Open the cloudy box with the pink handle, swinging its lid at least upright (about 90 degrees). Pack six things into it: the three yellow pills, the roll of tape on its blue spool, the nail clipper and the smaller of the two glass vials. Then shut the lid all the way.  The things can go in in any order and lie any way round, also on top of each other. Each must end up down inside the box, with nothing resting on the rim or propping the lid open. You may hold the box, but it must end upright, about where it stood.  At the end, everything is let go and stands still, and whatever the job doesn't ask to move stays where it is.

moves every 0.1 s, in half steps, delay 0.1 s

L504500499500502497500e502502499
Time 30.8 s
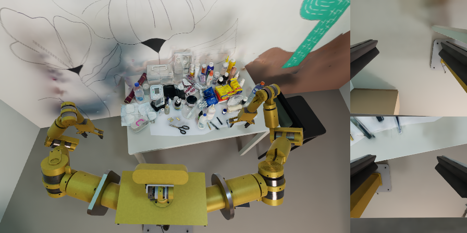C561 R607787386499600501600501497091e641735347 L367790366498600498600502494091e330742343

L520504501499506491500e504510495
L537508501497510482500e506520491
L552508500499514474500e506530484
L560510499498516467500e508538477
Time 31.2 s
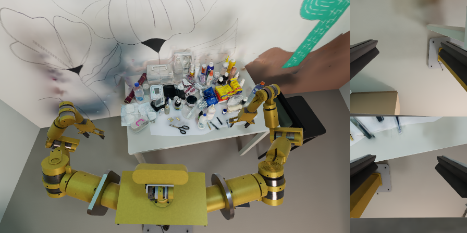C561 R607787386499600501600501497091e641735347 L371790367506600497599494488091e331745341

L566508500501516463500e511546470
L567506501503516459500e512550465
L564502504505516455500e512552457
L558500506508512455500e512554452
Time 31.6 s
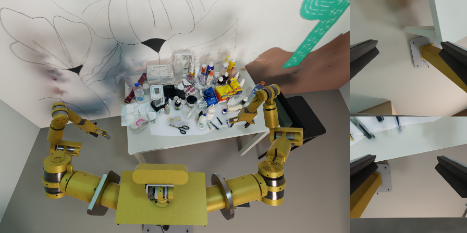C561 R607787386499600501600501497091e641735347 L384791367534594497591467474091e332754335

L549500510510508456500e515554448
L534500513513506459500e515550445
L520500515515500462500e514546444
L510502517515496465500e514542444
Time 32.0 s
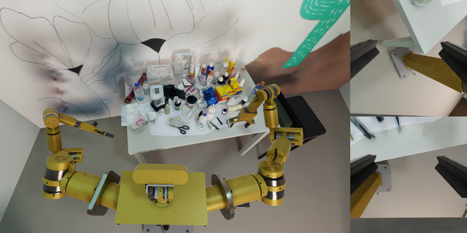C561 R607787386499600501600501497091e641735347 L393790371561579503574444463091e335764324

L500506514514496471500e513536446
L494506512513494476500e512530452
L490508510510492483500e511524460
L490508507508494487500e510516469
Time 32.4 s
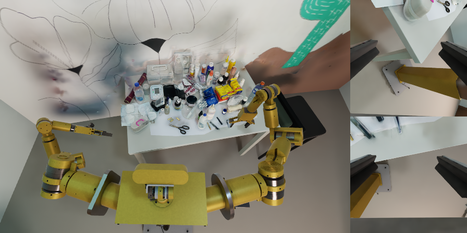C561 R607787386499600501600501497091e641735347 L392791374575565513564435459091e337771314

L496504505504496492500e506510481
Le503504493
hold
hold
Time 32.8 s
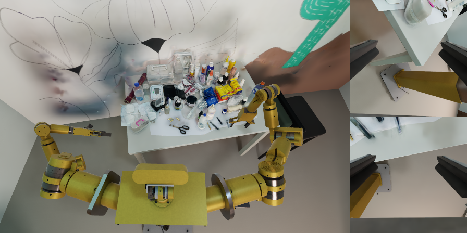C561 R607787386499600501600501497091e641735347 L391792375577561516562433459091e338773310

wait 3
L504500502502502499500e500502497
L515502504508504497500e506506491
L530504504513504494500e513512481
L544506503516506491500e516516471
L555508505520508491500e519518464
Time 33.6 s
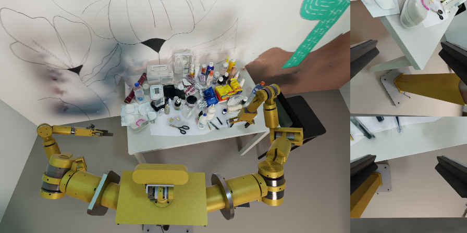C561 R607787386499600501600501497091e641735347 L396792377580556520557435450091e341775306

L562510505525508490500e525520455
L568510503529508489500e529522448
L571508503532506487500e532520438
L568506503532502487500e535518431
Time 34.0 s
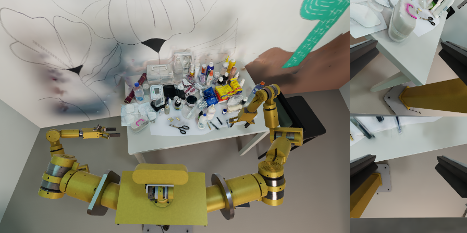C561 R607787386499600501600501497091e641735347 L408792380585545526550444434091e345779297

L563508502534498488500e536516426
L557506504535494490500e539512421
L547508501534492493500e538506419
L537506503534488496500e538502419
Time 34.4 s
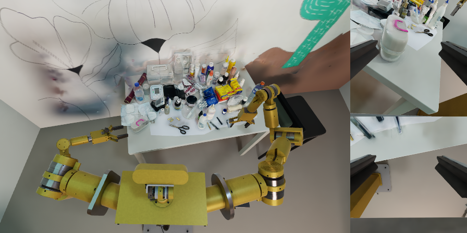C561 R607787386499600501600501497091e641735347 L421792383587527541549465420091e354782280

L527508503528484498500e537496417
L516510501526482501500e537492420
L504512502525480504500e536488423
L498514501521480505500e533484430
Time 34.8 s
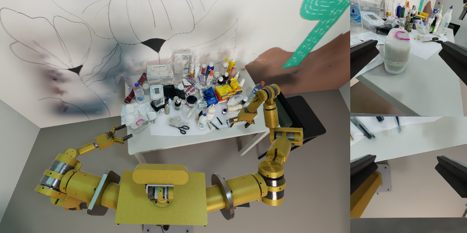C561 R607787386499600501600501497091e641735347 L424793385581518556559483421091e360781266

L492514499516480506500e529482438
L488514496513482508500e526482447
L488514496509486509500e522484458
L490510497506490505500e515488470
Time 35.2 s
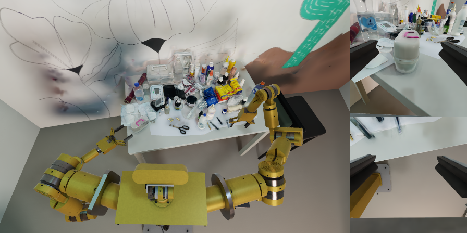C561 R607787386499600501600501497091e641735347 L421796386570514570571498429091e366778254

L495506496504494502500e509492481
L499504498e504496492
hold
hold
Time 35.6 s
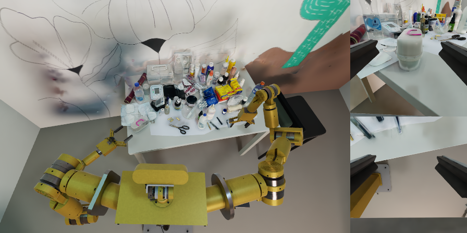C561 R607787386499600501600501497091e641735347 L421796386568514572573501431091e368777251

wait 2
L507504507500500500494
L516506516500500500494
L519506521499500498495
L519506521e486506518
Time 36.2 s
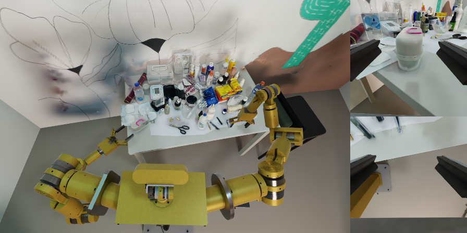C561 R607787386499600501600501497091e641735347 L423798388568514572573500431086e368777252

L519506521e483504517
L517512517
L511504512
L512502514500502500494
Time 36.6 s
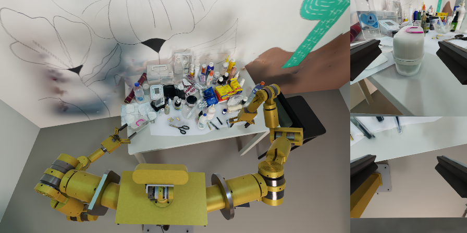C561 R607787386499600501600501497091e641735347 L426799391568514572573499431086e367779256

L517506517500502500494e491506519
L518506519e491504519
L518508519
L519508521
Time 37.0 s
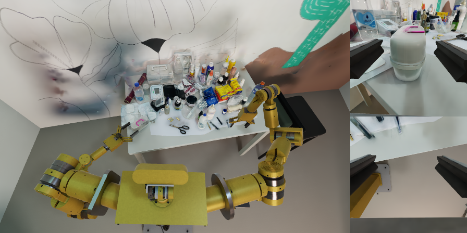C561 R607787386499600501600501497091e641735347 L430801395568514572572499431080e367780259

L518506519
L509502509500500500494
L502498503500500500494e491500501
L500498500500500500489e490498500
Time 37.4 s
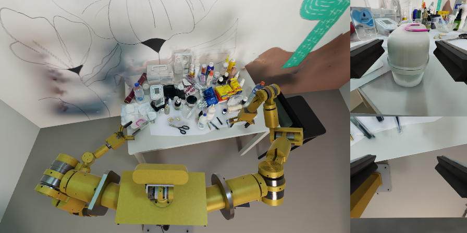C561 R607787386499600501600501497091e641735347 L432802398568514572572500431077e368781262

L499500498500500500489
L500500500500500500489
L500500500500500500489
L500500500500500500489
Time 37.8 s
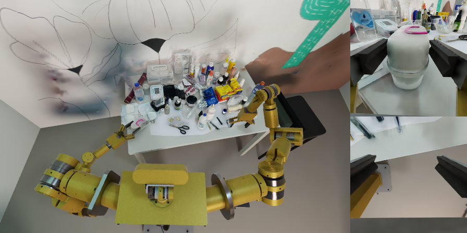C561 R607787386499600501600501497091e641735347 L433801398568514572572500431063e367781262

L500500500500500500494
L500500500500500500494
L497494502489500491494
L495486503478502479504
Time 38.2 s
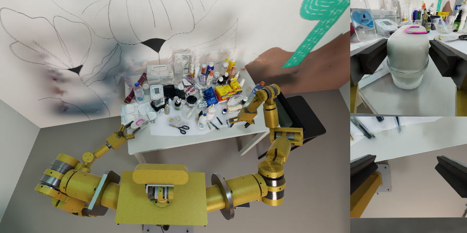C561 R607787386499600501600501497091e641735347 L432801398569514571572497431062e367781263

L490486507475500479500
L485490510475498479500
L493490507475500479500
L493490507473500475500
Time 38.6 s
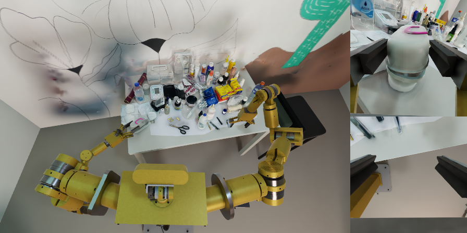C561 R607787386499600501600501497091e641735347 L432799398572516568569470434062e363781266

L494490509474500477500
L493492510474500477500
L493490510475500479500
L491492511475500479500
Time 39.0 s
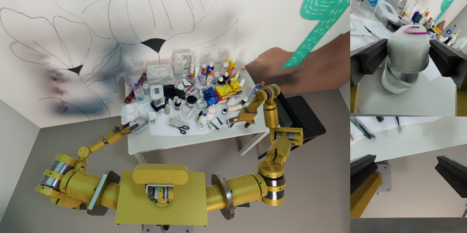C561 R607787386499600501600501497091e641735347 L430797400575516564561444444062e360782271

L490494510474500477500
L488496511474500477500
L489496513475500479500
L489496513474500477500
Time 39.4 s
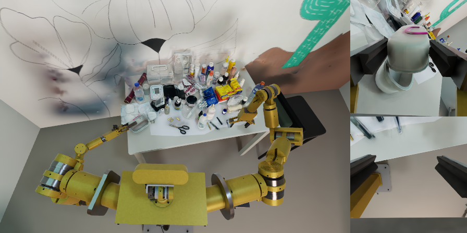C561 R607787386499600501600501497091e641735347 L429796401578516561549424458062e357782276

L491496511474500477500
L489498513474500477500
L489498513475500476500
L489500513474500477500
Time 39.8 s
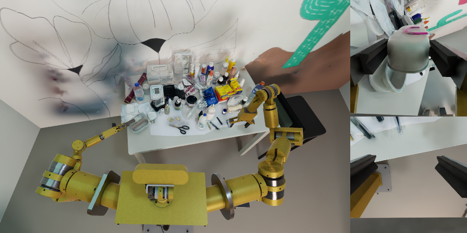C561 R607787386499600501600501497091e641735347 L427796403581514558533409476062e354782281

L489502513474500477500
L489500513475500479500
L489502513474500477500
L491502511474500477500
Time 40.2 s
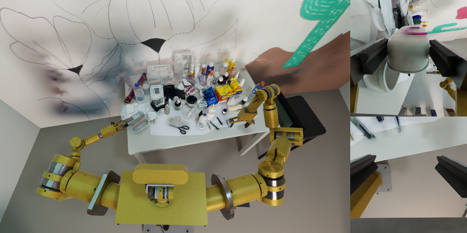C561 R607787386499600501600501497091e641735347 L425797405583511555516401496062e353782286

L491504511474500477500
L491506511474500477500
L495502506485498489514
L500500500497500500512
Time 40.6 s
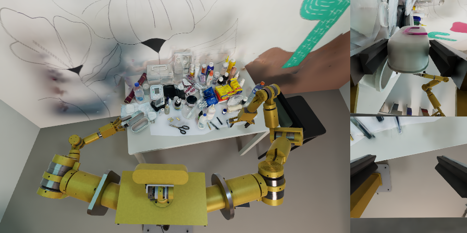C561 R607787386499600501600501497091e641735347 L423797408584507553499401515064e351782290

L499498496500500500511
L493494497
L486496490
L478498486
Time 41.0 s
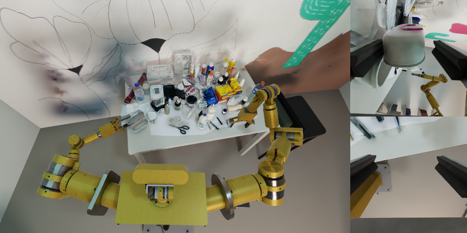C561 R607787386499600501600501497091e641735347 L422796407584507554499401515075e350781289

L475498486
L475498486
L477500485
L477500485
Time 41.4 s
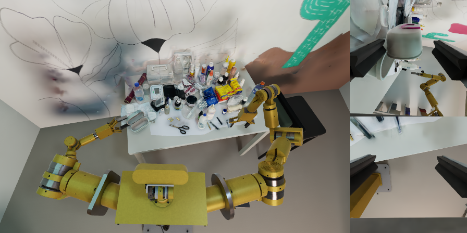C561 R607787386499600501600501497091e641735347 L418795404584507554499401515075e348781287

L478500486
L480500489
L488500494
L487492492501500502494
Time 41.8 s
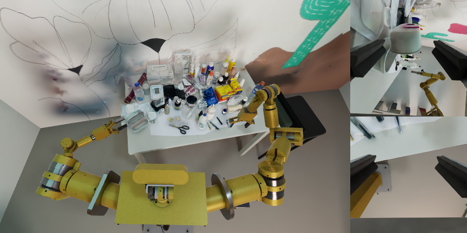C561 R607787386499600501600501497091e641735347 L414795402584507554499401515075e346780285

L483484490500502500494
L482484488500500500489
L480482489500500500489
L482482488500500500489
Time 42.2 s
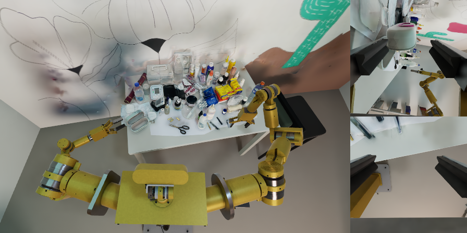C561 R607787386499600501600501497091e641735347 L411792399584507553499401515064e344779283

L480484489500500500489
L489490491500500500489
L495498496498500501489
L499500498498500501489
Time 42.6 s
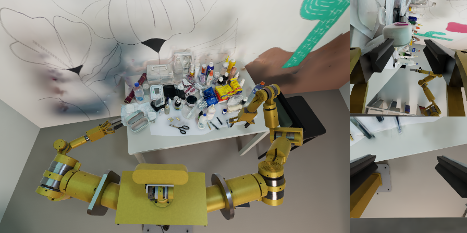C561 R607787386499600501600501497091e641735347 L408789397584507553499401515047e341778281

L500500500500500500489
L500500500500500500493
hold
hold
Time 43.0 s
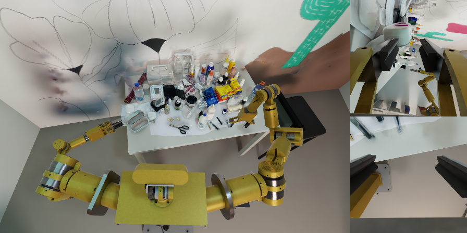C561 R607787386499600501600501497091e640735347 L407789397584507553499401515035e341777281

hold
R497502507500506500500e495500503
R490508524502522499500e479502512
R481514546502540496500e459502522
R474518560503552493500e442500529
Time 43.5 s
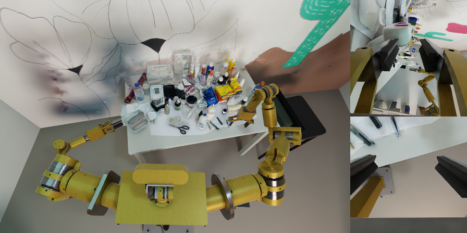C561 R607788390501600502599499484091e637736349 L408788397584507553499401515035e341777281

R471518567503560490500e431496534
R473516566505560487500e426492533
R477510558508554484500e424488532
R483504549510546483500e432488526
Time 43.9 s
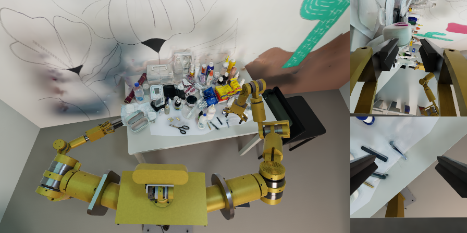C561 R604792403512599503580492441091e624735355 L408788397584507553499401515035e341777281

R488500538508536484500e445486519
R489496523506520491500e465488513
R493496507e486496505
hold
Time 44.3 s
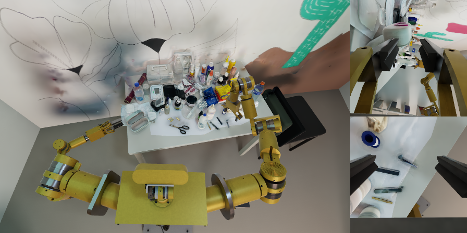C561 R602792410522597505564489424091e614733359 L408788398584507553499401515035e341777281

hold
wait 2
R490514524507506493500e480502502
R472538579525516477500e436510504
R451542614544518469500e408512502
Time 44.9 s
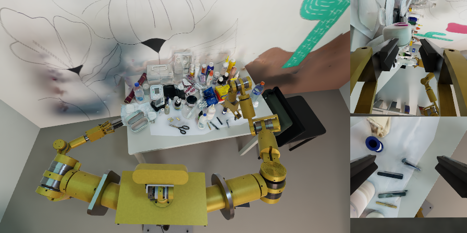C561 R601795416528596510559491420091e611733359 L408788398584507553499401515035e341777281

R449522590537508476500e423510498
R468506535513498491500e463502499
R488502504
hold
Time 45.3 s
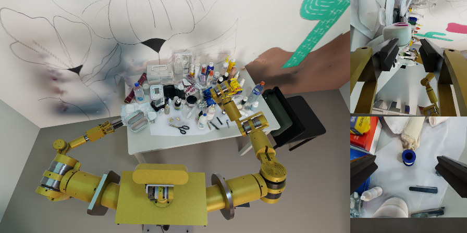C561 R594799431541587526554500416091e599735359 L408788398584507553499401515035e341777281

hold
hold
R507510503500502500460
R514520502500502500460
R516522501500500500468
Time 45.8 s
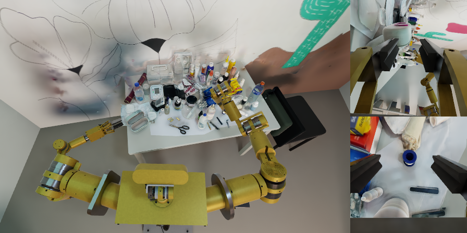C561 R594799431541587527553501415071e599735359 L408788398584507553499401515035e341777281

R516524501500500500487
R514522502
R510514500
R508512501
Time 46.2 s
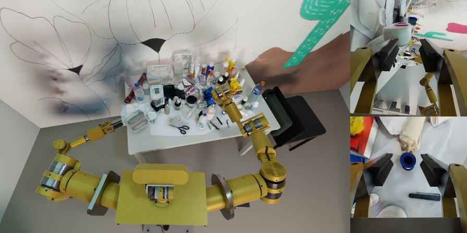C561 R597804432541587527553501415047e601737358 L408788398584507553499401515035e341777281

R511514505
R510516503
R507512503
R506508501
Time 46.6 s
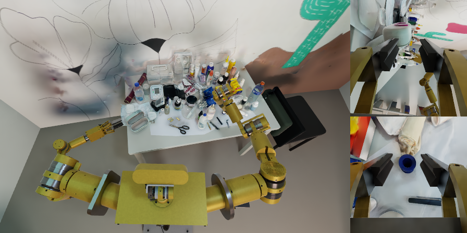C561 R599806433541587527553501415047e602738357 L408788398584507553499401515035e341777281

R504506502
R503504500499500498472
R502502499499500498472
R499500498500500500482
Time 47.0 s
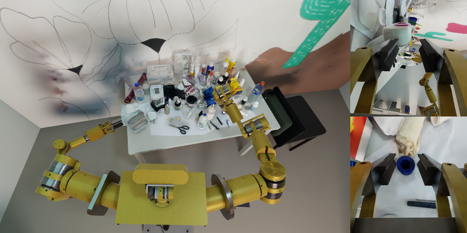C561 R600808433541587526553500415033e602738357 L408788398584507553499401515035e341777281

R500500500500500500491
R500500500500500500491
R500500500500500500491
R496488501
R492476499
R490472500
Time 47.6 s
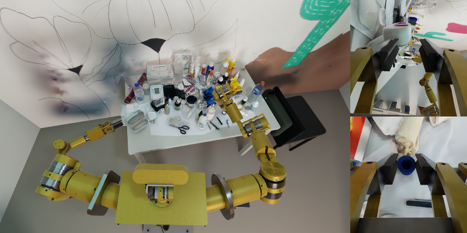C561 R600806432542587525552500415029e602738357 L408788398584507553499401515035e341777281

R491472501
R494480502
R498492501
hold
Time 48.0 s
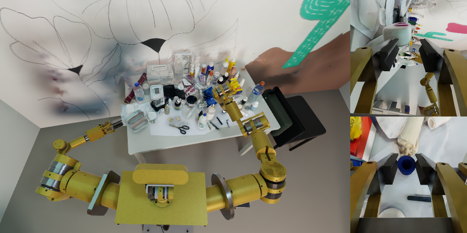C561 R599802432542587525552500415029e601736358 L408788398584507553499401515035e341777281

hold
hold
R467464516506492505490e499488506
R395374550520476515490e482452520
R326270569534458520490e463412531
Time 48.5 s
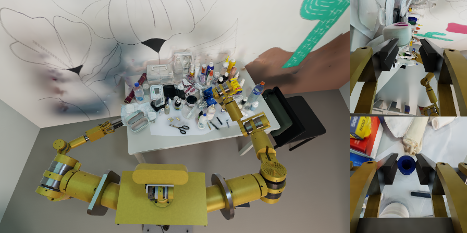C561 R593796434538587531557505418029e600733359 L408788398584507553499401515035e341777281

R385338545524472513490e472436522
R385320525528470512490e473428517
R359276505534460510490e468410518
R391312499530468508490e472422512
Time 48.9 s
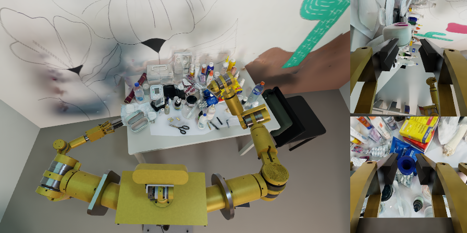C561 R564755442517582555574526438029e595719364 L408788398584507553499401515035e341777281

R456418497514486502490e488466504
R493482500
hold
hold
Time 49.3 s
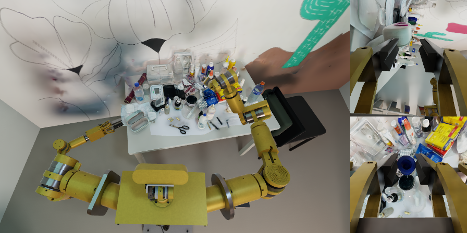C561 R553738442509576565580534450029e591711365 L408788398584507553499401515035e341777281

hold
R487506502500496500490e494502499
R454522508499486496490e480510497
R411546509497472490490e463518492
R369570502495458486490e446528487
R335590492494448485490e434536480
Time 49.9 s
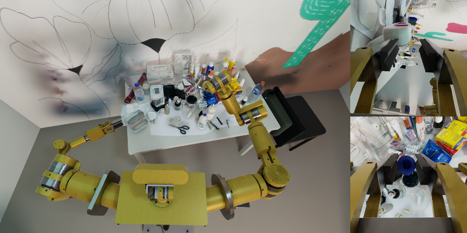C561 R540743444503576565588529463029e586713364 L408788398584507553499401515035e341777281

R308604479497442485490e426540472
R293614458498436484490e421544465
R286618436501434484490e418544457
R288614415504436488490e419540452
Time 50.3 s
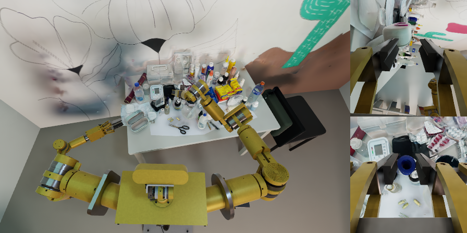C561 R499765440483576562598516507029e571721358 L408788398584507553499401515035e341777281

R299606400505438489490e424536448
R316594393507444493490e431530448
R340578393508450494490e441524451
R373560404507458495490e450518457
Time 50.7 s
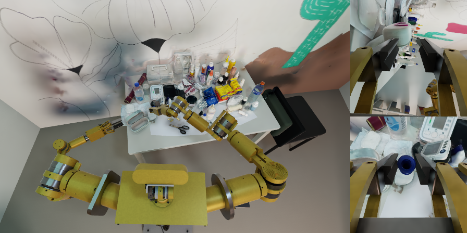C561 R458785421462575555586507550029e556728348 L408788398584507553499401515035e341777281

R408542423503470498490e464512467
R446524452503484500490e479506481
R481508479e493504493
R497502495
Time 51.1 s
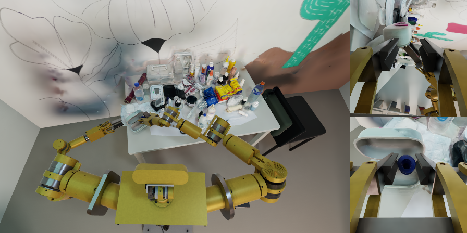C561 R441792408453574549575504566029e550731342 L408788398584507553499401515035e341777281

hold
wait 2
R499512498
R498524497
R499530496
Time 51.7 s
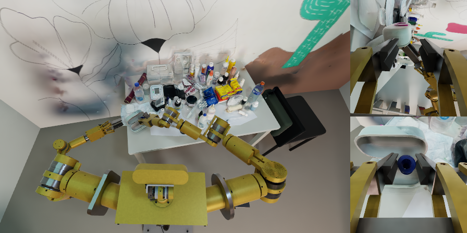C561 R440794407453573549575504566029e550731342 L408788398584507553499401515035e341777281

R499528496500502500490
R499518496
R498516494
R499520496
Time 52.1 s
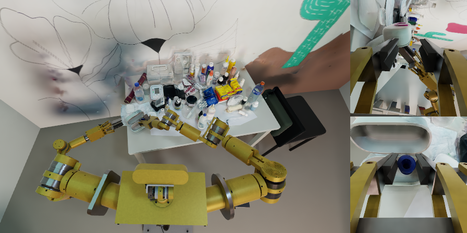C561 R440799407453573550576504565029e549733340 L408788398584507553499401515035e341777281

R500522497499502498490
R500520497e493494497
R498516497
R500512500
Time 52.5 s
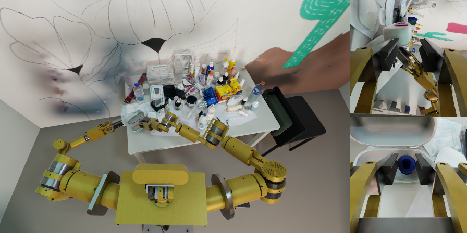C561 R440804406454574549576504565029e548734339 L408788398584507553499401515035e341777281

R499508498
R500504500500500500514
R500502500500500500509
R500500500500500500506
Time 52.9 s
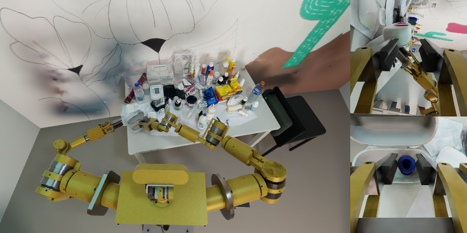C561 R440804406454574550576504565034e548734339 L408788398584507553499401515035e341777281

hold
hold
hold
R501488502
R502476506500502500500
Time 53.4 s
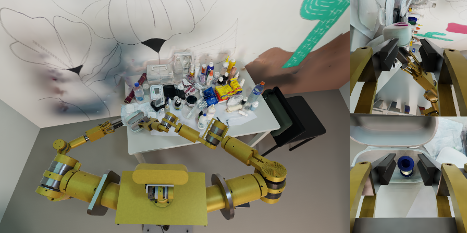C561 R440804406455574550576504565037e548734339 L408788398584507553499401515035e341777281

R502484506
R500492500500500500511
R503496498500500500511
R502496499500500500507
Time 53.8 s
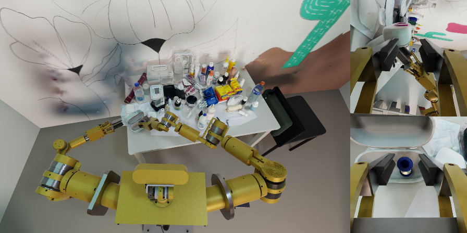C561 R440802406455574550577504564043e548733340 L408788398584507553499401515035e341777281

R503498498
R502498496
R500498497
R503498498
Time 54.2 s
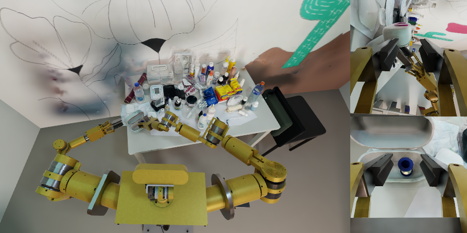C561 R441801406455574550577504564046e549733340 L408788398584507553499401515035e341777281

R503496498
R503498498
R502498496
R503498498
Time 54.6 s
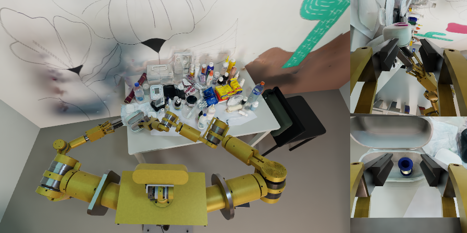C561 R441800405455574550577504564046e550733340 L408788398584507553499401515035e341777281

R503498498e506492508
Re505492507
R501496504
hold
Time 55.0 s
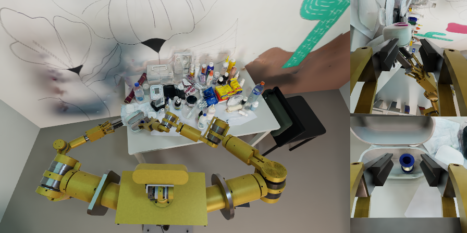C561 R442801404455574549577504564046e550733341 L408788398584507553499401515035e341777281

hold
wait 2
R507500503e504500502
R523498508496502498500e511500509
R546494519494504495500e519498516
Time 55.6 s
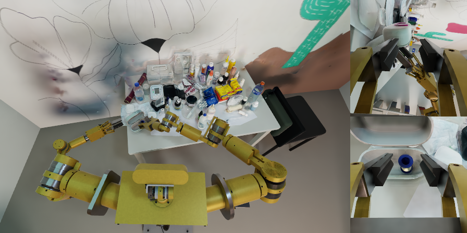C561 R443801404455575549577504564046e551733342 L408788398584507553499401515035e341777281

R566488527490506493500e530498525
R586482532487506492500e542496532
R604472532487506492500e554496538
R619462533486504490500e561492540
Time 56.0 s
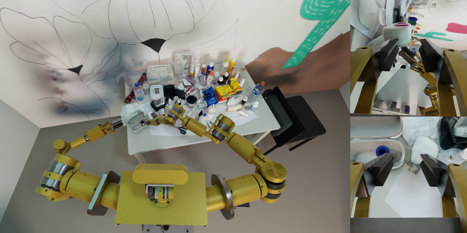C561 R458798408462581543579505561046e558732347 L408788398584507553499401515035e341777281

R628452529486502490500e566488541
R639442524487502489500e573486541
R648434515489498488500e579482539
R652426507490496490500e584480536
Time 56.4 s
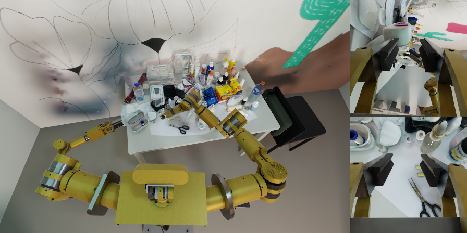C561 R486788411469589534579504561046e572730356 L408788398584507553499401515035e341777281

R658422501493494490500e588478531
R659422493495492489500e589476525
R660426484496490488500e585476520
R655432480501490487500e584476514
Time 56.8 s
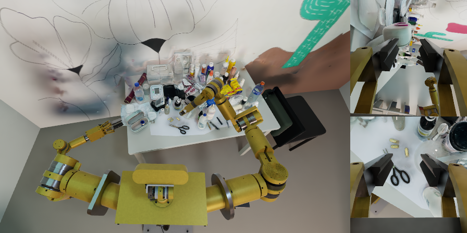C561 R519772408475594525575502566046e590725362 L408788398584507553499401515035e341777281

R649440478502492486500e579476510
R637446476502492486500e568476506
R619456477504494488500e558478503
R597466478502496489500e547482501
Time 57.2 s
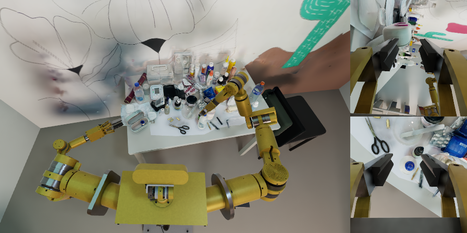C561 R549760402483596524569494572046e604720364 L408788398584507553499401515035e341777281

R572476483501496492500e534486500
R541486493502498496500e522492499
R516496498e507496500
hold
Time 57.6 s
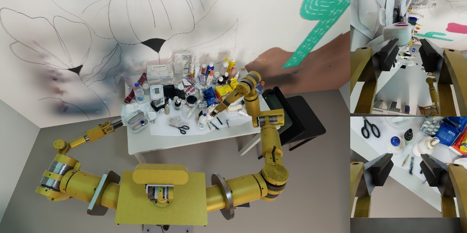C561 R562756399487596525567490574046e611718364 L408788398584507553499401515035e341777281

hold
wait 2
R507516510496508501500e502510499
R533562533486528505500e515540490
R576624552475550506500e531574475
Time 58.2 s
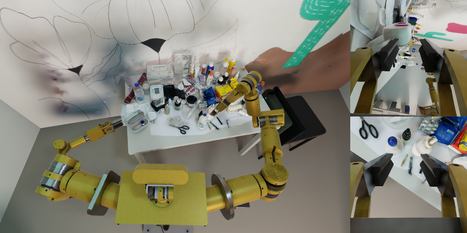C561 R564758401488596524571492570046e612720363 L408788398584507553499401515035e341777281

R627678547467564502500e544592462
R662700520465564493500e548592454
R663682487469554488500e542576455
R614620473477534489500e528548468
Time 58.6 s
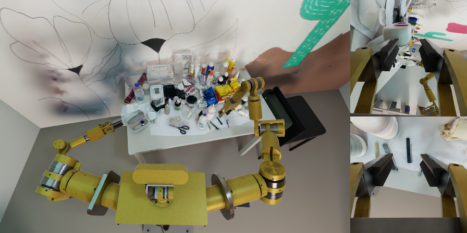C561 R591793410496600507594501533046e620736356 L408788398584507553499401515035e341777281

R546550482489512495500e512518486
R508510494
hold
hold
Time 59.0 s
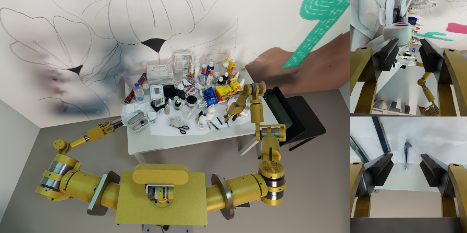C561 R602804407500600500597500523046e623741353 L408788398584507553499401515035e341777281

hold
R501508492500500500495
R504516482500500500495
R506518481500500500490
R503522490500500500490
R500526497500500500492
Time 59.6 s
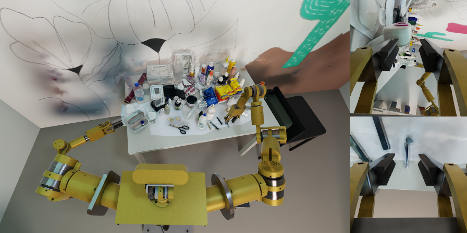C561 R602807405500600500597500524035e625744350 L408788398584507553499401515035e341777281

R500526497
R500524497
R499522498
R499520498
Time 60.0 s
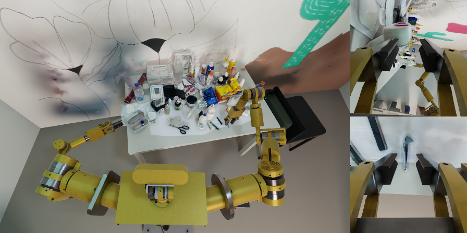C561 R602811405500600501597500523033e625746349 L408788398584507553499401515035e341777281

R499516498
R499512498
R499508498
R500506497499500498495
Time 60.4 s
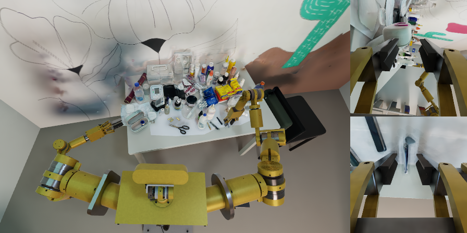C561 R602814405500600501597500523033e625747348 L408788398584507553499401515035e341777281

R502502499499500498495
R498500501500500500490
R498500501500500500490
R500500500500500500490
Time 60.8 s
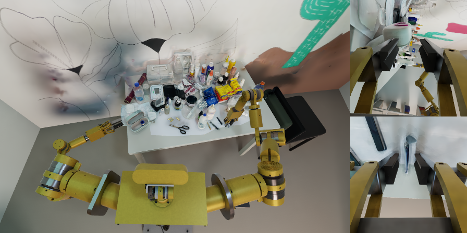C561 R601814404500600500597500524024e624747348 L408788398584507553499401515035e341777281

R500500500500500500490
R500500500500500500490
R501500502500500500492
R503502500500500500494
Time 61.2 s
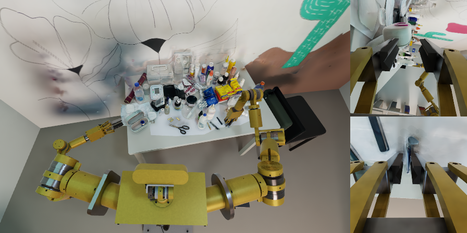C561 R601814405499600500597501524010e624747348 L408788398584507553499401515035e341777281

R502502499500500500495
R502500499500500500495
R503500500500500500495
R503502500500500500495
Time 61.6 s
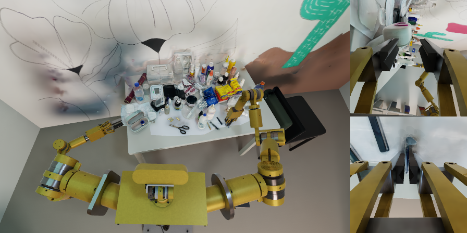C561 R601814405499600500597501524006e624747348 L408788398584507553499401515035e341777281

R503490500500500500505
R503476500
R500472503
R499470506503502500500
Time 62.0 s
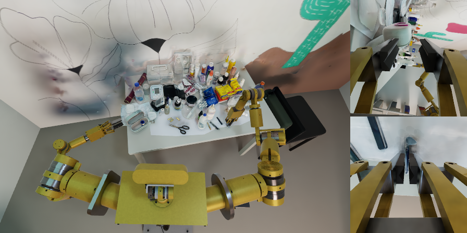C561 R602812404499600499597501524006e625747349 L408788398584507553499401515035e341777281

R501476504
R502490503
hold
hold
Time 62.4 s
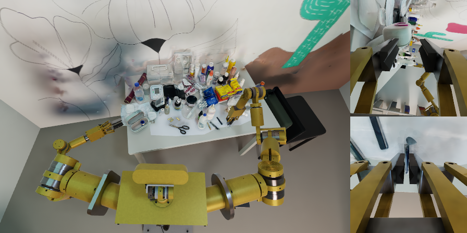C561 R602809404500600500597500523006e625745350 L408788398584507553499401515035e341777281

hold
R482494498502492499500e495498503
R439484490506474501500e488500504
R390474473510452503500e481500504
R357470444511434502500e475500506
R349470411513422501500e470500506
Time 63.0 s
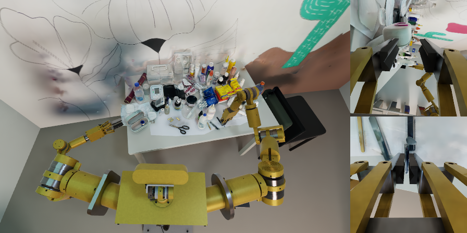C561 R586805400498600505588500547006e622745350 L408788398584507553499401515035e341777281

R362476385510418500500e470500506
R394486374506422498500e473498507
R430492388503438498500e477496506
R465496429503462498500e486498505
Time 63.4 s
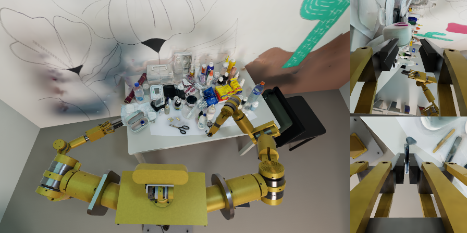C561 R559801375494599508548496588006e617745351 L408788398584507553499401515035e341777281

R488498476502486499500e494498502
R497500495
hold
hold
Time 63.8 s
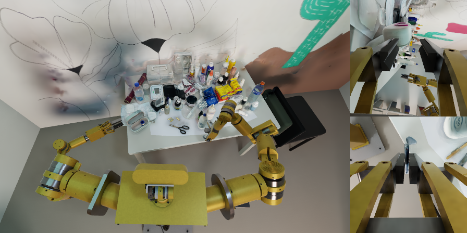C561 R556800369493599508537495593006e615745352 L408788398584507553499401515035e341777281

hold
R491500501501498502500e496500501
R465500510500494507500e487502502
R430502523501490512500e471502504
R397502531502488516500e455504505
R370498538505482521500e442504504
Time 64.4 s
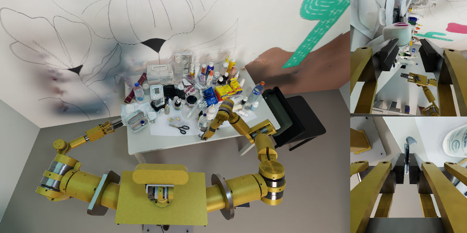C561 R546801373486599508532496595006e611745352 L408788398584507553499401515035e341777281

R350498545507478524500e433504503
R337496550510478525500e425502502
R326494552513476522500e416500499
R322494550518472522500e408496494
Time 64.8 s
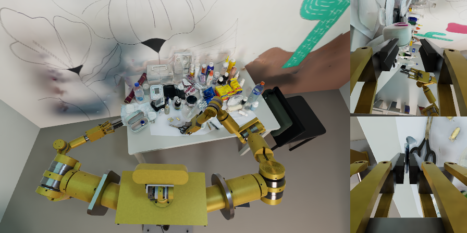C561 R513800384468594512517493598006e597746352 L408788398584507553499401515035e341777281

R322494546521472519500e409494489
R327496539526472516500e406488486
R334494532528470512500e406486481
R344496522530470508500e408482477
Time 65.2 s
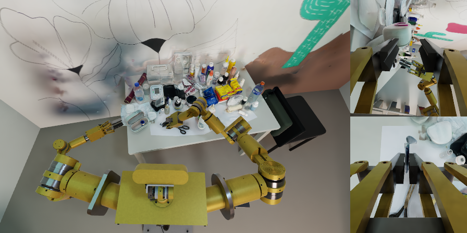C561 R476799396452585521497475597006e578744350 L408788398584507553499401515035e341777281

R353496514532470507500e413478474
R367496503533470501500e420478471
R382494496532472500500e426476472
R396492488530474501500e438478471
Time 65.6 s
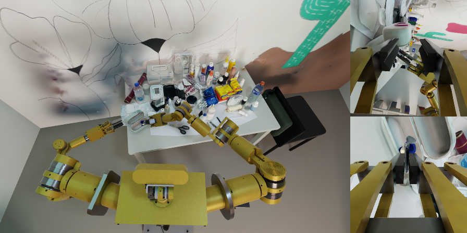C561 R447799401444577530478451584006e561740345 L408788398584507553499401515035e341777281

R414494485526478499500e449482473
R432496484522482497500e457482477
R450494484516486498500e470486482
R470496489510490500500e484494492
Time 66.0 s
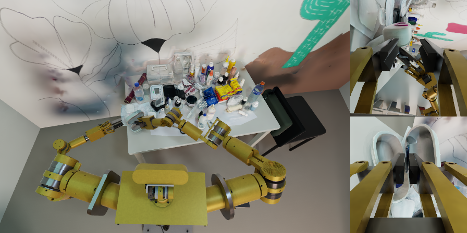C561 R429797399439571536464436568006e550736340 L408788398584507553499401515035e341777281

R489500495e495498496
hold
hold
hold
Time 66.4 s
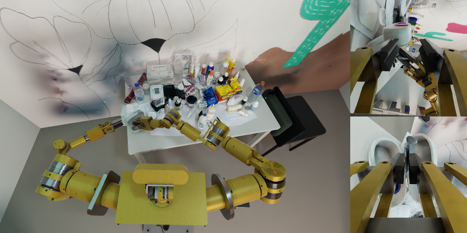C561 R428797399439571536463434566006e549736339 L408788398584507553499401515035e341777281

hold
R500512500
R500524500
R500528497
R499528496
R499526496
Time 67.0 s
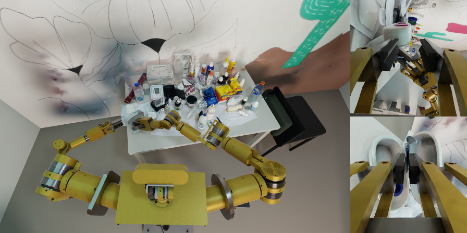C561 R427801399439570536463434565006e549737338 L408788398584507553499401515035e341777281

R500522497
R502514499499500498514
R500504497499500498511
R499498498500500500507
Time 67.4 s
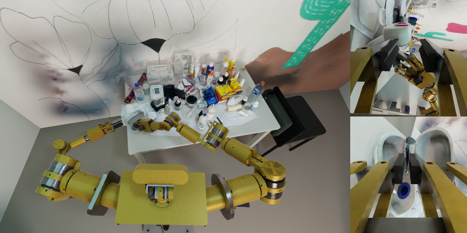C561 R428805398439571536462435566012e549737337 L408788398584507553499401515035e341777281

hold
hold
hold
R501490502
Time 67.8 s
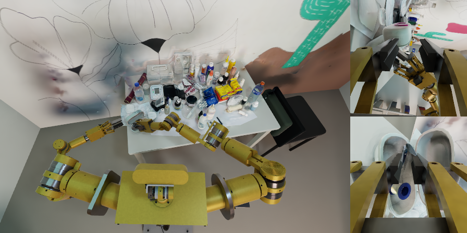C561 R428805398439571536462435566016e548737337 L408788398584507553499401515035e341777281

R502476503
R502470506
R503476508
R504478499502502499513
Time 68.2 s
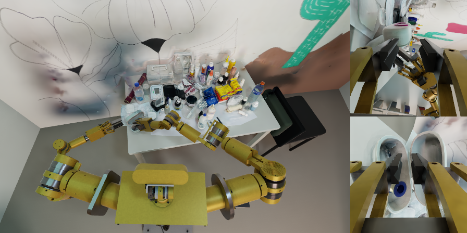C561 R428801398439571535462435566016e549736338 L408788398584507553499401515035e341777281

R509476491502502499513e516494516
R506476491501498502509e518494519
R507488503
R505498504
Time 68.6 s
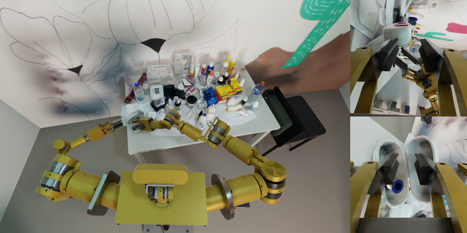C561 R429797397439571536463435566028e551735341 L408788398584507553499401515035e341777281

hold
hold
hold
R502498499500502500500e498498501
R507496500497504500500e502496503
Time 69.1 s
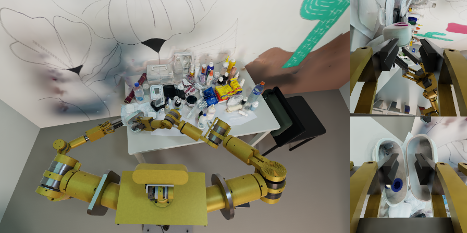C561 R429796397439571536463435566028e552735342 L408788398584507553499401515035e341777281

R514492502493506500500e509494509
R522488504490512503500e516494516
R531484505488514504500e522494521
R540484504485516503500e527492525
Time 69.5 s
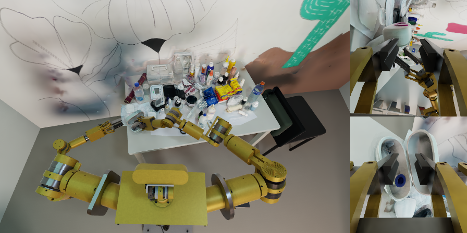C561 R433795397441573535468439573028e554734344 L408788398584507553499401515035e341777281

R547486504482518503500e531488527
R553486499481520501500e535486529
R565486495480524499500e539482531
R572488491480524497500e544480530
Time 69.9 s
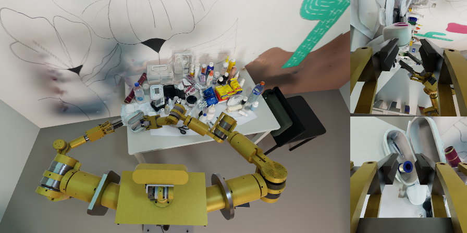C561 R445792395445577532483453587028e562732350 L408788398584507553499401515035e341777281

R582492488480526497500e546478531
R590496482479528495500e552478532
R602502481480528492500e552474529
R610502478480528489500e554472528
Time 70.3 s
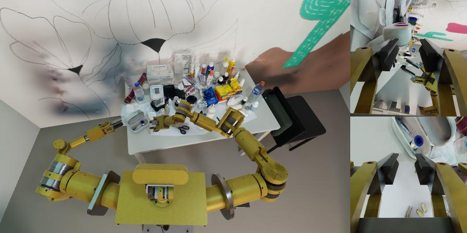C561 R461791390453584528499467594028e571728355 L408788398584507553499401515035e341777281

R619506477482530486500e553470526
R622506475485532486500e553470523
R628506473487532485500e556472519
R634508474488532484500e554472518
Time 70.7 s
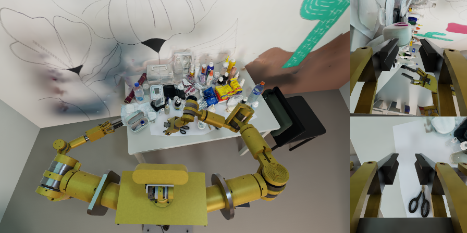C561 R490793382470592524522482596028e583721361 L408788398584507553499401515035e341777281

R632506475490532483500e552470515
R631504478492530481500e548472512
R625502480496528483500e546474509
R617500481498528484500e542476507
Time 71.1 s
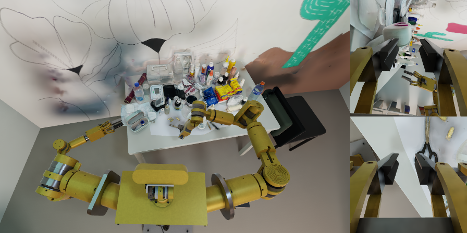C561 R514795377486596522539485591028e592716363 L408788398584507553499401515035e341777281

R606498484498524484500e535478505
R590496488500520486500e531482502
R573496490500516490500e526486501
R553496492500512493500e520490501
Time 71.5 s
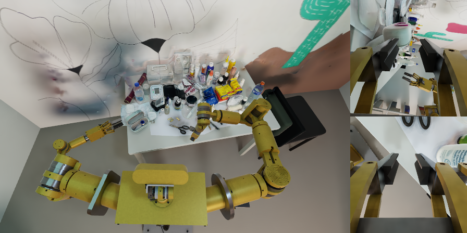C561 R535794373500598522552481583028e599712364 L408788398584507553499401515035e341777281

R533498498501508494500e510494500
R512500499e504498499
hold
hold
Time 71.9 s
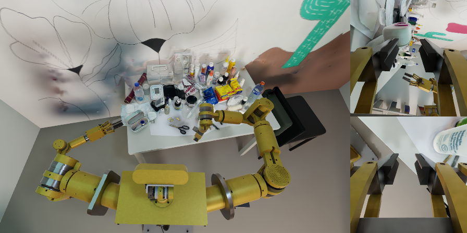C561 R540794372504597522555480581028e601711365 L408788398584507553499401515035e341777281

hold
hold
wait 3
L514490500506506505500e498500511
L550462494522520521500e491496539
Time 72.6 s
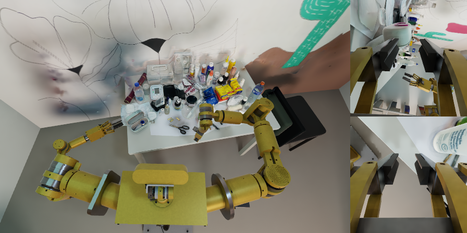C561 R541794372504597522556479580028e601711365 L408788397585507553500401515035e340777283

L583432490542536539500e480490573
L597418481558544554500e475480599
L587422477568544562500e470470607
L564432479571542562500e470460607
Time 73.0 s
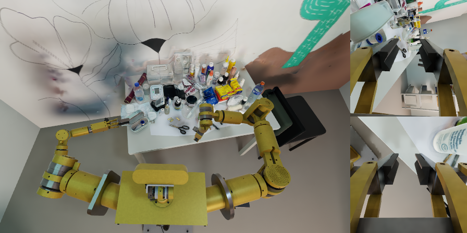C561 R541794372504597522556479580028e601711365 L425776393591522534531408478035e337774296

L540446487565534557500e472456596
L520458493552522546500e478460572
L506474498532512528500e486474542
L501486502514506510500e494488516
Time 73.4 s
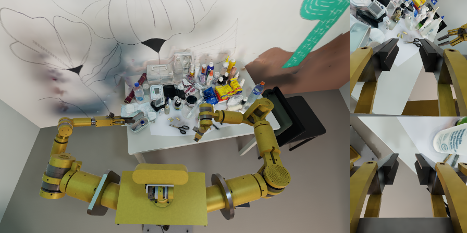C561 R541794372504597522556479580028e601711365 L433767390585544528551442436035e332767313

L501496502
hold
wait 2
L505508504498500501500e506502505
L524532517493500505500e523506523
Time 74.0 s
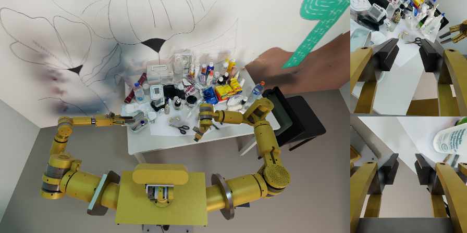C561 R541794372504597522556479580028e601711365 L433767390584545528551446433035e332766316

L550562533488500511500e550508546
L577584539487502516500e575506567
L594596543489506525500e594498580
L604598544493508535500e610486593
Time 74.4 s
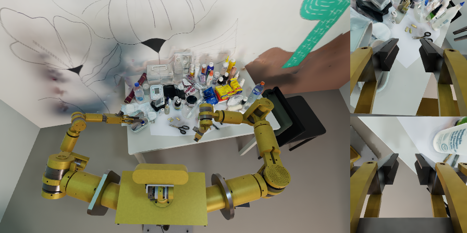C561 R541794372504597522556479580028e601711365 L446786399577560523559448439035e346766328

L604586549501506539500e620472594
L593570554508506546500e623458587
L576544562516506547500e623444580
L557514570524504544500e611440563
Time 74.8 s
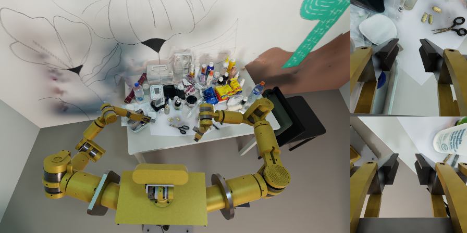C561 R541794372504597522556479580028e601711365 L461802410556579523570469436035e367760344

L537494567525502539500e594442549
L525480556521500529500e570450533
L515480536514500517500e544468518
L510488515506500505500e517488507
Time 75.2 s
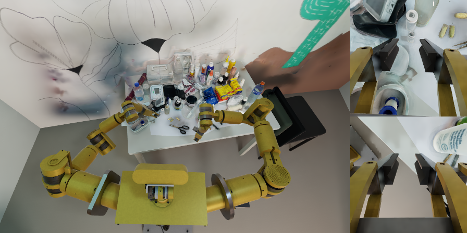C561 R541794372504597522556479580028e601711365 L467802423535587536575498433035e384750353

L504498502
hold
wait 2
L507508503500500500495
L513520505500500500495
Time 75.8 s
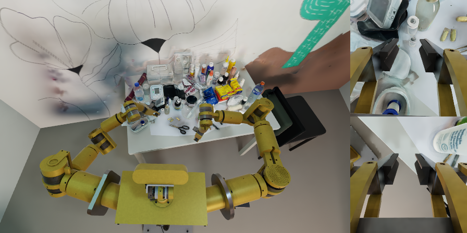C561 R541794372504597522556479580028e601711365 L468802424533587537575500434034e386749354

L513524505
L513524505
L515524504
L508514501
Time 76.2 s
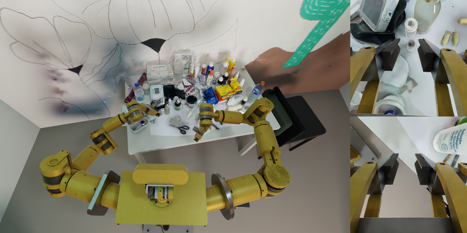C561 R541794372504597522556479580028e601711365 L471806426534586538575500434030e388749353

L507516503
L510522507
L505516504
L501508502
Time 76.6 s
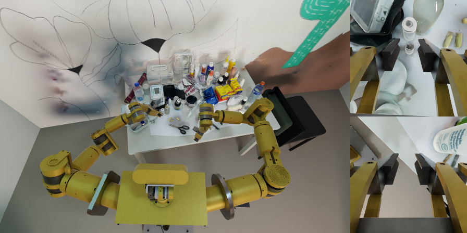C561 R541794372504597522556479580028e601711365 L473810427533586538575500434030e390749353

L502506503
L503504500501502502478
L502502499501502502478
L500500500500500500489
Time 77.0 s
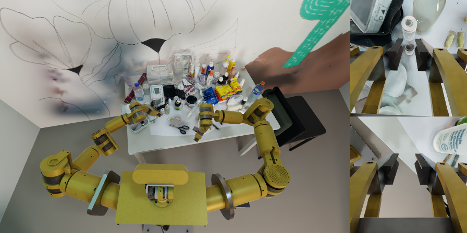C561 R541794372504597522556479580028e601711365 L473811427533587538574500433017e390749353

L500500500500500500495
L500500500500500500495
L500500500500500500495
L499490498
L495478496
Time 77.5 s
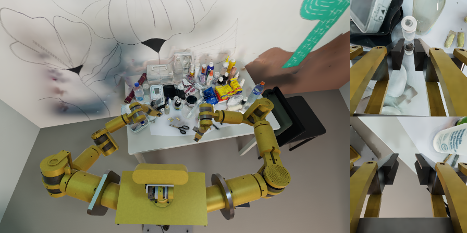C561 R541794372504597522556479580028e601711365 L473810427533587538574501433015e390749353

L496470498
L497470500
L497482502
L496480501
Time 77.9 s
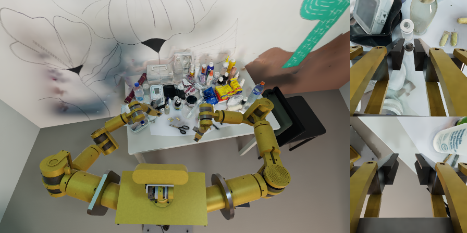C561 R541794372504597522556479580028e601711365 L473806426533587537574501432015e390748354

L496474498499498498490
L497472500
L496470501500500500504
L496480501
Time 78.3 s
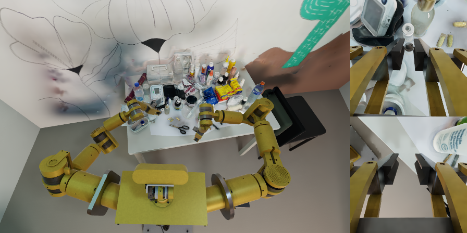C561 R541794372504597522556479580028e601711365 L472801425533587537574500433015e390747355

L498492501502500499490
hold
L500502500500498500504
hold
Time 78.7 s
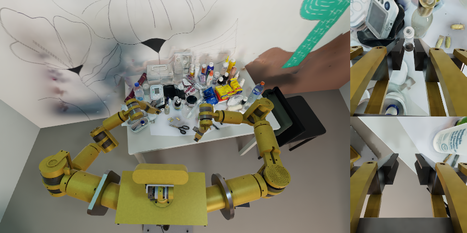C561 R541794372504597522556479580028e601711365 L471799425533586538574500433015e389746356

L500500500500500500490
hold
L500500500500500500504
L494502492499500506500e505494504
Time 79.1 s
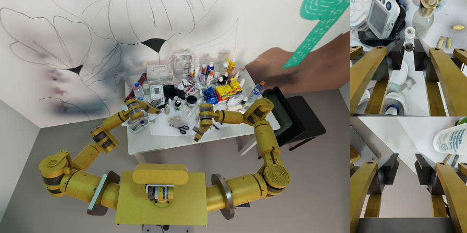C561 R541794372504597522556479580028e601711365 L471799426533586538575500434015e390745356

L474508474497500520490e517484507
L449508455495500535490e531472510
L432496450498498546504e540462511
L423480457502496548500e541460510
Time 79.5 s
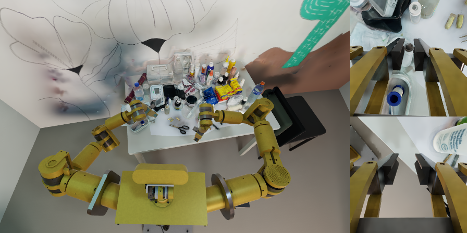C561 R541794372504597522556479580028e601711365 L461801418515593535574513434015e393742357

L432468470505496538500e535466507
L460474485505498524490e521478505
L485488496503500510490e508490501
L498496501501500502504
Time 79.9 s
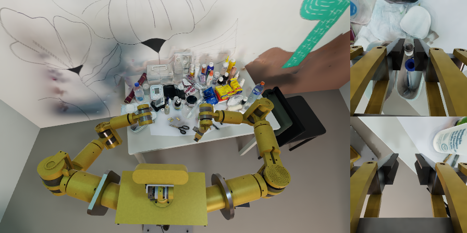C561 R541794372504597522556479580028e601711365 L449797413491593537571532437014e399736358

hold
hold
L500500500500500500490
L479508481498502511490e506498498
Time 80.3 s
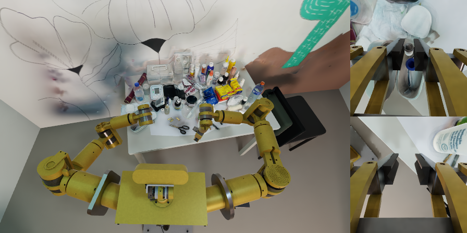C561 R541794372504597522556479580028e601711365 L449796413491592537570532437014e400736358

L431518444492506537504e517494496
L395512425489508557500e527488496
L415498445494506546500e524490495
L467496482498504518490e510496497
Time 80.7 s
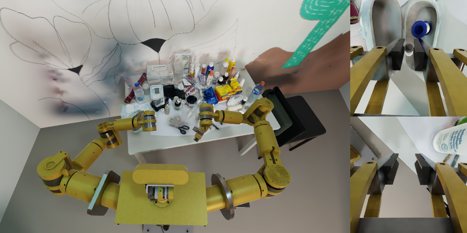C561 R541794372504597522556479580028e601711365 L433799401466588532557547432014e403735358

L496500498
L500500500500500500504
hold
hold
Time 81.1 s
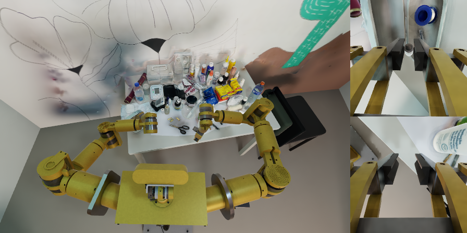C561 R541794372504597522556479580028e601711365 L431798400462587532554549432014e404734358

L500512500
L500524500500500500490
L499526498
L498524497501500502504
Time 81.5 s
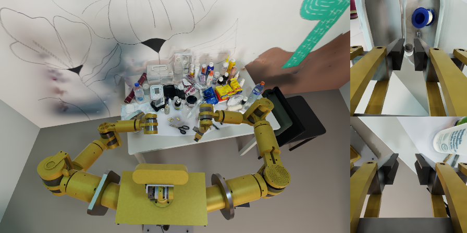C561 R541794372504597522556479580028e601711365 L432801400463587533553549431014e404736357

L497522500
L499520498
L499510498500500500514
L497502500500500500509
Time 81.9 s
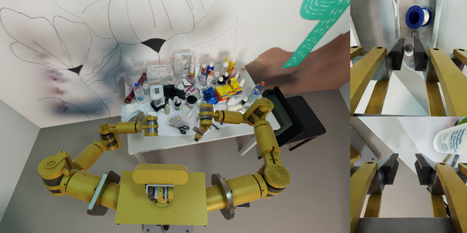C561 R541794372504597522556479580028e601711365 L431805400462586533553550431016e403737356

L498500501500500500505
hold
hold
hold
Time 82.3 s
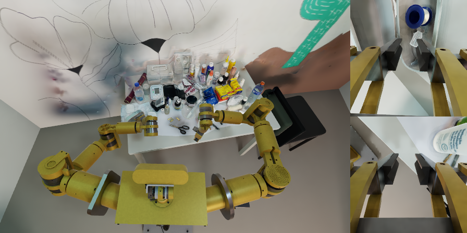C561 R541794372504597522556479580028e601711365 L431805400462586533553550431024e403737356

L502490499
L503478498497502500500
L508474497
L506478501
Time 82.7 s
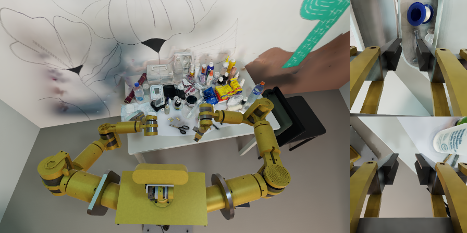C561 R541794372504597522556479580028e601711365 L431803399462586533552549431024e403736357

L507480495502500499506
L510478490502500499506e505480507
L511482492500500500505e506478508
L503488500
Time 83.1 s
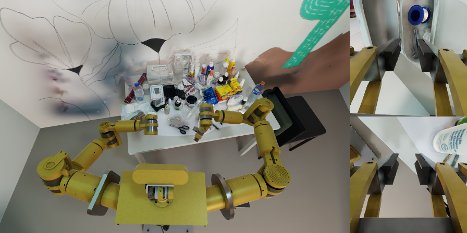C561 R541794372504597522556479580028e601711365 L433799398463587532553549431028e404734357

L503496500
hold
hold
L528508505500500486500e490504503
L590520517495498455500e473514504
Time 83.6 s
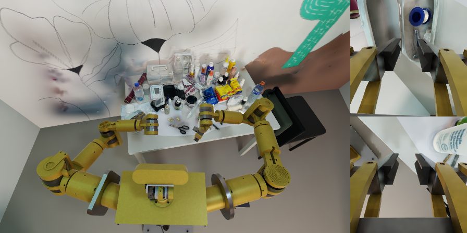C561 R541794372504597522556479580028e601711365 L434798398464587533554548431028e404733358

L627512530493496434500e463520504
L597496529495494447500e470518502
L535496515498496480500e488506501
L505500504
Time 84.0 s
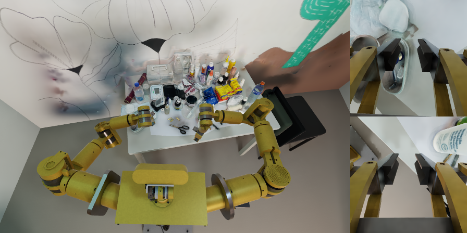C561 R541794372504597522556479580028e601711365 L456799403498596529569523431029e399735359

L500500500
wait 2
L508506501500502497500e497504500
L533518506499506488500e491516494
L561530510498512477500e483530490
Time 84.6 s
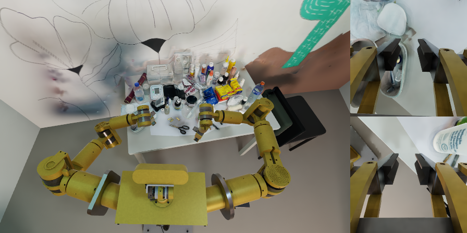C561 R541794372504597522556479580028e601711365 L458800404501596530568521430029e398737358

L580536512500516468500e474542484
L586534517503516466500e471548479
L584526521506516464500e468550476
L573516524507514465500e467548474
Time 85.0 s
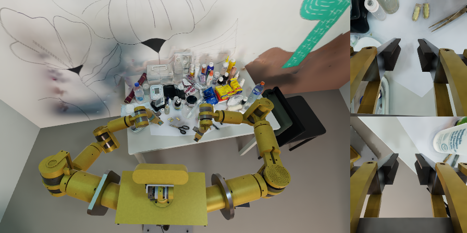C561 R541794372504597522556479580028e601711365 L479806409532590530561505421029e393746355

L555510525509510471500e471542476
L538504519509508479500e478532479
L517504510504504488500e485520486
L502504503e494508495
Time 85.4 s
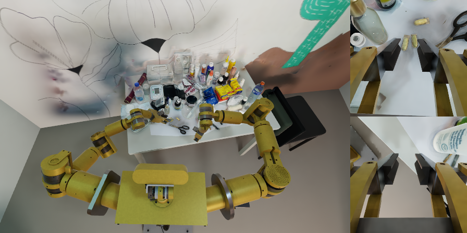C561 R541794372504597522556479580028e601711365 L489806413548581533556500417029e388752351

hold
hold
hold
hold
L507510503500498500527
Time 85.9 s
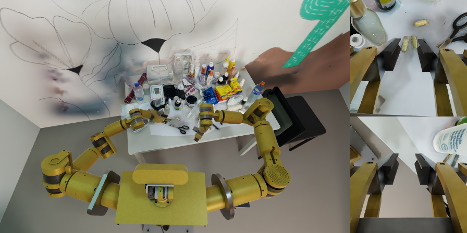C561 R541794372504597522556479580028e601711365 L489806413549581533556500417029e388753350

L513518505500498500527
L514522502500498500516
L514520500
L509512499
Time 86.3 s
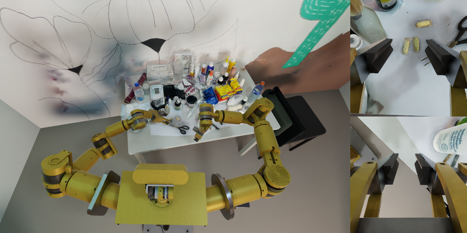C561 R541794372504597522556479580028e601711365 L490809415548581534558500418054e389754349

L508510501
L511512505
L511512505
L508508504
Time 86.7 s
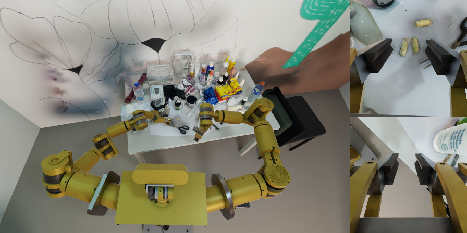C561 R541794372504597522556479580028e601711365 L492812415548581534558500418054e391754349

L504506502
L504504502
L503502500501500502460
L502502499501500502460
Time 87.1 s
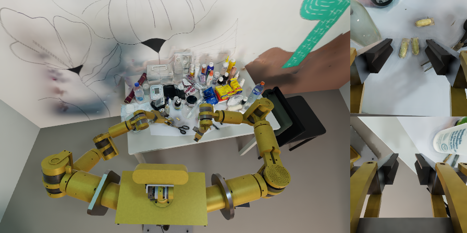C561 R541794372504597522556479580028e601711365 L493814416548581534558500418048e392754349

L502500499500500500460
L498498501500500500477
L499496498500500500483
L500498500500500500483
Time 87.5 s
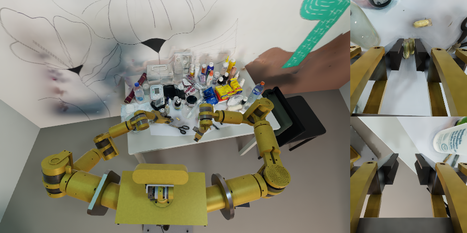C561 R541794372504597522556479580028e601711365 L494813415548581534557500418018e392754349

L500500500500500500483
L497488500
L493478500
L491472501
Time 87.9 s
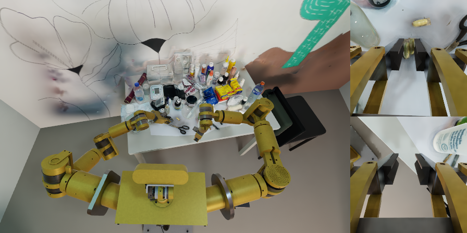C561 R541794372504597522556479580028e601711365 L493812414548581534557500418017e392754349

L493472500
L496482501
L498494501
hold
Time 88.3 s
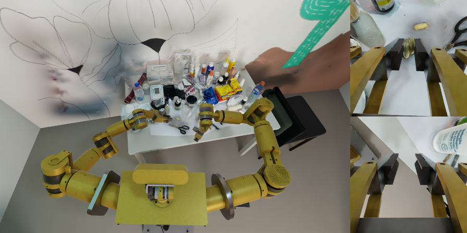C561 R541794372504597522556479580028e601711365 L492808414548581534557501418017e391752350

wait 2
L494500499500500503490e498498501
L475500493501508512490e500492507
L451498486502518523490e499484513
L428494482503524532490e499474520
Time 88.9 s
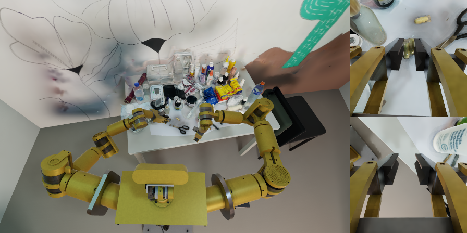C561 R541794372504597522556479580028e601711365 L487809413543584532553505415017e391751351

L411488478503530539490e500466524
L394480472502536545490e500460527
L383466470499540547490e500458527
L377456472498540546490e501456526
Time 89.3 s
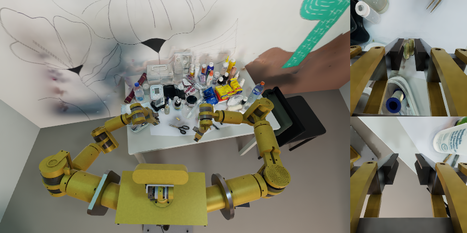C561 R541794372504597522556479580028e601711365 L465806406521595524526518405017e391744356

L379450471497540544490e499458523
L387448475495536541490e499460520
L403448481494530533490e500464517
L428456485496524525490e499472513
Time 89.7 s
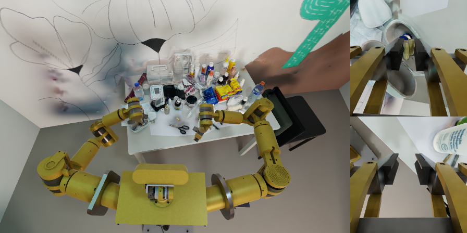C561 R541794372504597522556479580028e601711365 L439797399495598517490516402017e391736361

L458472493498514514490e500484507
L484488499499504506490e500494503
hold
hold
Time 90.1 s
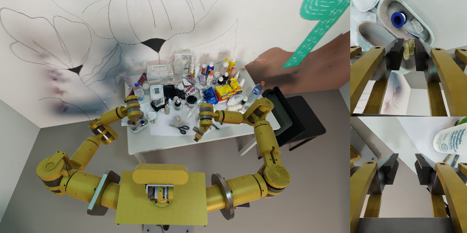C561 R541794372504597522556479580028e601711365 L431791398487598516480513403017e391733362

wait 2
L500512500
L500524500
L497530500
L497530500
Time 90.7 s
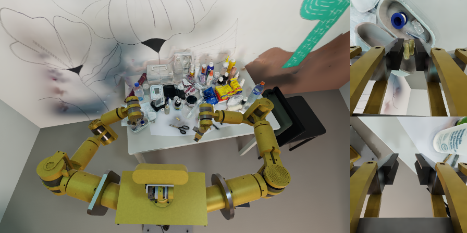C561 R541794372504597522556479580028e601711365 L432794398487598516480514403017e390734362

L497524500
L499522498
L499522498
L497522500
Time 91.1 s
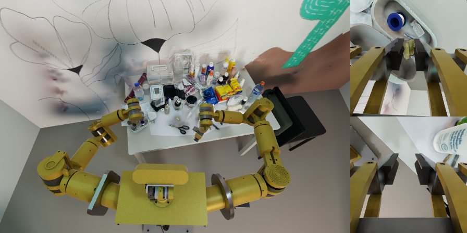C561 R541794372504597522556479580028e601711365 L432799398487598516480514403017e389737360

L497520500
L497518500
L497516500
L497514500
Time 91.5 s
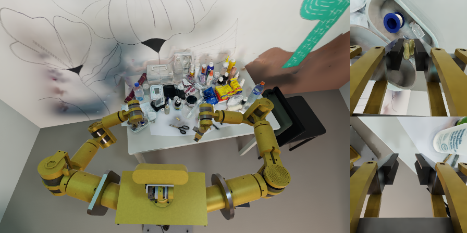C561 R541794372504597522556479580028e601711365 L431803398487598516480513403017e388739360

L499510498
L499506498500498500514
L499502498500498500509
L500500500500500500507
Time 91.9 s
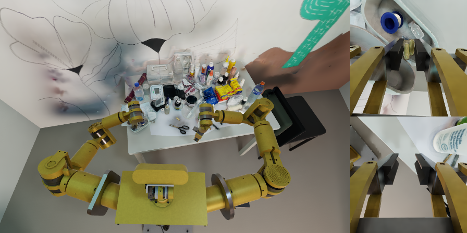C561 R541794372504597522556479580028e601711365 L431805398487598516481513403025e388740359

hold
hold
hold
L503490498
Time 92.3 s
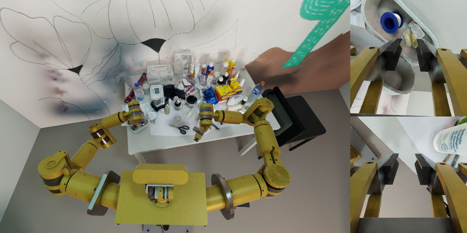C561 R541794372504597522556479580028e601711365 L431805398487598516481513403025e388740359

L508478497
L506484498
L504484502502500499505
L501478502502500499505
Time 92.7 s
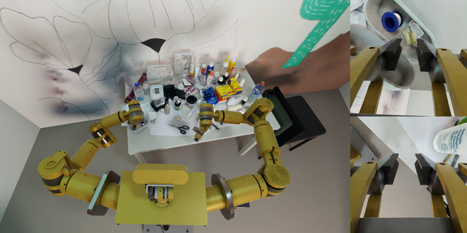C561 R541794372504597522556479580028e601711365 L431802398486598516481513403025e389739360

L503484500
L503494500
hold
hold
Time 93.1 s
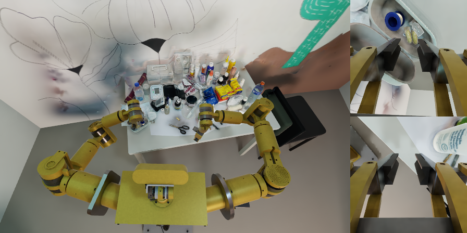C561 R541794372504597522556479580028e601711365 L431800398487598517481514403029e389738360

hold
L506502501499498498500e503498500
L521504505501492494500e507498500
L540506511506484491500e513500498
L559508514507478485500e521500495
L574510518509472481500e525500494
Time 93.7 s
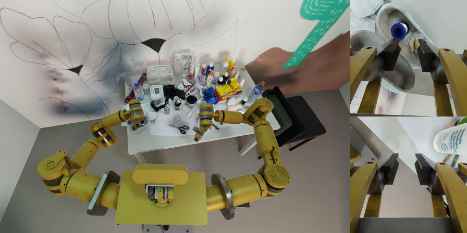C561 R541794372504597522556479580028e601711365 L438801400491598518491517402029e391737360

L585510520509466479500e530498494
L597508522509464474500e533498491
L604506522508462473500e536500489
L605504521506460471500e538498488
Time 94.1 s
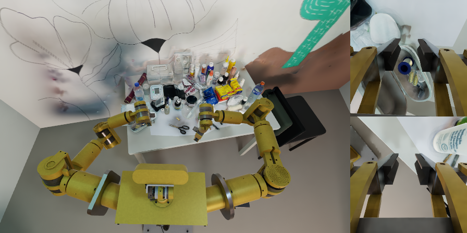C561 R541794372504597522556479580028e601711365 L460803406505597525527522406029e398737358

L608500521505460469500e538498488
L605498521505462469500e537498486
L602494519504464470500e537498486
L594492514502468472500e534496486
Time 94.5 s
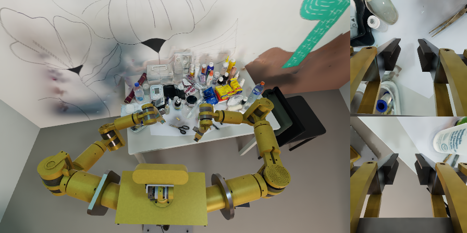C561 R541794372504597522556479580028e601711365 L480802410518593532556517419029e405737356

L586490510500472473500e530498486
L573488510500476476500e526498489
L561490506501480480500e520498491
L544492503500486486500e517498493
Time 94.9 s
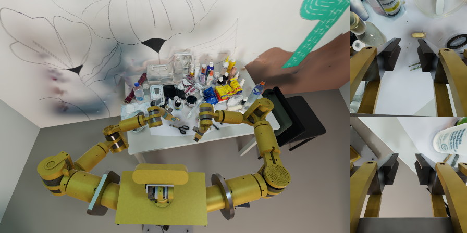C561 R541794372504597522556479580028e601711365 L498799414529588537575504434029e411736353

L526496501500494493500e511498495
L510498500e504498499
hold
hold
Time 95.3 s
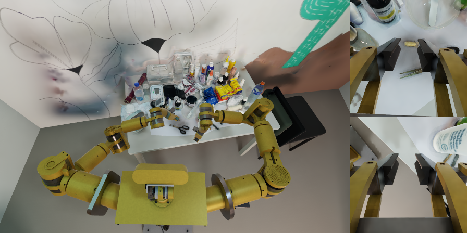C561 R541794372504597522556479580028e601711365 L503799414531587539578500437029e413736353

hold
hold
L503512500500500500531
L507524503500502500531
L508528501498504501519
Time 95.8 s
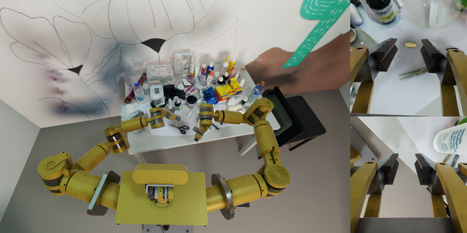C561 R541794372504597522556479580028e601711365 L503800415532586539578500437048e413736353

L507528500e498494504
L507524500e495492506
L503522508501504502500
L504524509
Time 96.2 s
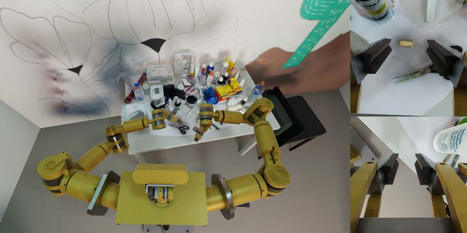C561 R541794372504597522556479580028e601711365 L506806414533587537576499435058e414735352

L505526507
L505526504500502500500
L504518502e496494505
L503516505e499488506
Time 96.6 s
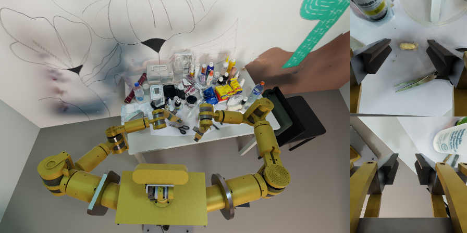C561 R541794372504597522556479580028e601711365 L507811415533587537575499434058e415736352

L502514513
L505514511
L505508504
L503504500
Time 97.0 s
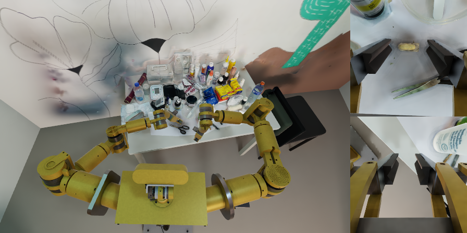C561 R541794372504597522556479580028e601711365 L507814417533587537575500434058e416734351

L502504503
L501502502500502500460e496490508
L502500499500502500460e494492509
L496498505503500500460
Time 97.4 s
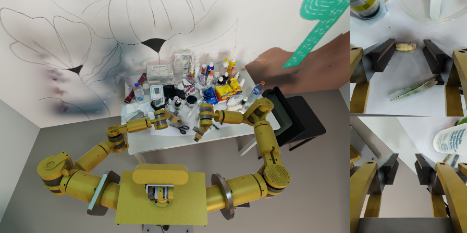C561 R541794372504597522556479580028e601711365 L509814417533587537574500433037e416733352

L498500501502500499473
L500502500500500500491
hold
hold
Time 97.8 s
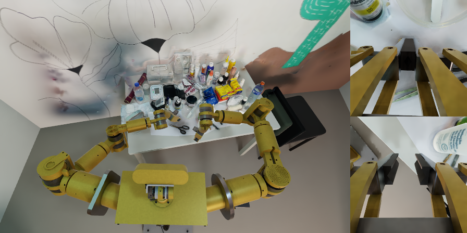C561 R541794372504597522556479580028e601711365 L509814418534586537575500433000e416733352

hold
L493492493
L485484489
L483482490
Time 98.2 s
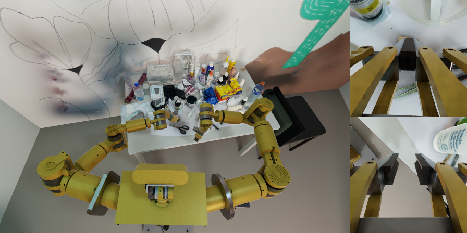C561 R541794372504597522556479580028e601711365 L508813417533587537574500433000e415733353

L483482490500498500500
L486482490e476490517
L494490495e483490514
L493496505
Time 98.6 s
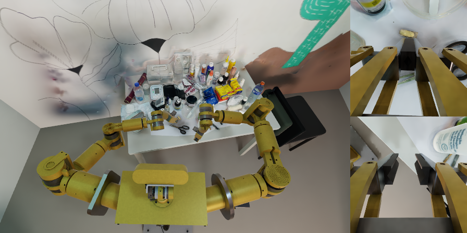C561 R541794372504597522556479580028e601711365 L505810414533587537575499434000e410733355

hold
hold
hold
L503502510503502498500
L505504524505502497500
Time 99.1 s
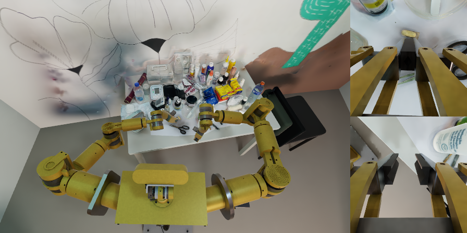C561 R541794372504597522556479580028e601711365 L505809415533587537575500434000e409733356

L502506528505502497500
L502504523
L502504523503502498500
L507500524507504495500
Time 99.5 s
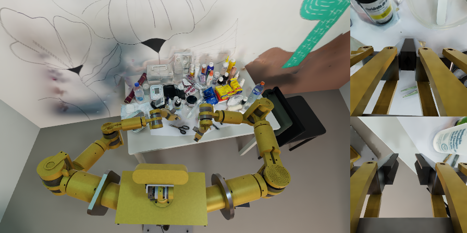C561 R541794372504597522556479580028e601711365 L505810420536584540574500433000e409733356

L507500524507504495500
L504502519e495492506
L508510511499502498500e507490503
L514514510
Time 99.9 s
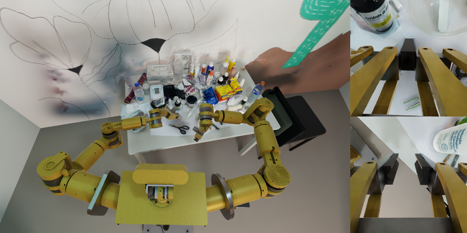C561 R541794372504597522556479580028e601711365 L507811424539582541572500431000e409733356

L512514504
L510512497
L504514499
L492506496
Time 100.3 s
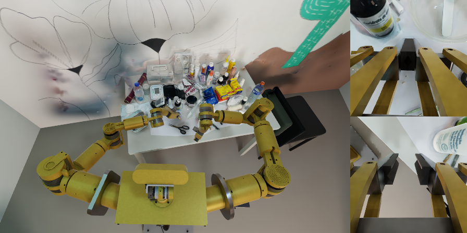C561 R541794372504597522556479580028e601711365 L509813426540582541572500431000e411733355

L481500494500504500500
L478498493498508501500e468492520
L480496492497510502500e476484517
L485494493498510504500
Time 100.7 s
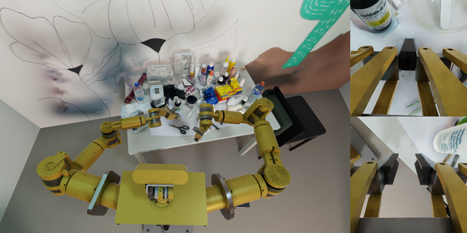C561 R541794372504597522556479580028e601711365 L507813424541583538569499427000e407733357

L491498487498508504500
L496500483500510503500
L499500481498512501500
L493490490497512502514
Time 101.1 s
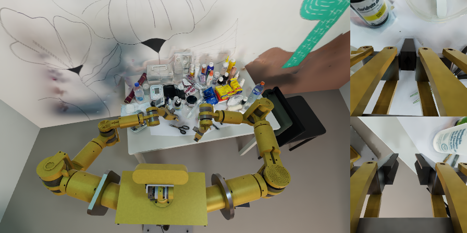C561 R541794372504597522556479580028e601711365 L505813420542585533562500421000e404731359

L490478503498512504507
L492478506500508503505
L497484500500508500509
L501492492500508497512
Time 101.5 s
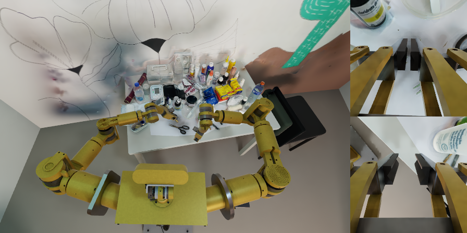C561 R541794372504597522556479580028e601711365 L503811419542586529556500417007e403729360

L501496492500506497508
L501498492500508497500
L501496492500506497500
L500498493502504499500
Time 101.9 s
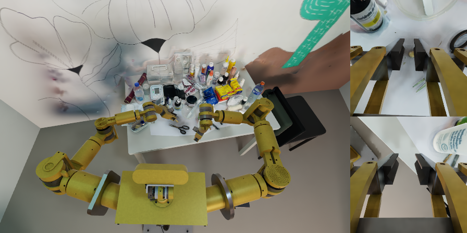C561 R541794372504597522556479580028e601711365 L504809418546585527551500414016e401729361

L501498494502506499500
L501498494
L501492487500510497514
L502486479503520493514
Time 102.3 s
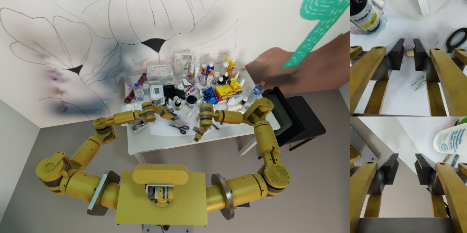C561 R541794372504597522556479580028e601711365 L504808416548584525547500412018e399729361

L497490490502512496509
L494500499
hold
hold
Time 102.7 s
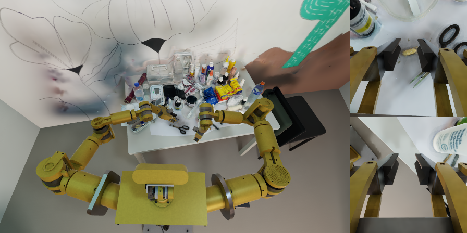C561 R541794372504597522556479580028e601711365 L504807414551583523540500408028e395729362

hold
L493496500500500503500e501496502
L472488502500500510500e501488504
L450474506500502517500e502480506
L433460506498502521500e501472509
L422450501497502524500e503468510
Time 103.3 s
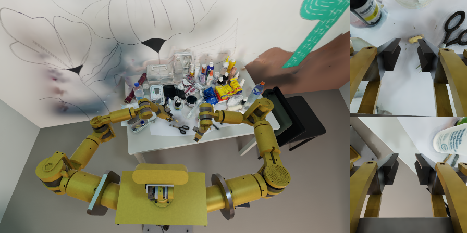C561 R541794372504597522556479580028e601711365 L493803414540589521540504408028e395726363

L418446499499502526500e504468509
L423446496498502521500e503470508
L439454494497502517500e502476506
L463472497498500511500e502484503
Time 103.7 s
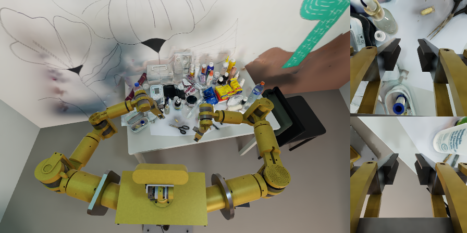C561 R541794372504597522556479580028e601711365 L475793413524595518537508407028e396721365

L492488499e501492502
hold
hold
hold
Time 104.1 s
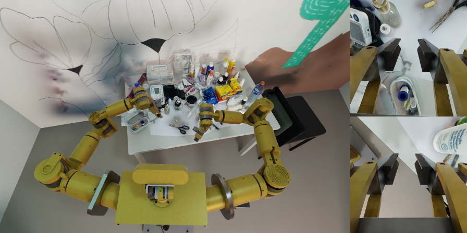C561 R541794372504597522556479580028e601711365 L474792413523596518537508407028e395719366

hold
L473494514500496503500e492498503
L408482543495484511500e480492507
L336470563490470517500e469482512
L295464550482464520500e458478513
L292466518475464520500e459476512
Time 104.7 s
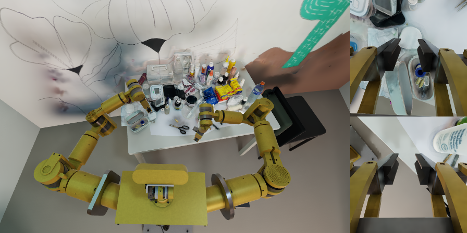C561 R541794372504597522556479580028e601711365 L449788421510598514549508413028e392717367

L330472488475470513500e465480510
L398482484482482506500e475490506
L464492494494492502500e491494501
L494496499
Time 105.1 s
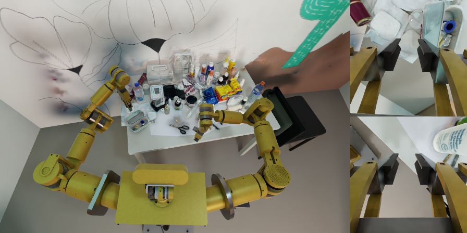C561 R541794372504597522556479580028e601711365 L418783420499600500564501423028e385714369

hold
hold
hold
R489498508500500503500e500502500
R455494530501502509500e487510499
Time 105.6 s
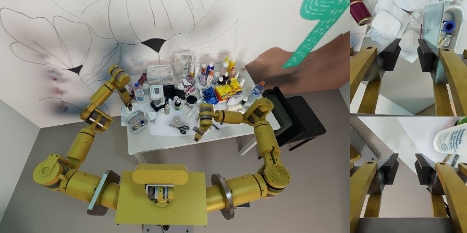C561 R540794372504597522555480581028e600712364 L418782420499600501564501423028e385713369

R417488556504506517500e472520498
R393486574503508522500e459528495
R386486588500512524500e450534491
R395492597499514523500e443538489
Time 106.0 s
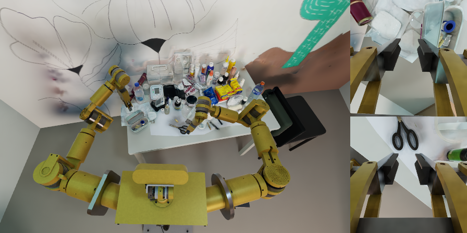C561 R523790387492596526562484577028e594715364 L418782420499600501564501423028e385713369

R412506597497516520500e440538484
R436526582493516515500e440538481
R459546563490514510500e443536479
R476560539488512504500e448532478
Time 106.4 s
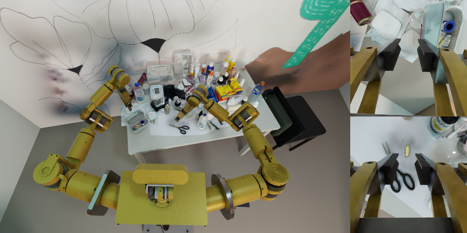C561 R507792408483595526571494570028e582722361 L418782420499600501564501423028e385713369

R488562518488508501500e456526480
R494554502488504501500e470520485
R498538497490502500500e480512489
R498516497e489504495
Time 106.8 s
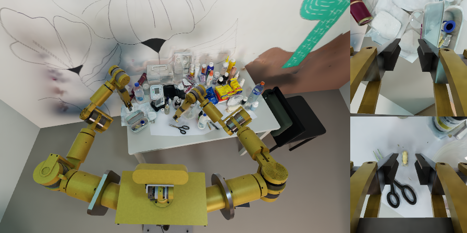C561 R505804413484597519574499567028e575727358 L418782420499600501564501423028e385713369

R497502495
hold
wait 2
R498512501
R494524502
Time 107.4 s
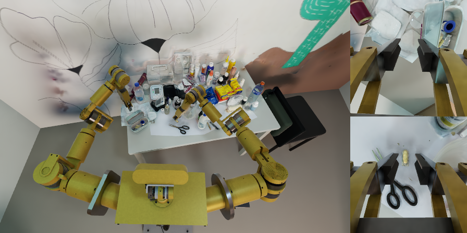C561 R505805413484597518575500567028e573728357 L418782420499600501564501423028e385713369

R492528499
R490528497500498500500
R496516498
R497516500
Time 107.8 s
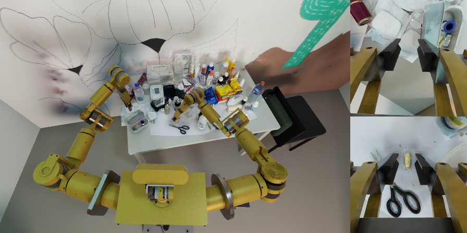C561 R503810413483597518574500567028e572729356 L418782420499600501564501423028e385713369

R493524505
R496516501
R496506498
R498506501
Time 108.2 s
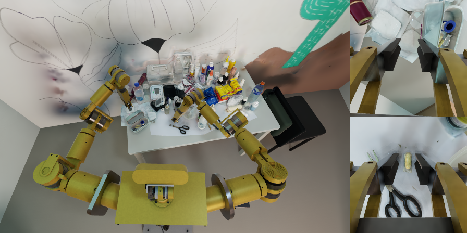C561 R502814414483597518574500567028e571730355 L418782420499600501564501423028e385713369

R500504500500500500471
R499502498500500500471
R500502500500500500483
R500500500500500500492
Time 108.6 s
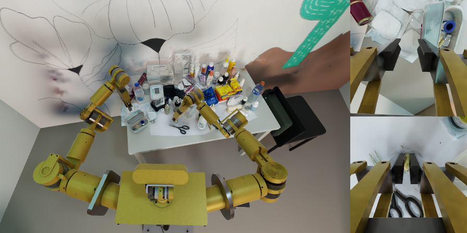C561 R501814414483597518574501567008e570730355 L418782420499600501564501423028e385713369

R500500500500500500492
R500502500500500500492
R502490499
R502476499
R503472500
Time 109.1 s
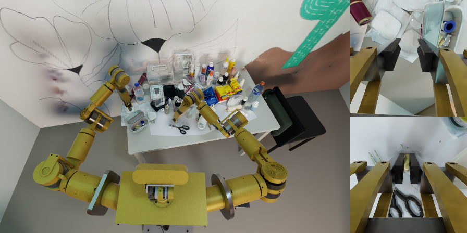C561 R502813413483597518574500567008e570730355 L418782420499600501564501423028e385713369

R501470502
R502480503
R501480502
R503474500
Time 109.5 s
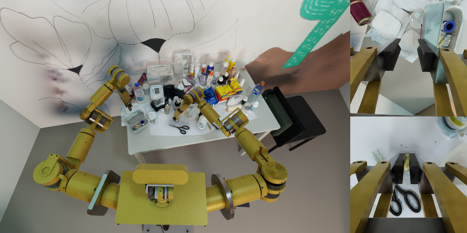C561 R503809413484597518574500567008e571728356 L418782420499600501564501423028e385713369

R501470502
R501472502501502502492
R501482502
R501494502
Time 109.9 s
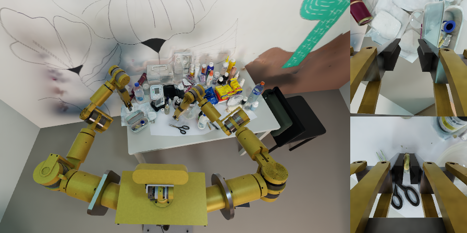C561 R503804413483597518574500567008e572727357 L418782420499600501564501423028e385713369

hold
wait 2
R484502502503502500492e490502497
R443514509513504505492e474512484
R384520506525506511492e454528469
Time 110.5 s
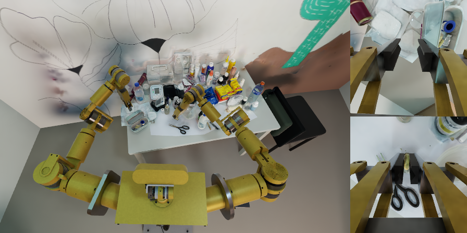C561 R500803415482596522576499565008e570727356 L418782420499600501564501423028e385713369

R335514489531504520492e439536455
R292492463532498531492e433540444
R274470434529494541492e434538439
R285454412523492543492e443532440
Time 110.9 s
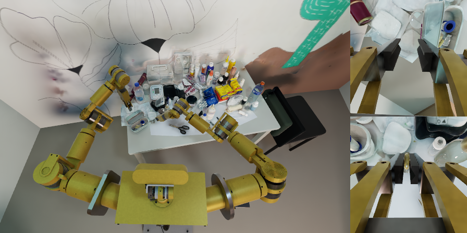C561 R464802413466583544579500562008e559733347 L418782420499600501564501423028e385713369

R326448407515490536492e454522449
R391462430509490523492e472512468
R457486467501496509492e491506487
R495500493
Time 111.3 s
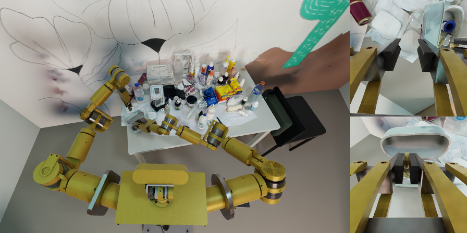C561 R433792399446568550574510566008e550737338 L418782420499600501564501423028e385713369

hold
hold
hold
R499514498
R499524498
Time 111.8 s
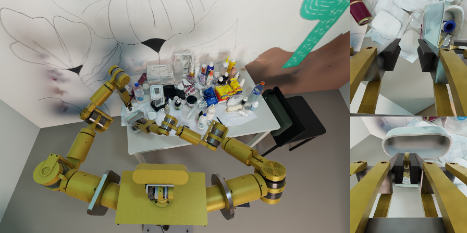C561 R432793399446568550574511566008e550738338 L418782420499600501564501423028e385713369

R500530497
R498530497
R500520497
R500518497
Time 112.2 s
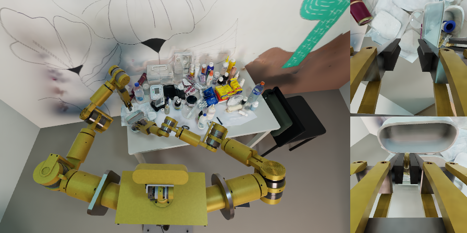C561 R432798398446568550574511566008e550739337 L418782420499600501564501423028e385713369

R500522500
R500524497
R500522497502498499492e505500504
R499518498e503498505
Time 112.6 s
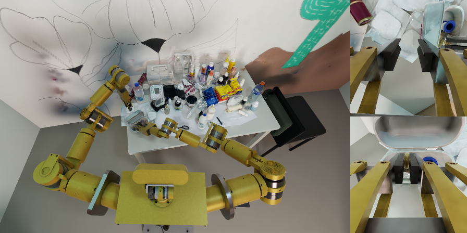C561 R432804397446568549574511567008e550741336 L418782420499600501564501423028e385713369

R502512503
R501506502500500500514
R500502500500500500509
R500500500500500500506
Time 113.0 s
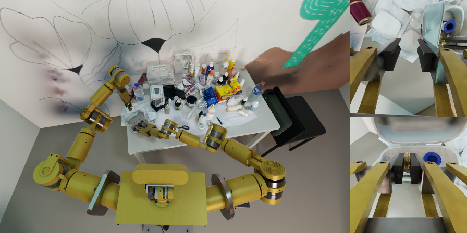C561 R432805398446568549574510567013e550741336 L418782420499600501564501423028e385713369

hold
hold
hold
R501488502
R502476503
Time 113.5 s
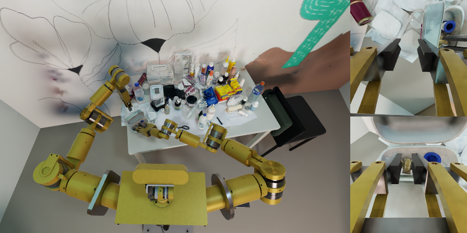C561 R432805398446568549574510567016e550741336 L418782420499600501564501423028e385713369

R502474506500502503500
R506478498500502500513
R511482487499500498513
R505486489500500500509
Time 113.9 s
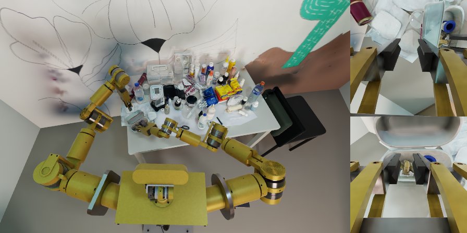C561 R433801397446568549574510566023e551740337 L418782420499600501564501423028e385713369

R504496499
hold
hold
hold
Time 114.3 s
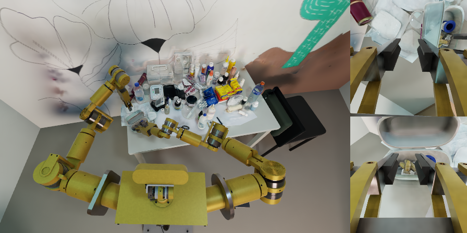C561 R434799396446568550574511566028e552740338 L418782420499600501564501423028e385713369

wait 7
R510496493 L498508501500500500478
R518490487 L495516503500500500478
R521490488 L495518503498500501488
R522492487 L494518502
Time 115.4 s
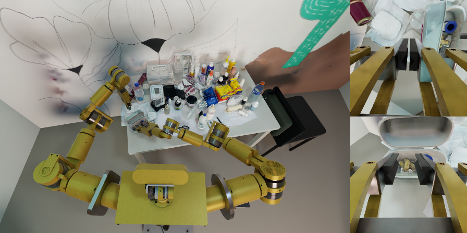C561 R436797395446568550574510566028e554741339 L418784421500600501564501423003e385714369

R522492487 L494518502
R514494492 L497512502
R516496491 L500510500
R521496488 L502510499
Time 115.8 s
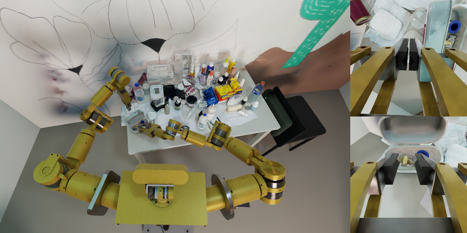C561 R440795392446568550574510566028e558743341 L418787421500600500564500423002e385715368

R524498488e526502516 L500510497
R525498487e526502516 L502508499
R525494487 L502510499
R522494487 L503510498
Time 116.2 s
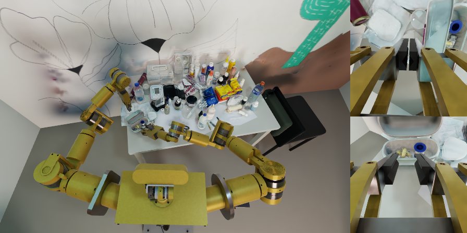C561 R445795389446568550574510566028e562744343 L418789421500600500564500423002e385717368

R522496487 L503510498
R519498492 L502506499
R517498490 L500508497
R522496487 L502512499
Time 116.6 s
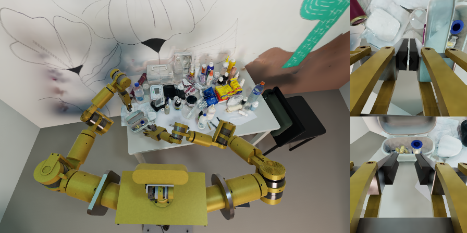C561 R449794387446568550574510566028e566745344 L418790421500600500564500423002e385718368

R524496485 L502512499
R524496485 L500512497
R522496487 L500512497
R522496487 L499512498
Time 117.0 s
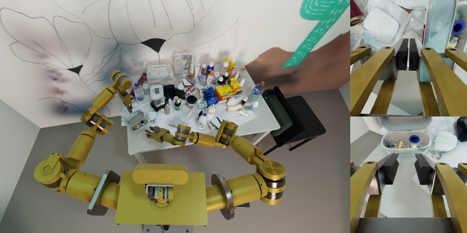C561 R454793383446568550574510566028e570747345 L419793420500600500564500423002e385719368

R522496487 L502512499
R522498487 L506504491
R524502485 L511496485
R524502485 L514492485
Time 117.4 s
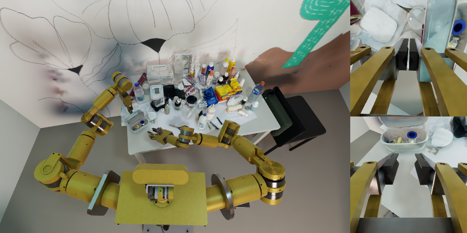C561 R459792380446568550574510566028e573748345 L419794419499600500564501423002e384721367

R524502485 L516492484499502498500
R524502485 L516492484
R516502488 L509494489
R508500497 L512492486
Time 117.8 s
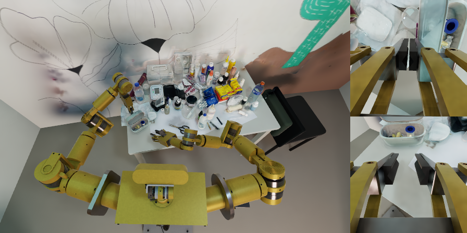C561 R464792377446568550574510566028e576749346 L421792417499600500564500423002e384721367

L516490481
L518490480
L512494489
L514496488
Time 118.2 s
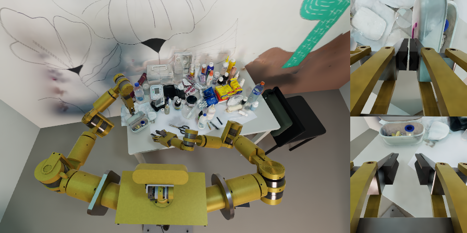C561 R464792377446568550574510566028e577749346 L424790413499600500564500423002e385722367

L516496481
L518496480
L518498480
L519502479
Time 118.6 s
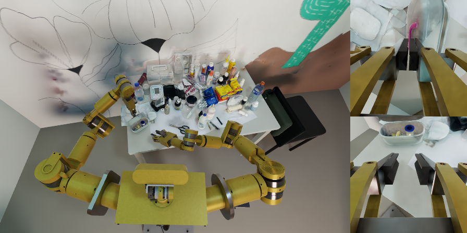C561 R464792377446568550574510566028e577749346 L427789410499600500564500423002e386723366

L518504480
Re505492507 L516506481
Re505492507 L517508478
L516510481
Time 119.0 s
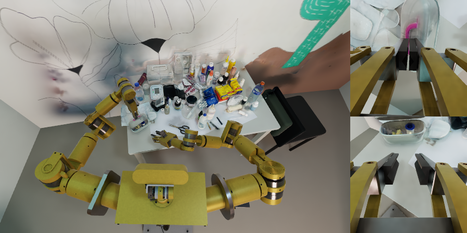C561 R465793376446568549574511566028e577749346 L431790405499600500564500423002e387726365

L516514484
L513516484
L512516482
L512516486
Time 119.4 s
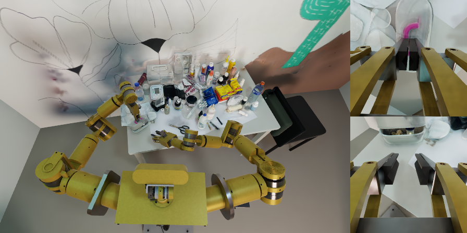C561 R465793376446568550574510566028e577749346 L433793402500600500564500423002e388728364

L515516490
L505514494
L494510499
L496496501501500502532
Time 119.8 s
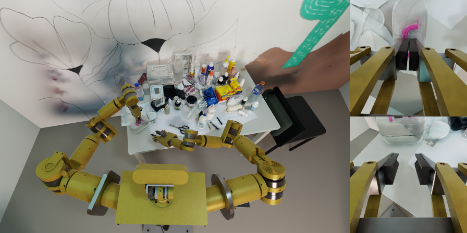C561 R464793376446568550574510566028e577748346 L436796400500600500564500423002e389730364

L500484500501500502532
L503482500502500499521
L503482500502500499505
L502484499
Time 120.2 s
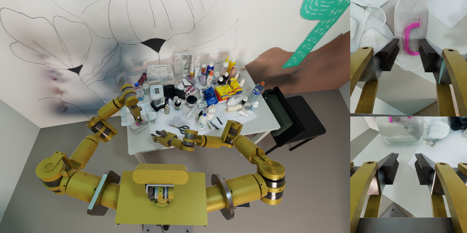C561 R465793376446568550574510566028e577748346 L435794400499600500564501423033e389730364

L502486499
L503488500
L503488500
L501488502
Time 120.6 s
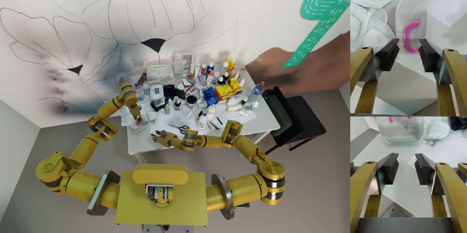C561 R464793376446568550574510566028e577748346 L435791400499600501564501423034e389728364

L500490500
L502492499
L503492500
L503492500
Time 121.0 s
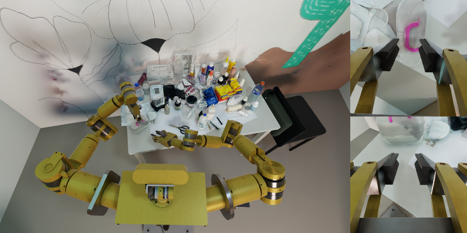C561 R464793376446568550574510566028e577748346 L435789400499600501564501423034e389727365

L502494499
L502494499
L500494500
L500494500
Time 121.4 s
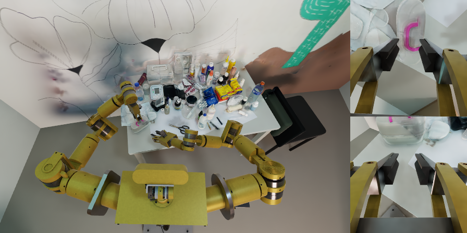C561 R464793376446568550574510566028e577748346 L435788400499600501564501423034e390726365

L502496499
L502496499499500498500
L503494500
L501494502
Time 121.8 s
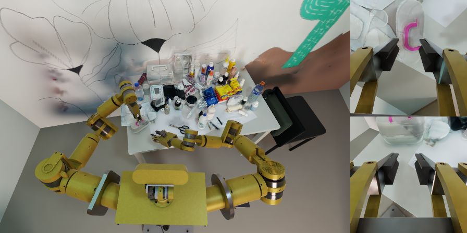C561 R464793376446568550574510566028e577748346 L435787400500600500564500423034e390726365

L500496500
L502496499
L500494500
L500494500
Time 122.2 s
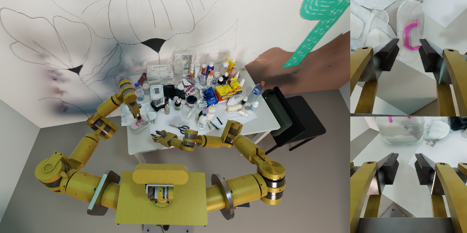C561 R464793376446568550574510566028e577748346 L435786400500600500564500423034e390725365

hold
hold
hold
hold
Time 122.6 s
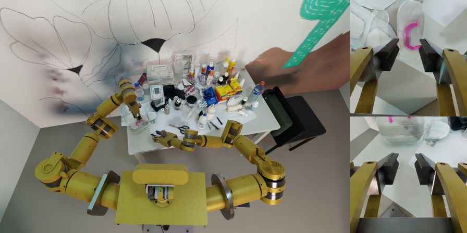C561 R464793376446568550574510566028e577748346 L435785400500600500564500423034e390725365

hold
hold
hold
hold
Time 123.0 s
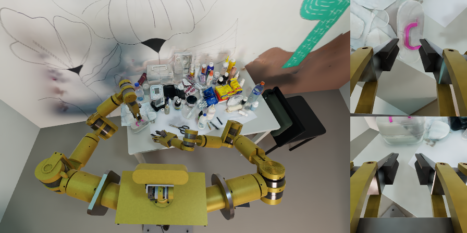C561 R464793376446568550574510566028e577748346 L435785400500600500564500423034e390725365

hold
hold
hold
hold
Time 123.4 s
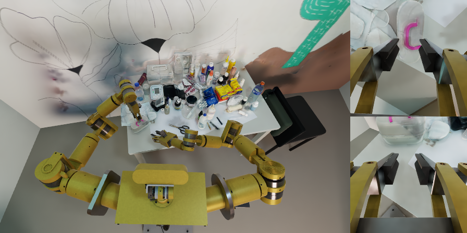C561 R464793376446568550574510566028e577748346 L435785400500600500564500423034e390725365

hold
hold
hold
hold
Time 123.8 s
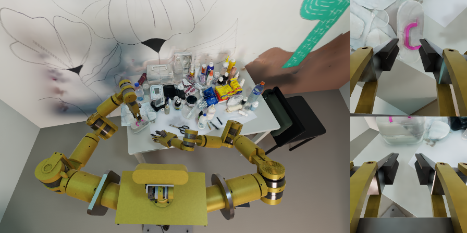C561 R464793376446568550574510566028e577748346 L435785400500600500564500423034e390725365

done
